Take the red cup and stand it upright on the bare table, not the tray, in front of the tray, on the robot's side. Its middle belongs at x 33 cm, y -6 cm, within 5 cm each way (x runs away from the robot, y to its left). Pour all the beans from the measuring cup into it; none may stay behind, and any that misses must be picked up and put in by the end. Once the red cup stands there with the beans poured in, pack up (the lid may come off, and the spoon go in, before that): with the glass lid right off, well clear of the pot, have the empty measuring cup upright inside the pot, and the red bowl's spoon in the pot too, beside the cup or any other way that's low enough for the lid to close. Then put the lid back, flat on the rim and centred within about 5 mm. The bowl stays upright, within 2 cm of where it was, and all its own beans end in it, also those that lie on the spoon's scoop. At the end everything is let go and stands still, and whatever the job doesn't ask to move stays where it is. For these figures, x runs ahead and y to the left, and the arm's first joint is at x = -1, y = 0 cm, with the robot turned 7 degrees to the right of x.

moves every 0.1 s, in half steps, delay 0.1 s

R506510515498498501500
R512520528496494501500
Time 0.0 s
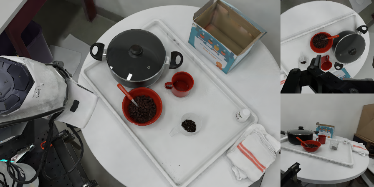C568 R462661315504594534465470589089e352610240

R528548568490488503500
R545572603485482503500
R559596632479478505500
R566606649477474509500
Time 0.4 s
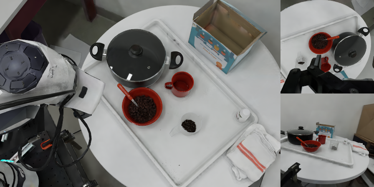C568 R464667323502596529460474588089e359604243

R575606658475474510500
R580604662475472510500
R584604664477472509500
R585604663477472509500
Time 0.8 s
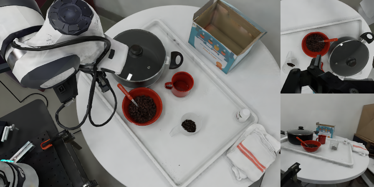C568 R471683343496598517450483585089e381592258

R585606663476472507500
R587606664476472507500
R587606664477474506500
R584606664477476506500
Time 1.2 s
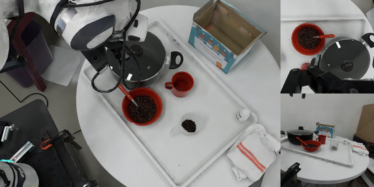C568 R480699364491599504438491578089e407591280

R581608656477480506500
R575610648477482506500
R569612632479486505500
R563614617483490504500
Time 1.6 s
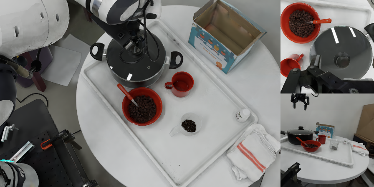C568 R489715385489599494429497570089e428602301

R553606592488496504500
R545594571491500501500
R536566548494502499500
R530540532
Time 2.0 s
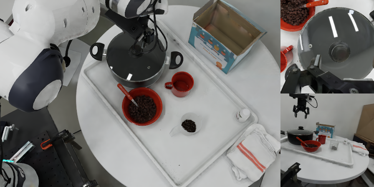C568 R494733398487599489426498567089e439617314

R522514521
R518498515
R513492508
R511490505
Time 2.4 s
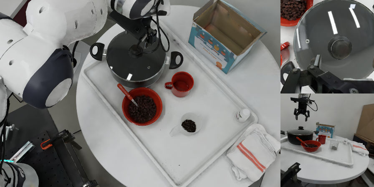C568 R496737401487598489426497567089e442622318

R508492501495502496500
R510494500493502497500
R507496500
R506498501
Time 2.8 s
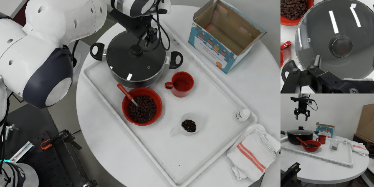C568 R497736401488598488427499568089e442622318

hold
hold
hold
hold
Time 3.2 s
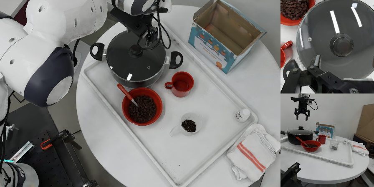C568 R498736401488598487427500568089e442623319

hold
hold
R496510498501500502483
R496520498501500502483
R492542496503498500485
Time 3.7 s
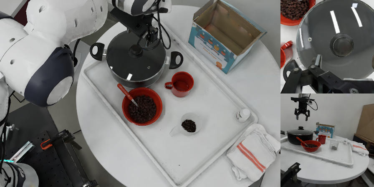C568 R498736401488598486427500568081e442624319

R492556496
R493552497
R494550499
R496544498
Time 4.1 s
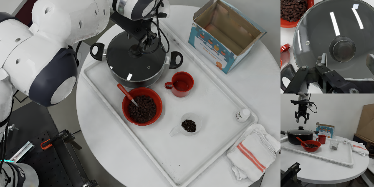C568 R496743400486598485427500568071e443626320

R496538498
R496532498
R496528498
R496524498
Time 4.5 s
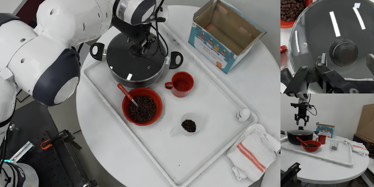C568 R496748400486598485427500568071e444628321

R496524498
R496524498
R496524498
R497518500
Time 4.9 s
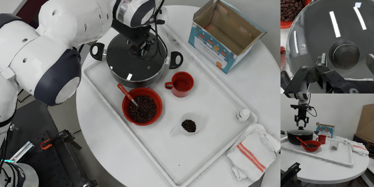C568 R495751400486598485427500568071e444629321

R499512498
R500508500
R500506500
R500506500
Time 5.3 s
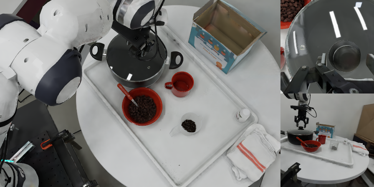C568 R495752399486598485427500568071e444629322

R498506501
R499504498
R498500497
R498496497
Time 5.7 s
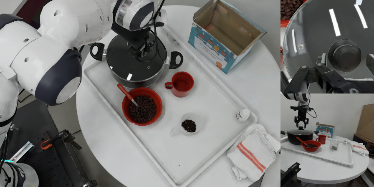C568 R495753400487598487427499568071e444629322

R498492497
R498490497
R498492497
R499496498
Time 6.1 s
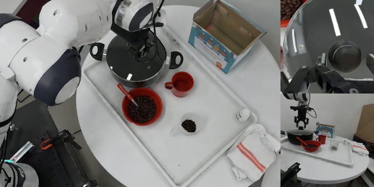C568 R495753400488598488426499568071e444628321

hold
hold
hold
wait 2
R501502502500500500460
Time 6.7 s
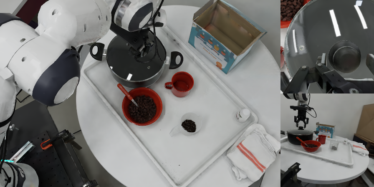C568 R495752399488598487426500568071e444628321

R501502502500500500460
R501502502500500500460
R501502502500500500460
R501502502500500500460
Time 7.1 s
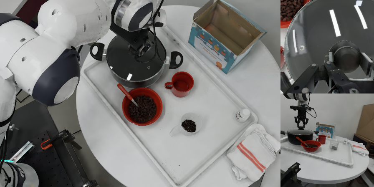C568 R495752399488598487426500568047e444628321

R501502502500500500460
R501492502500500500460
R500482500500500500460
R502454489
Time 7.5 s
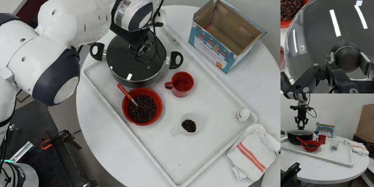C568 R495752399488598487426500568045e444627321

R504426478
R509424430500500497490
R512428381502500496490
R515442340
R515458320505500497490
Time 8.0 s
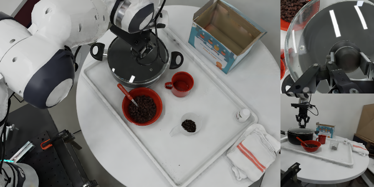C568 R498747392490599487427501568045e442621317

R512466315507500495490
R505468320508498494490
R503468327508498494490
R502466332510498493490
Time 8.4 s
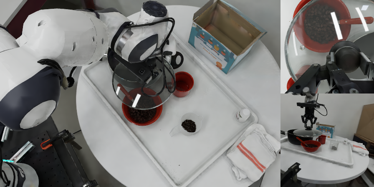C568 R503747365492599489427502569045e440611305

R503466334509498491490
R507466336509498491490
R508466338509498491490
R511466338509496491490
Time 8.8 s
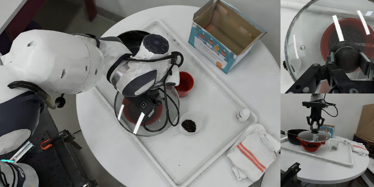C568 R505746339494599491428502569045e437603294

R513468342509496491490
R514468343509498491490
R515470345509498491490
R516470346510498490490
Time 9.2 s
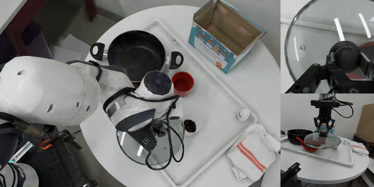C568 R508746314497600493427502568045e434599284

R516482356510498490490
R516494364510498490490
R512522399509498491490
R508546428507498493490
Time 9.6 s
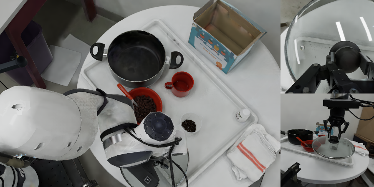C568 R510747290500600496427503568045e433598277

R506566464504498495490
R505582487
R508588497
R510590500
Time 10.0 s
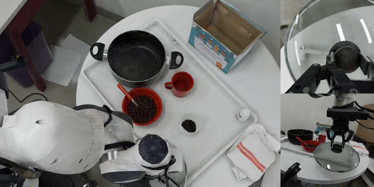C568 R508756282501600497427503568045e439601276

R513580501
R516570501
R521552502505500497490
R524536503505500497490
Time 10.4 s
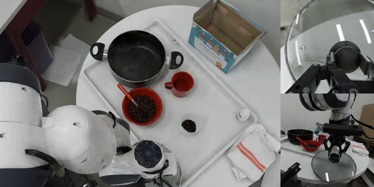C568 R505769281501600496426503568045e448608278

R527518503505500497490
R528504505505500497490
R527496508504502495490
R526492509504502495490
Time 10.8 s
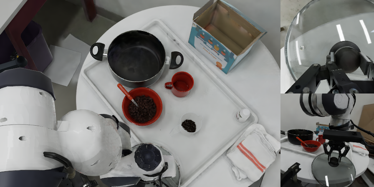C568 R505774280501600497426503568045e452611278

R524492510504502495490
R523494508
R520494508
R513496505
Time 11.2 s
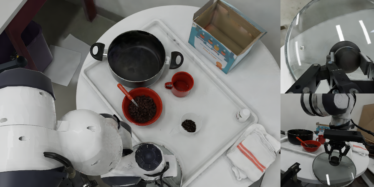C568 R507773281502600497427503568045e452611278

R506498501
hold
hold
hold
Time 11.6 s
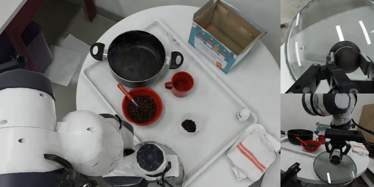C568 R509772281503600498427503568045e452611278

hold
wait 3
R500500500500500500517
R500500500500500500517
R500500500500500500517
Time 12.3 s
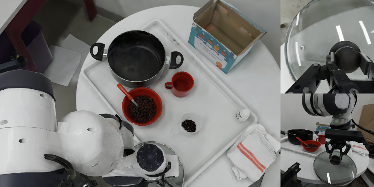C568 R509773282503600498427503568047e453611278

R497502500501500502512
R496488501
R496476501
R496438505
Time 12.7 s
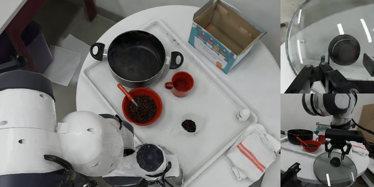C568 R510772282504600499427504568062e452610277

R493406507501502504500
R476392542500524510500
R460390575500544514500
R441420610498566518500
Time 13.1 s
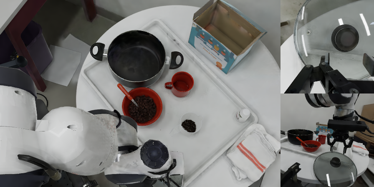C568 R512761284504600499430503572062e445605277

R430452630499578520500
R427480632499584523500
R430496626497588524500
R438500620497588524500
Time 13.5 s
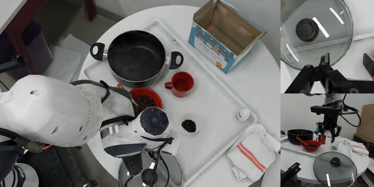C568 R505753305496600502460497592062e436600283

R446498621497590524500
R451498625497590524500
R452500629497590524500
R451504632496588525500
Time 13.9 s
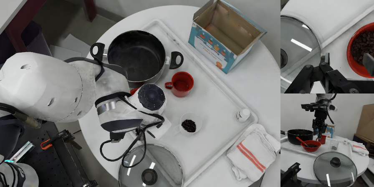C568 R498751324489599507504493600062e433600288

R451508632496588525500
R453514634496586525500
R455518634496584525500
R463530614495562521500
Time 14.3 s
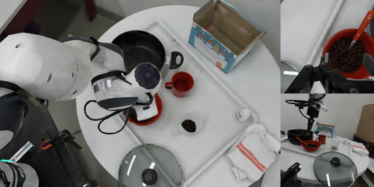C568 R491750344485598515546493589062e432601294

R472540596494540516500
R485542565494524512500
R491540543494514509500
R497532524495510506500
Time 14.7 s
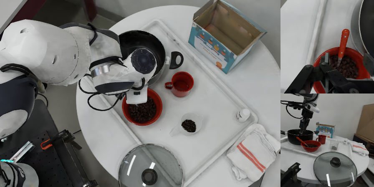C568 R487753358482597518562497579062e433604300

R499524513495508506500
R499518508495506506500
R497514507496506505500
R493512505496506505500
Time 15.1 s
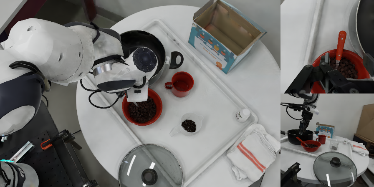C568 R488754360482597518563497578062e435606302

R492512503496506505500
R492512503496504505500
R495508503495502503500
R497504502
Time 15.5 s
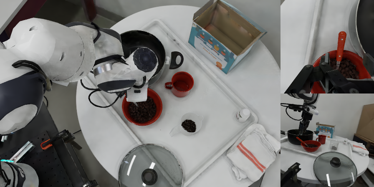C568 R487756360481597518565499576062e436606303

hold
R501498494
R501498492
R501498492
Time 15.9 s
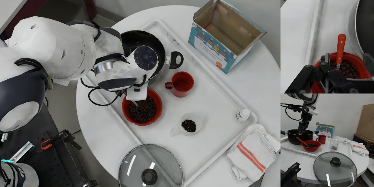C568 R487756361480596517565500576062e436607304

R499498496
hold
hold
hold
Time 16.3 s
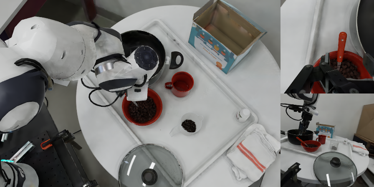C568 R487756360480597516565500576062e436607304

hold
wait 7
R499498498500500500469
R499498498500500500469
R497506500500500500471
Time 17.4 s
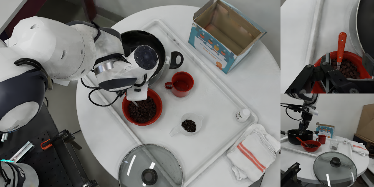C568 R487756361480597516565500576055e436607304

R496514501500500500481
R492528503500500500491
R489542505
R490554510
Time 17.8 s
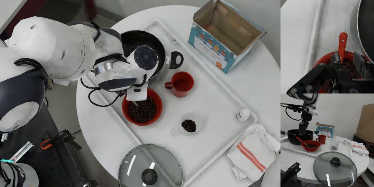C568 R486757360480597516565501576031e436607304

R492560513
R498554514
R502550516
R507544517505500497500
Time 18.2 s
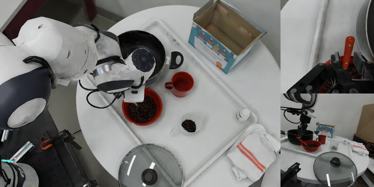C568 R483762360478597514564503577031e438609306

R508540519505500497500
R511538519507500495500
R513534518507500495500
R513534518507498495500
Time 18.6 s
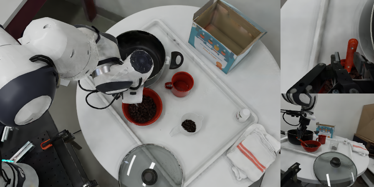C568 R482765360478597514565503576031e439611307

R513534518507498495500
R513534518507498495500
R512530516506498498500
R512528514506498498500
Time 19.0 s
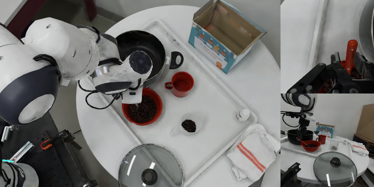C568 R482767361479597514565503576031e440612308

R512524514506498498500
R512522514506498498500
R513520515508498497500
R513518515508498497500
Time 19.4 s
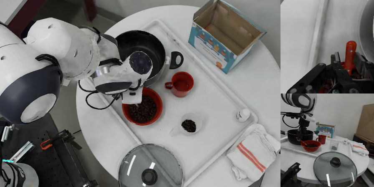C568 R482768361479597514564503576031e440613309

R512518511505500497500
R509514506
R507508503
hold
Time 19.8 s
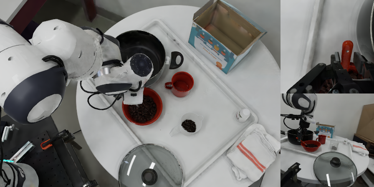C568 R484771362480597516564501577031e442615309

hold
R500496500
R497496500
R497496500
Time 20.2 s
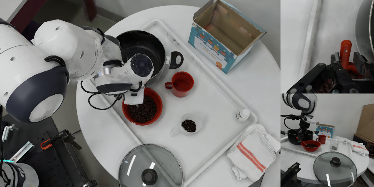C568 R484771363480597517564500577031e442615310

R496496498
R498496497
R498496497
R498496497
R498496497
R498496497
R498496497
R498496497
R498496497
R498498497
R498498497
R498500497
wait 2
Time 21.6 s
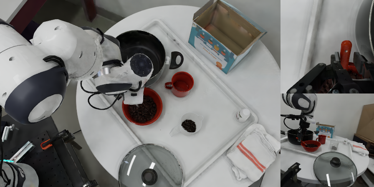C568 R484770363480597517564500577031e442615309

hold
hold
hold
R500500500500500500469
R500500500500500500469
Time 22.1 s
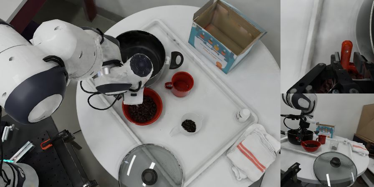C568 R484770363480597517564500577030e442615309

R500500500500500500471
R500500500500500500481
R500500500500500500484
R500500500500500500484
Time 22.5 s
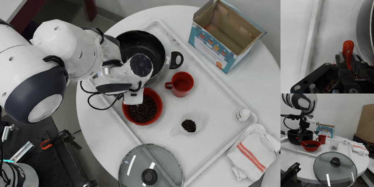C568 R484770363480597517564500577016e442615309

R502490499505500507484
R503480498509500513490
R507460495519498523490
R508444494529496534490
R514428495535496539490
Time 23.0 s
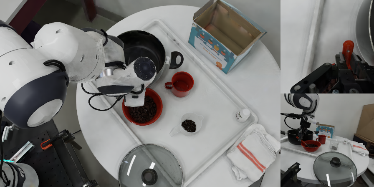C568 R484768362475595521565501576016e443614306

R518420497536496541490
R517416503535496539490
R515418507534496537490
R512414516530490532490
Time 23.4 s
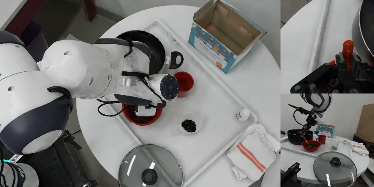C568 R486757358458584535565501576016e447612297

R509412523530484528490
R504418537519470513490
R499426547507460500490
R495436552499450488490
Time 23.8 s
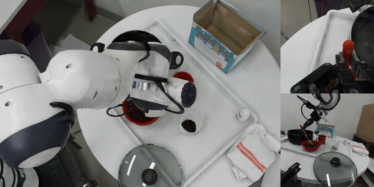C568 R487746361446574541560499580016e448611293

R491440553494446485490
R491444550491446484490
R493448546490448483490
R499456540490450483490
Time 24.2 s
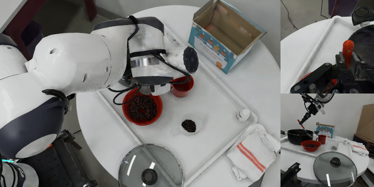C568 R485737369445579526537495593016e445610296

R501462536490450483490
R503474532490448483490
R505482531493448483490
R506492530496446483490
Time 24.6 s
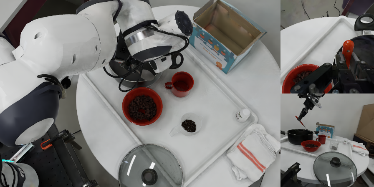C568 R484731375449586510513496599016e442609300

R508502529498446484490
R510512527500444486490
R511520526500444486490
R512528528501444484490
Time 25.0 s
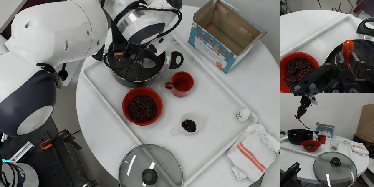C568 R483729379457590498487495599016e440609303

R514532530502444486490
R518538532506444484490
R520542532507446483490
R520546532507446483490
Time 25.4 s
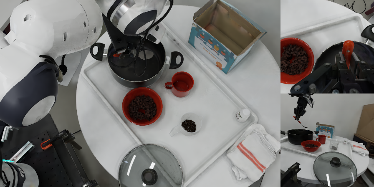C568 R482732383466593490461496592016e439611307

R518548532507446483490
R518556532509444481490
R515562531508444480490
R511580526511450480490
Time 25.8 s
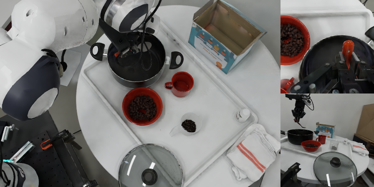C568 R483737387477596486438496578016e439613310

R509594523511456480490
R509584516510466483490
R510590507510478486490
R512594504511486488490
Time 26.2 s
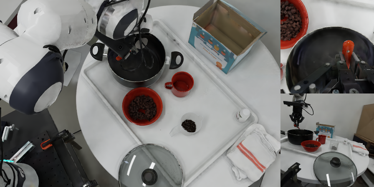C568 R482748390488599489424498565016e439616313

R513596501509490489490
R512602499509492489490
R511598502509494489490
R511588505509494489490
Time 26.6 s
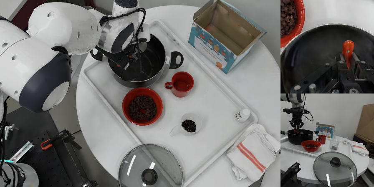C568 R483761390493600494422498563016e442620315

R511564505506496491490
R511552505506496491490
R511546505505498489490
R508544504506498488490
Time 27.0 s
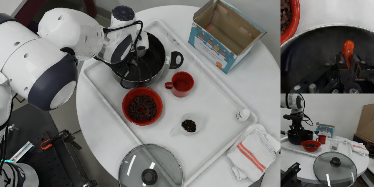C568 R483770390495600498421498562016e444624318

R507542503505498489490
R505540504504498492490
R505536504503500493490
R507534503503500493490
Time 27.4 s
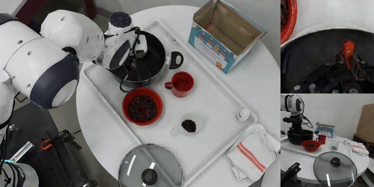C568 R483774390498600501421498561016e444626319

R507534503503500493490
R507534503503500493490
R505528504503500493490
R505522504
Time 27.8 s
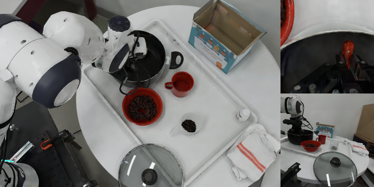C568 R483777390500600503421498562016e445627320

R505516504
R505514504
R506514501
R504514502
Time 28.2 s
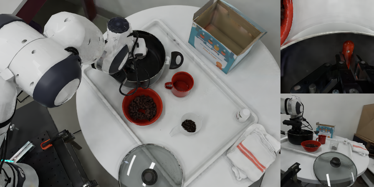C568 R484778390501600504421499562016e445628321

R504510502
R502506503
R503502505
R505500504
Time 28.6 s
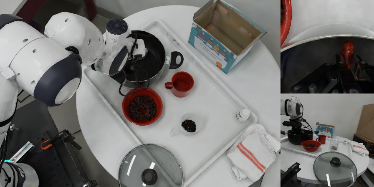C568 R483780390502600503421500561016e445629321

R505500504
R504500502
hold
hold
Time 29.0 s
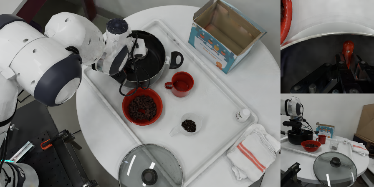C568 R484779390502600504421500562016e445629321

hold
hold
R499500498498498501514
R499500498498498501509
R499500498498498501509
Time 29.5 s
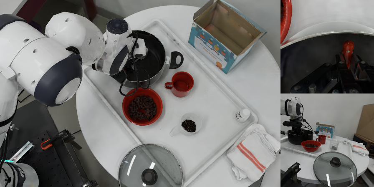C568 R484780391503600504421500561019e445629321

hold
R500486500
R501472502
R505436504
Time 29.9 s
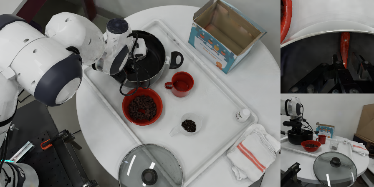C568 R485779391503600504421500561024e445629321

R506402505
R508370504
R508350501
R526350489
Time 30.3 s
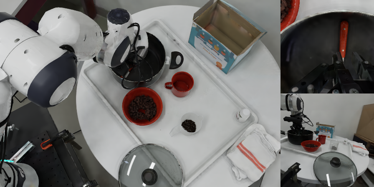C568 R487768394504600503421501561024e443624318

R542358476502496506500
R578402455505492507500
R607442437506488505500
R629478426509488506500
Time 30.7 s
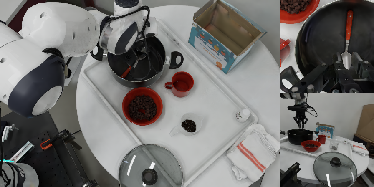C568 R497749392505600504420501560024e441615311

R639498426509486506500
R642504434510486507500
R642508444510484507500
R642508451510484507500
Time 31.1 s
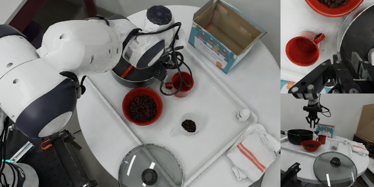C568 R520747378505600507417500556024e448617303

R644508454512484506500
R640512460512484506500
R639518461513486505500
R601538483512488506500
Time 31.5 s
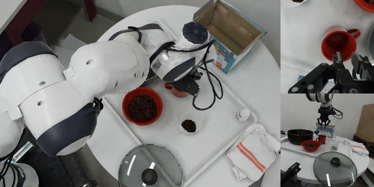C568 R542748367504599510414498550024e458624299

R563556502512492506500
R527554520509494506500
R508544529508494504500
R502522528508496504500
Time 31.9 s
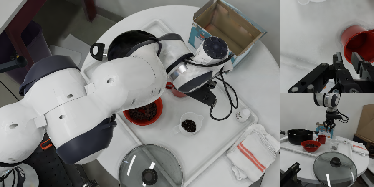C568 R552755364502599512412496548024e465633297

R502504520507496503500
R503496515506498501500
R502494513506498501500
R501494512504498502500
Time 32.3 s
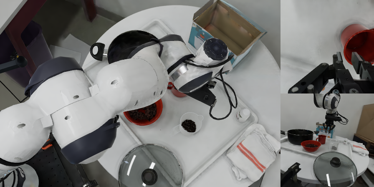C568 R553758365502599513412495548024e466636298

R498496511504498502500
R497498510
R497500507
hold
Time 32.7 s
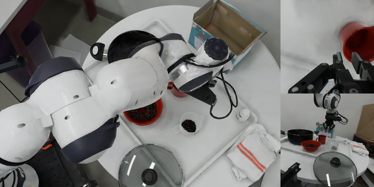C568 R553757366501599514412494547024e466636298

hold
hold
hold
hold
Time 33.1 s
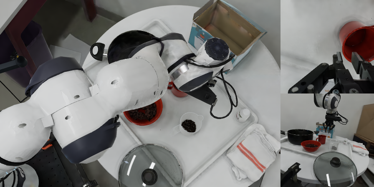C568 R553757367501599515412494547024e466637298

R498510497
R495522496
R495538496
R496546498
R501542502
R508538504
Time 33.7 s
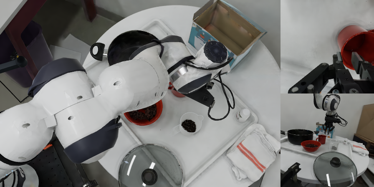C568 R551762366498599514412492547024e467639298

R512530506503500493500
R515526507503500493500
R515524507503500493500
R513520505503500493500
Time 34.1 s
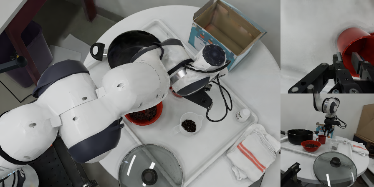C568 R550767366497599514412491546024e468642299

R513520505503500493500
R513520505503500493500
R513518505501500492500
R513514505501500492500
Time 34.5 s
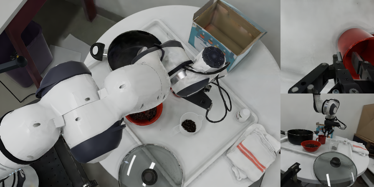C568 R550769367497599514412491546024e468644299

R513508505500500493500
R514504502500500493500
R514502500500502493500
R513502498500502493500
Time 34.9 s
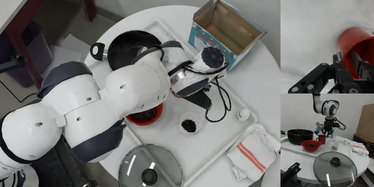C568 R550770368498599515412491546024e469645300

R512504496500502493500
R509504499
R504502499
hold
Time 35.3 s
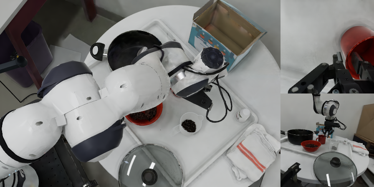C568 R552771368500599515412493546024e469645300

hold
R498500497
R497500495
R495500496
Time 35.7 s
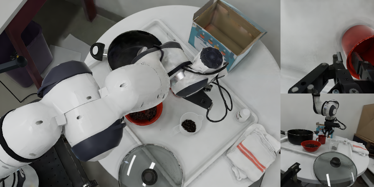C568 R552771368501599515411494546024e469645300

R495500496
R496498498
R498498497
R499496498
R499496498
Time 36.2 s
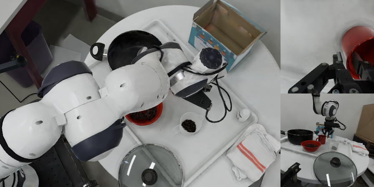C568 R552771368501599515412494547024e469645300

R499496498
R499496498
R499496498
R497496500
R497496500
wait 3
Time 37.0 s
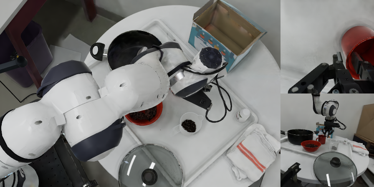C568 R552771367501599515412494547024e468645300

hold
hold
hold
R500500500501500502475
R500500500501500502475
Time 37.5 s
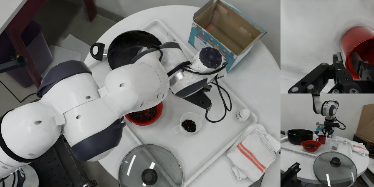C568 R552771367501599515412494547023e468645300

R500500500501500502478
R500500500501500502488
R496488491501500502495
R492476481501500502495
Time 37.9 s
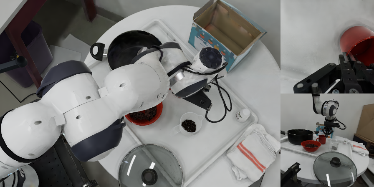C568 R552771367501599515412494547005e468644300

R487434475501498502495
R485394472
R457378457500488500495
R427378441500480503495
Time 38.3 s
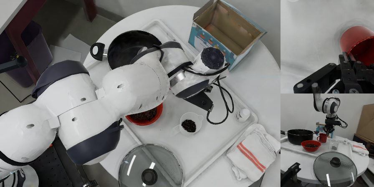C568 R552763364502599515412494547005e467638297

R402412430498472504495
R392446427498468504495
R390470428498468504495
R417484448501474502495
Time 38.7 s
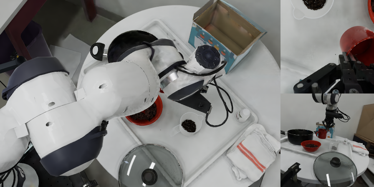C568 R542751356499599514407494537005e460623290

R423490454503474500495
R424490455504472499495
R419490452504470499495
R435486460506476498495
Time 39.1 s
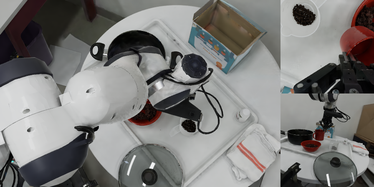C568 R530751348496599513404493526005e455616285

R437484459505476497495
R433484457505474497495
R425484453505472497495
R439484462504478499495
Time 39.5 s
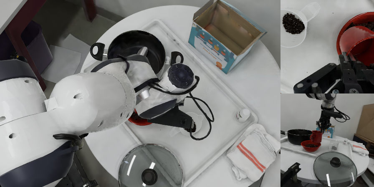C568 R519751341494599513401493514005e451610281

R440484459503476498495
R440482459505474497495
R432484455505472497495
R445484463505476497495
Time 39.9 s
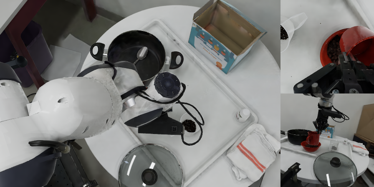C568 R508751334492599512400492502005e445605278

R443484462505476497495
R442482460505474497495
R434484456505472497495
R450484464504478495495
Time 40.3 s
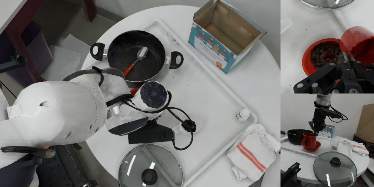C568 R497751327490599511401491490005e440601276

R450492464505476494495
R447500464505476494495
R442508460505474494495
R455532468504478495495
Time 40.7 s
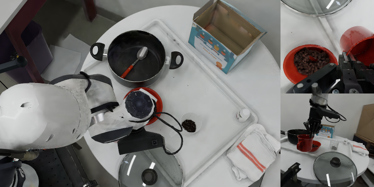C568 R487752320488599511403491479005e434598275

R472550481504484495495
R488558494504488495495
R503548505505492497495
R512550514506494498495
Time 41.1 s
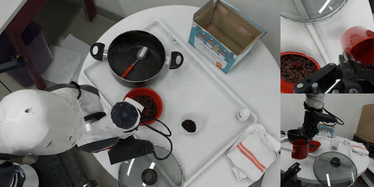C568 R479758314489599510404492472005e435598274

R517548517
R520546518
R521542519
R525538522
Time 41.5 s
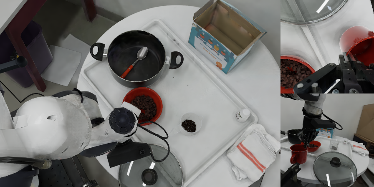C568 R477764314488599510405492470005e441602274

R528532522
R529524521
R531524520
R530524518
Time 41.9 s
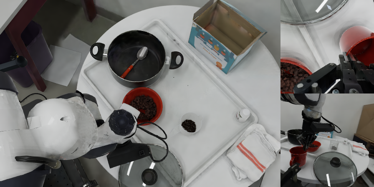C568 R477767314488599511405492470005e445604274

R530528518
R530524518
R530520518
R529516516
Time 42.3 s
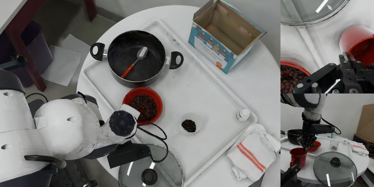C568 R477769314488599511405492470005e447606275

R530512515
R529510516
R525508514
R515508511
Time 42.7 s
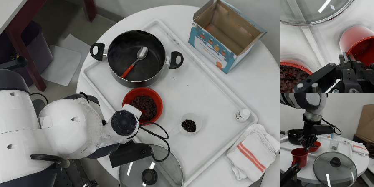C568 R479770315489599511405493470005e448607276

R508506504
hold
hold
R499496498
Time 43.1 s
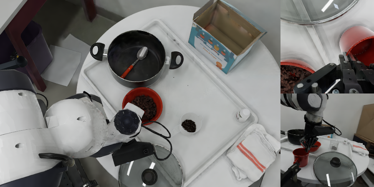C568 R481772317489599512405493470005e450608276

R499496498
R499496498
R499496498
R499496498
R499496498
R499496498
R499496498
R499496498
R499496498
R499496498
R497496500
R496496498
R494498499
R494498499
R494500499
hold
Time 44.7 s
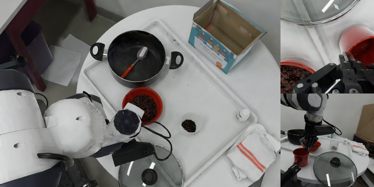C568 R481771316490599512405494470005e449608276

hold
hold
hold
hold
R502500499500502500540
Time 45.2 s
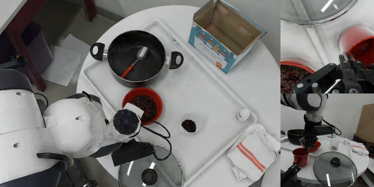C568 R480771316489599512405493470005e449608276

R502500499500502500540
R502500499500500500540
R500500500500500500537
R500488500500500500528
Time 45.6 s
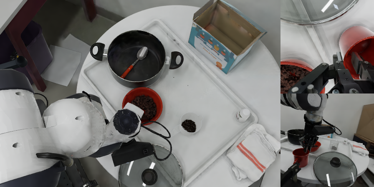C568 R481771316490599512405494470029e449608276

R500474500498500501518
R502438499500502500509
R500404497498504501500
R532396497502528499500
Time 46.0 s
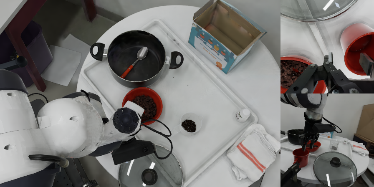C568 R482767318490599513405495471052e446605275

R563398495502550496500
R591432497507570495500
R604466505509582496500
R614490515512588496500
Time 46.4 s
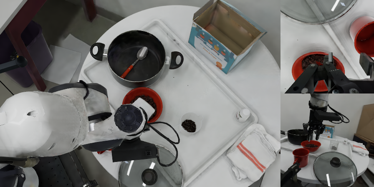C568 R491753317498599516400499496052e436599273

R627506523515592494500
R631516530517594493500
R634524533517594493500
R634528533517592493500
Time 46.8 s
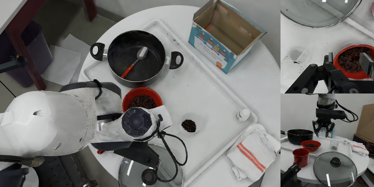C568 R508750318512597520409503542052e438600275

R634528530515592494500
R622528527513580494500
R609528523510570493500
R584528519507552495500
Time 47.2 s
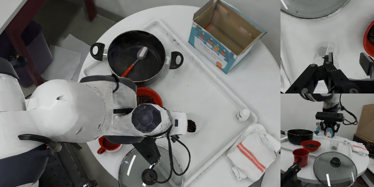C568 R525750321524595519437501577052e444605281

R564528514505538497500
R545526508503522498500
R532522504500512497500
R523522501499506498500
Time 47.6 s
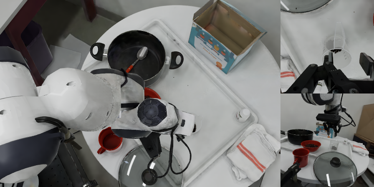C568 R533751322529594517452499588052e447608287

R518520502
R515520504
R515520507
R513518505
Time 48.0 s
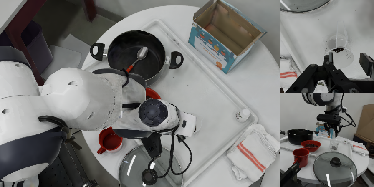C568 R534752322530594516454499589052e448609288

R510514503
R506508501
hold
hold
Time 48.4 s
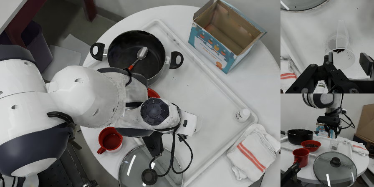C568 R535754323530594516454500589052e449611289

R499494498
R497496500
R496496498
R496496498
R496496498
R496496498
R496496498
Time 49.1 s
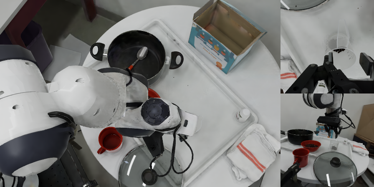C568 R536754323530594515454500589052e450611290

R496496498
R497496500
R496496498
R496498498
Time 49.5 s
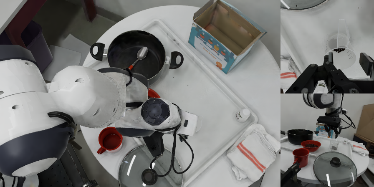C568 R536754323530594516454500589052e449611290

R494498499
R494500499
R494500499
R496500498
hold
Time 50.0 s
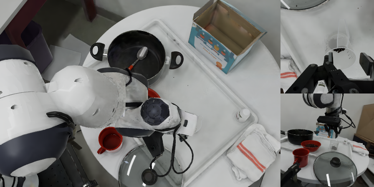C568 R535754323530594516454500589052e449611289

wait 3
R500512500
R498524501
R497548500
R498564501500502500500
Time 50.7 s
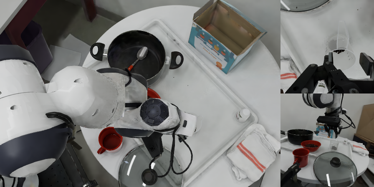C568 R535755322530594516454500589052e449611289

R503562500
R507562503
R512556506
R517550507
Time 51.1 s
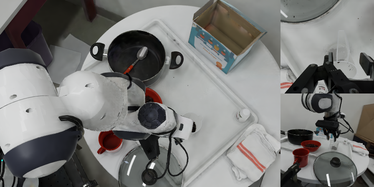C568 R532761321528595515455500589052e453614289

R520546508
R523540508
R523538508
R521536509502502496500
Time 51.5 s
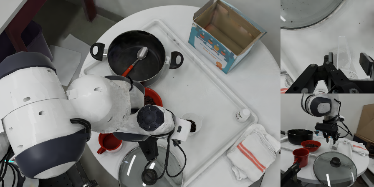C568 R531766321528595515455500589052e456617289

R521536509
R520534511
R520530511
R521524509
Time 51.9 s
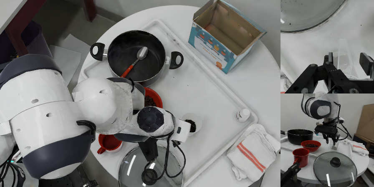C568 R531769321528595515455499590052e458619289

R521518509
R521516509
R519516509
R519516509
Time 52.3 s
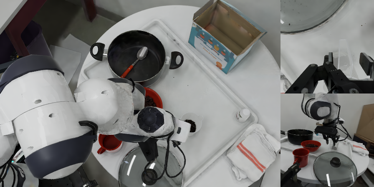C568 R532770321528595515456499590052e458620290

R515516507
R511512505
R507508503
R504502502
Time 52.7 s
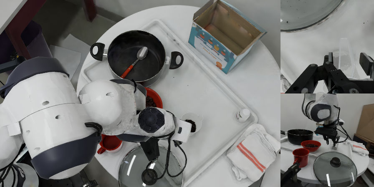C568 R534772322530594515456500590052e460622290

hold
R498494501
R497494500
R497496500
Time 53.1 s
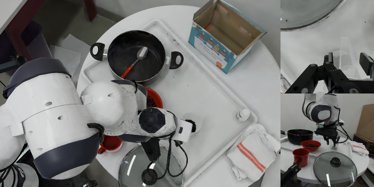C568 R534772322530594515455500590052e461623290

R497496500
R497496500
R496496498
R496496498
R496496498
R496496498
R496496498
R496496498
R494498499
R494498499
R494500499
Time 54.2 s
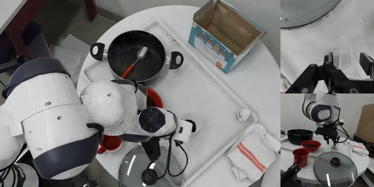C568 R535772322530594515456500590052e460623290

R496500498
hold
hold
hold
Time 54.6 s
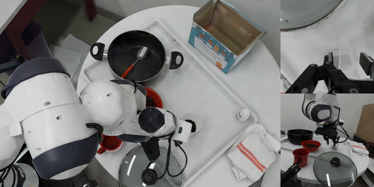C568 R534772322530594515456500590052e460623290

hold
R500500500500500500460
R500500500500500500460
R500500500500500500460
R500500500500500500461
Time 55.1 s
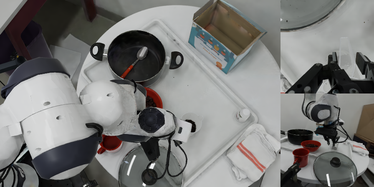C568 R534771322530594515456500590035e460623290

R500500500500500500470
R500500500500500500476
R500486500500500500476
R500470500500500500476
R492438499498500504490
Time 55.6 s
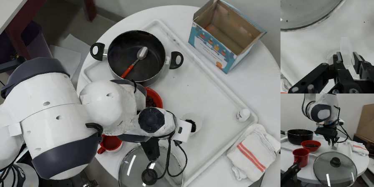C568 R534771322530594515456500590024e459622290

R483410497497502507490
R445392492492504520490
R408384491490506531490
R374386491487510541490
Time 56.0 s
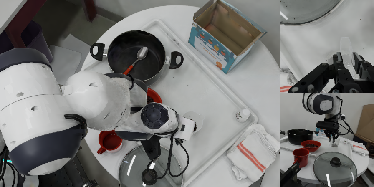C568 R532761320525596513457499590024e451614291

R354388491486510546490
R348396485484512550490
R349400480484512550490
R369416480485512545490
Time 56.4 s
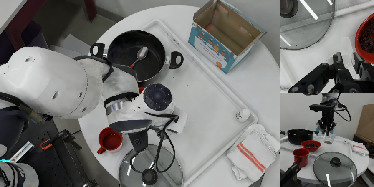C568 R512746319501600504461497592024e433600290

R386430485488510538490
R404444489490508534490
R409458493490508534490
R409468493489508537490
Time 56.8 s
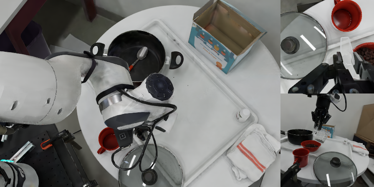C568 R493736315479598497467496594024e423594283

R424476497489506532490
R426482499489506532490
R422486501488508535490
R436488506490506531490
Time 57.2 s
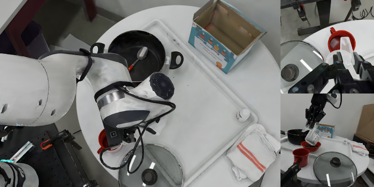C568 R479734312461592492472496596024e421593282

R434494510490508534490
R430500512489510537490
R443506516491508533490
R448510517493508532490
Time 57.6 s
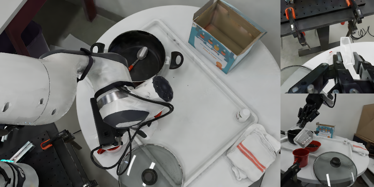C568 R467732309446583488475498597024e422594282

R457510518494508529490
R463508521492508527490
R472506522495506523490
R480506524497506520490
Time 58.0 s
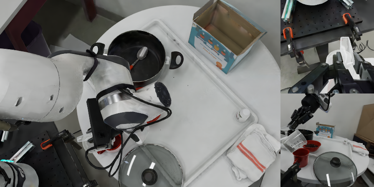C568 R457734307434574486479499598024e425595285

R487504526497506517490
R491502526498504514490
R496502525498504514490
R496502525499504513490
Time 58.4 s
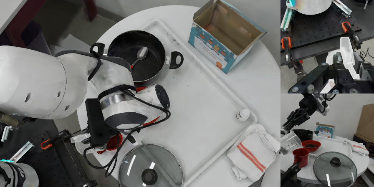C568 R453734306429569485480500598024e427596287

R496502525499506513490
R498504526498506511490
R504502527500504507490
R510502527502504506490
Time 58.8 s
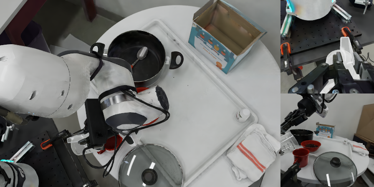C568 R450735306426565485481501598024e428597288

R512500528501504504490
R514500530
R514500530
R512500528
R513502522
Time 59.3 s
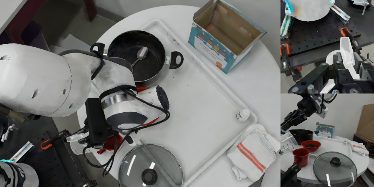C568 R450734307425565485481501598024e429598289

R509502513
R505502507
hold
hold
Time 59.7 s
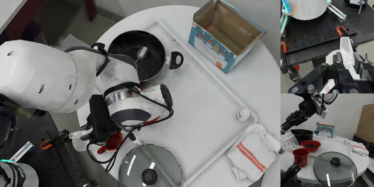C568 R451735310424564486482501598024e430599291

hold
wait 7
R506498501500500507490
R513500501499500516490
R531502505496500530490
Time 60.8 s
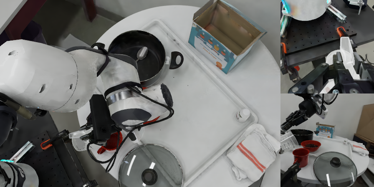C568 R451734310423562486482501598024e431600292

R547512508494500541490
R560522509493498549490
R566532510492496555490
R564538511492496555490
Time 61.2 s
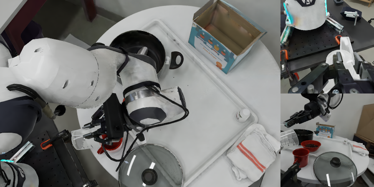C568 R455731310413548485484501599024e440607296

R562540512493496552490
R555538512494496543490
R549534510497498537490
R541530510496498530490
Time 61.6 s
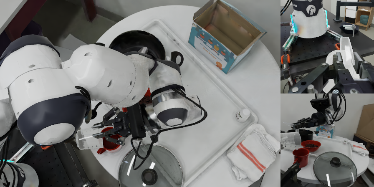C568 R462733311405525483483501599024e455624303

R537526508498498526490
R535524507499498523490
R532524507499498523490
R532524507499498523490
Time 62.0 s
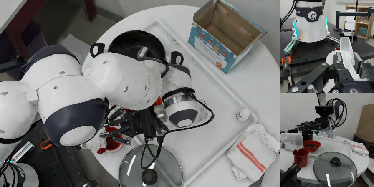C568 R466734312402513483483501599024e461635305

R531526505499498523490
R529528506499500523490
R528528505498500521490
R522528504497500517490
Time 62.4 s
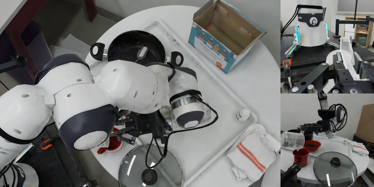C568 R469734313402503483483500598024e466644305

R522528504497498517490
R522526507497498517490
R519524506498498514490
R518526505496500512490
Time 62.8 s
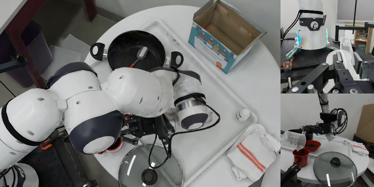C568 R471735313402495482482499598024e469652305

R515524504496500512490
R512522504496500508490
R508522504496500505490
R505522504
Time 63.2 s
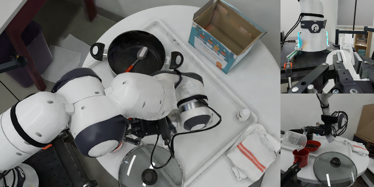C568 R473736313402490482482499598024e470658304

R503520505
R501518504
R501516504
R500512503
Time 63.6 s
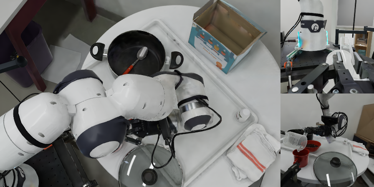C568 R474737313402490482482499598024e470660304

R500506500
hold
hold
hold
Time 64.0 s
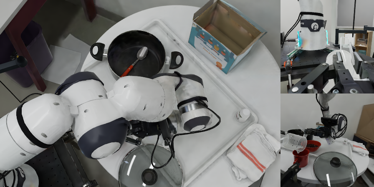C568 R474739313402489482482500598024e471662304

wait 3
R498488504501500492490
R500478507503500483490
R502462516507500468490
R499450523509500454490
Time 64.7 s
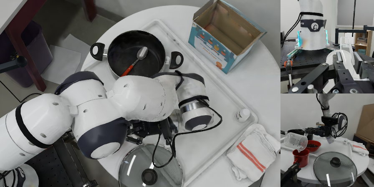C568 R475737314402491482482500598024e470659304

R493444532510500444490
R488442535510500441490
R484452543509500440490
R482466547510500441490
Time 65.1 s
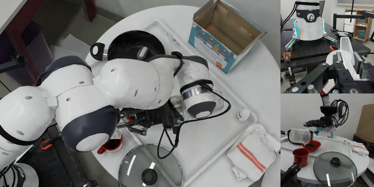C568 R478730320403516482482500598024e465642305

R483486556510500441490
R486500559510500441490
R489506564511500443490
R493508566511500443490
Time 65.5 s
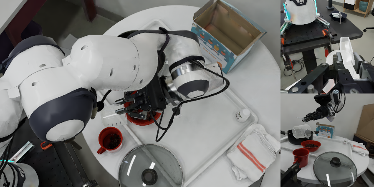C568 R479727331411543484482500598024e454625306

R496508567511500443490
R497508566510500441490
R500506566513500442490
R500504566513500442490
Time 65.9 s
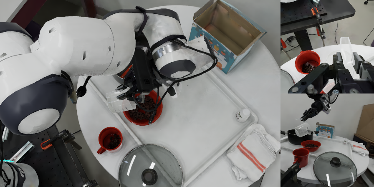C568 R481727344426566487483501598024e444615306

R501504563513498442490
R502504562510498441490
R504508561510496441490
R505510560509496440490
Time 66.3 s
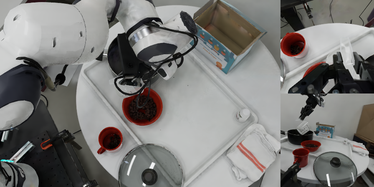C568 R483728357447585492485500599024e434607305

R507512559507496441490
R508514560507498441490
R509516562507498441490
R511518564507500441490
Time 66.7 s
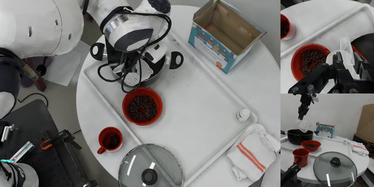C568 R486729370472596496488500599024e427603304

R509520565506500442490
R510522566506502442490
R512522570506502442490
R516526572506502442490
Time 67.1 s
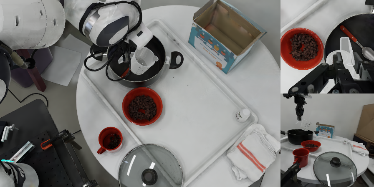C568 R487732382500600499493501600024e421602307

R517548566505500448490
R515566563504498451490
R516570550504496460490
R513582532500494473490
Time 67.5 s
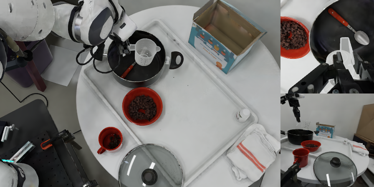C568 R489738391525597500499500600024e417606315

R512588521500490483490
R516578516499488488490
R516580513500488490490
R515578514501488492490
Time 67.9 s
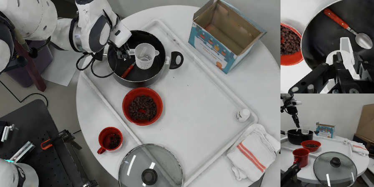C568 R489750393531595499501500600024e416613324

R512574514500488493490
R511558512501488494490
R510548515501488494490
R509540516501488494490
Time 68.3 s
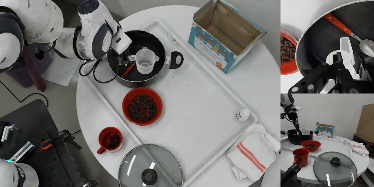C568 R490761393532595499502501600024e417619330

R506536515502488496490
R505532514502486496490
R503528515502486496490
R502522513502488496490
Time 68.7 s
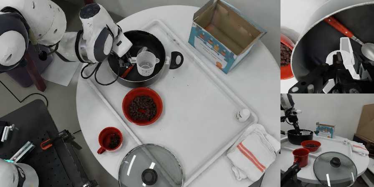C568 R490766393533594499501501600024e418623333

R502520513502488499490
R502520513502488499490
R502522513502488499490
R502518513503488498490
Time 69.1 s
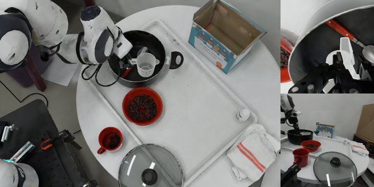C568 R490768393533594499501501600024e418625334

R499514513503488498490
R499510513503488498490
R499506513502488499490
R499502513502488499490
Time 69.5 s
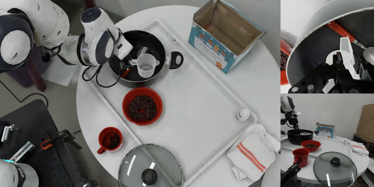C568 R491770393533594499501501600024e419626335

R499502513502488499490
R500502510502488499490
R501502504499490498490
R501502502499492498490
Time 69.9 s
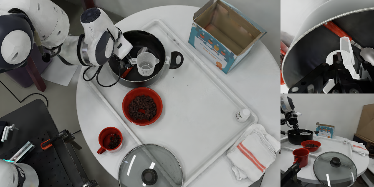C568 R490770395533594501498499600024e419627335

hold
hold
hold
hold
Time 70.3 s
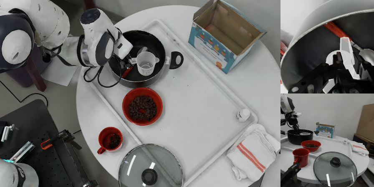C568 R490771395533594502496500600024e419627335

hold
R500498497500500500518
R500498497500500500518
R500498497500500500518
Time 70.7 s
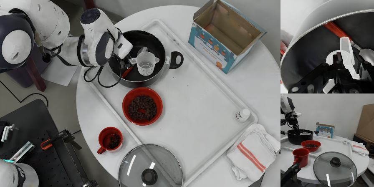C568 R490770395533594502495500600027e419627335

R500498497500500500512
R499484498
R499470498
R499430498
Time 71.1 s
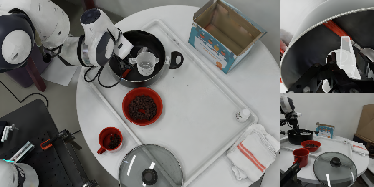C568 R491770395534594502495500600042e419626335

R496392498
R495364472497498502500
R490352441493494505500
R493386383490484510500
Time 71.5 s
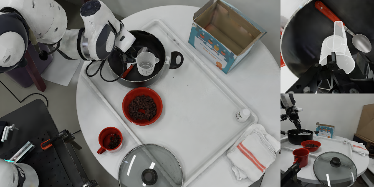C568 R494758397536593504494498600042e418620330

R497428336489476515500
R501466304488470518500
R506486293491466519500
R504490301494462519500
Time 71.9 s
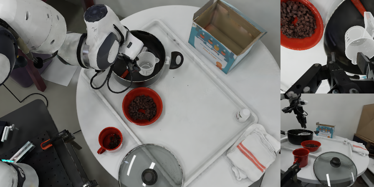C568 R499747377531595502482503598042e421608316

R503490310495462518500
R503486317497462517500
R504484321499462516500
R506484324499462516500
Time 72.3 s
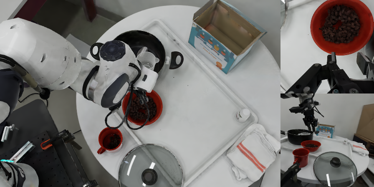C568 R504748347523597503463506593042e429602300

R507486326498462514500
R510486327498462514500
R510488327496462515500
R508490328496462515500
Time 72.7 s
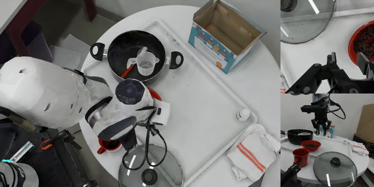C568 R509748319516599504446505584042e432599285

R509490329494462516500
R496506346496466515500
R489522363498472514500
R476538407500482510500
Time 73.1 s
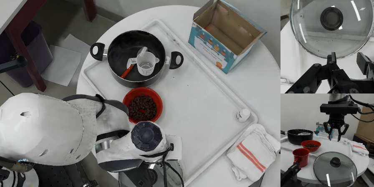C568 R513749290510599503431505572042e434598276

R466554441501490509500
R465550475503496508500
R473542492
R484526502
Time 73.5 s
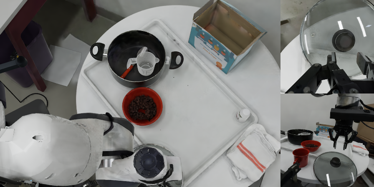C568 R509755279505600502427502568042e437600272

R491512504
R495504506
R495502506
R495500506
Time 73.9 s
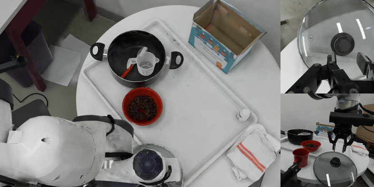C568 R508757278505600502426502567042e439601272

R495502506
R495502503
R496500501
R497500500
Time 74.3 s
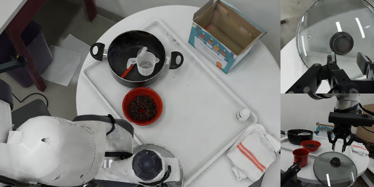C568 R508757279505600503427501568042e439601271

hold
hold
hold
hold
R501510502500500500529
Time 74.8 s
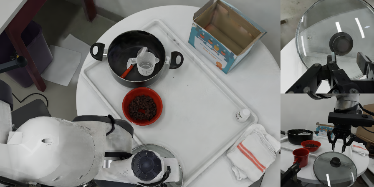C568 R508757279505600503427501568042e440601271

R501522502498500501529
R501546502498500501528
R501562502497500502518
R504558502497500502509
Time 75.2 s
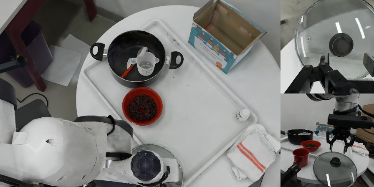C568 R507759279505600503427501568067e441602271

R508556504
R515548504
R517544503
R517540503
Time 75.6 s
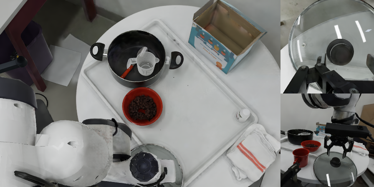C568 R506767279504600503427501568072e447606272

R517534503
R517530503
R515528504
R515528504497500502500
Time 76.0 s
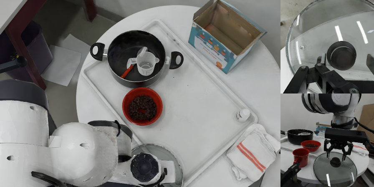C568 R506771279504600503427501568072e451609272

R514528502
R514522502
R516516501
R514512500
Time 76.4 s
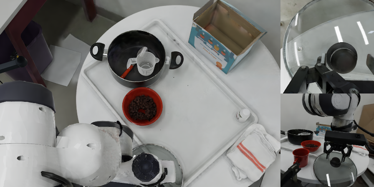C568 R506773279503600503427500568072e453611272

R514508500
R513508501
R512508499
R510508500
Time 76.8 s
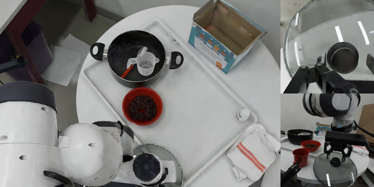C568 R507774279503600502426501568072e453611273

R507506500
R503504500
hold
hold
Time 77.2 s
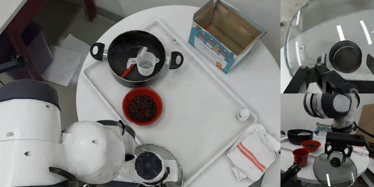C568 R508775280503600501427501568072e454612274

hold
R497496500
R497496500
R497496500
R497496500
R497496500
R497496500
R497496500
R497496500
R497496500
R497496500
R497496500
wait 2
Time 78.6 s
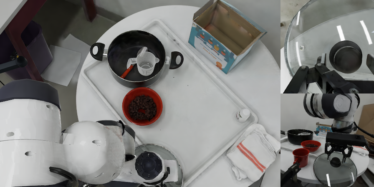C568 R508775279503600501427502568072e454612274

hold
hold
hold
hold
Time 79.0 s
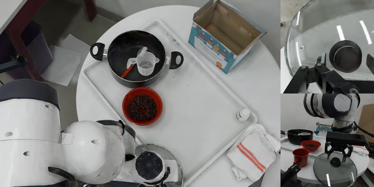C568 R508774279503600501427501568072e454612274

R497500500500500500460
R499500498500500500460
R500500500500500500460
R500500500500500500460
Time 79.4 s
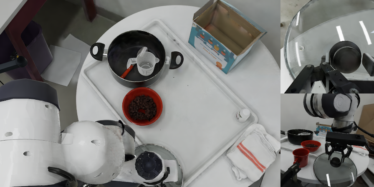C568 R508774279503600501427501568055e454612274

R500500500500500500460
R500500500500500500460
R500494500500498500460
R500488500500498500460
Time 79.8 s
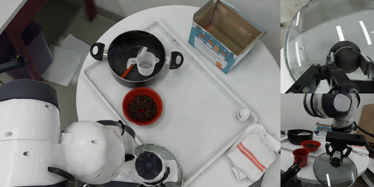C568 R508774279503600501427501568045e454612274

R500464500
R501442502
R506412501
R508388501497500500490
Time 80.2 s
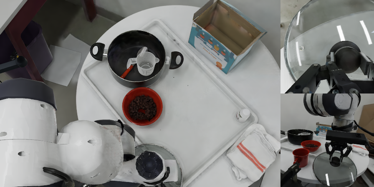C568 R507772279501600501426500568045e452610274

R508372501
R506366505
R503364522497502500490
R499366533496502501490
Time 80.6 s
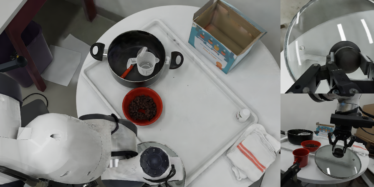C568 R508757279500600500426500568045e440601273

R494390575494500502490
R489414613494500502490
R486448647494500502490
R487472666495500503490
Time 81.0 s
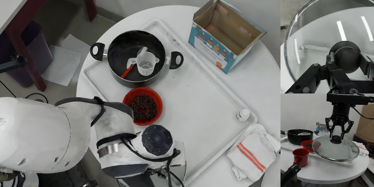C568 R506743288497600496426500568045e428595274

R493484674495500503490
R500490674493502505490
R506494675493502505490
R509498675493502505490
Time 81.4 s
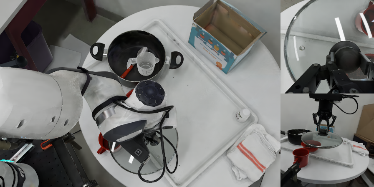C568 R501740312494600493426500567045e426595280

R509502680495502506490
R509504680495502506490
R509506682493500507490
R507506686493500507490
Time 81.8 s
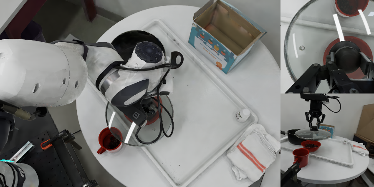C568 R498739335491599490426501568045e430598288

R505508687493500507490
R505508690493502507490
R503508691493502507490
R501510693493502507490
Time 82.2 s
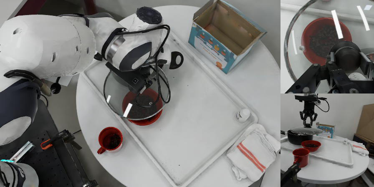C568 R496739359488598486426501568045e435605299

R500510694493500507490
R498512695494500509490
R501528668496500508490
R503544643497502507490
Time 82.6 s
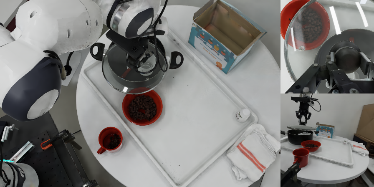C568 R493739383485597482426501567045e440615311

R505552597
R507552561
R506534540
R505516531
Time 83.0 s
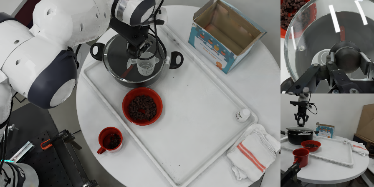C568 R493746394483597481426500568045e443624319

R502502528
R501496526
R500498524
R499500523
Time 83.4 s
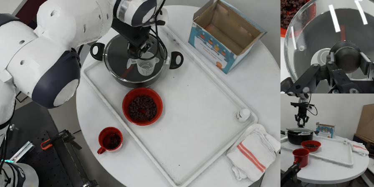C568 R494747395483597481427500568045e444626320

R496502522
R494504519
R495504513
R497502507
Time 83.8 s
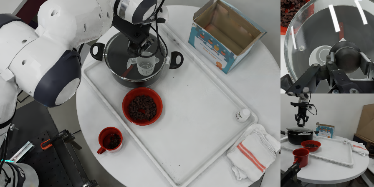C568 R494747397483597481427500568045e444628321

hold
hold
R498498497
R498498497
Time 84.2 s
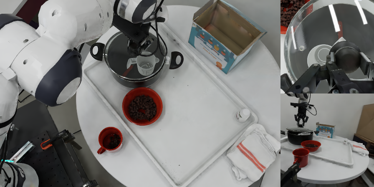C568 R494747398483597481427500568045e445629321

R500502497
R502504499
R506510501
R506514505
R507514507
R509514509
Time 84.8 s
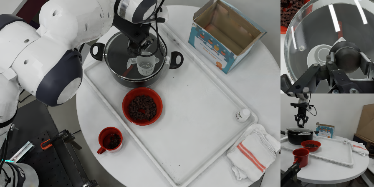C568 R494748398483597481427500568045e445629322

R510512507
R510510507
R510508507
R507506507
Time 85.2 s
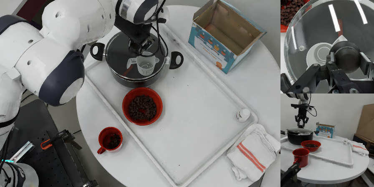C568 R495749399482597482427500568045e446631322

R507504507
R506504505
R505504504
R502504503
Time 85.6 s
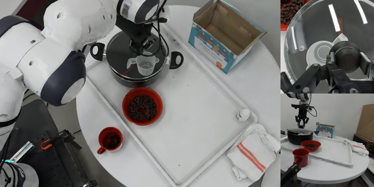C568 R496750400482597482427500569045e446632323

R501504502
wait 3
R500504500
R500508500
R499512498
R499514498
R499518498
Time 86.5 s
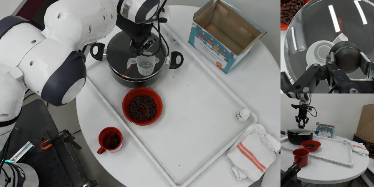C568 R496750400482597481427500569045e446633323

R499520498
R499518498
R502518499
R503514500
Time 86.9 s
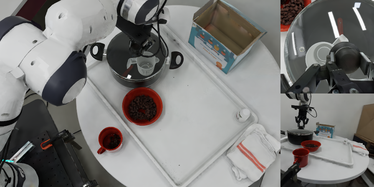C568 R495752400482596481427500569045e446633323

R504510502
R504510502
R504508502
R504508502
R504508502
R504508502
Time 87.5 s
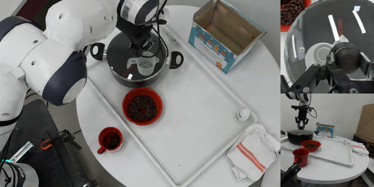C568 R495752400482596481427500568045e446634323

R503508500
R501506502
R500506500
R500506500
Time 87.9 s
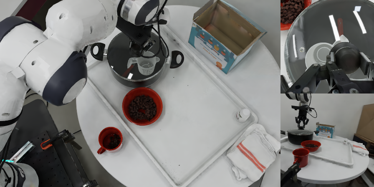C568 R496753400482597481426499568045e446634323

R500506500
R499506498
R499506498
R499506498
R499506498499500498540
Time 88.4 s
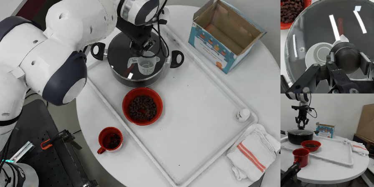C568 R496753400482597481426500568045e446634324

R498506497499500498540
R498506497499500498540
R494504495498500501537
R494488495497500502528
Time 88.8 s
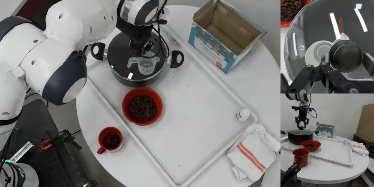C568 R496753401483597482426500568065e446634324

R498474497498500501518
R501442502498500501509
R505410504
R506386505
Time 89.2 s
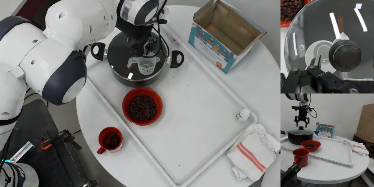C568 R497752401484597483426500568088e446633324

R503372505
R500392503496500505500
R496414501495500506500
R490448497496500508500
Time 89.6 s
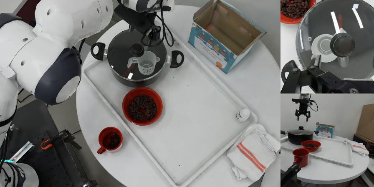C568 R500737403486598483426501568088e444629322

R488472496496500508500
R487484495496500508500
R487486495496500508500
R488486494496500508500
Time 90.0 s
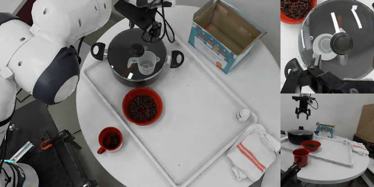C568 R500734403486597483426501568088e444628322

R489484495497500507500
R490486497497500507500
R494490499
R497494500
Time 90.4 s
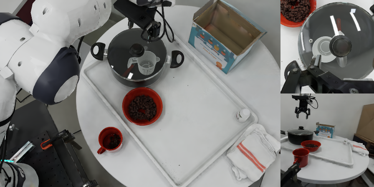C568 R498732403483597481427501568088e443628322

hold
R503504500
R503506500
R503506500
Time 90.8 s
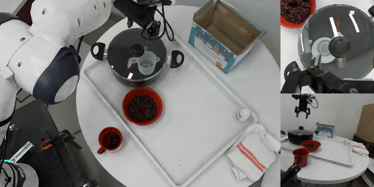C568 R498731403483597481426500568088e444628322

hold
hold
hold
hold
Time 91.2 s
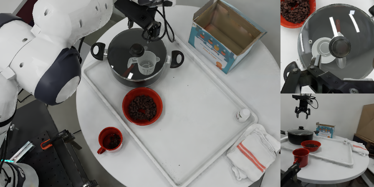C568 R498732403482596481426500568088e444629322

hold
hold
hold
hold
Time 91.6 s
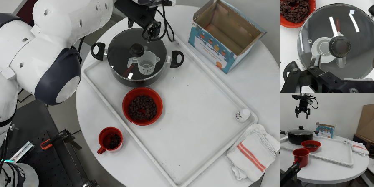C568 R498732403482597481426500568088e444629322

hold
hold
hold
hold
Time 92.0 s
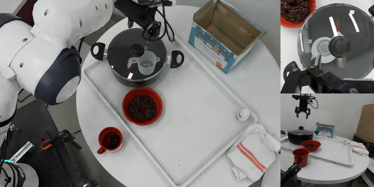C568 R498732403482597481426500568088e444629322

hold
hold
hold
hold
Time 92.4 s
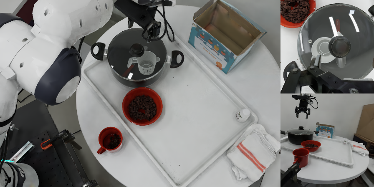C568 R498732403482597481426500568088e444629322

done
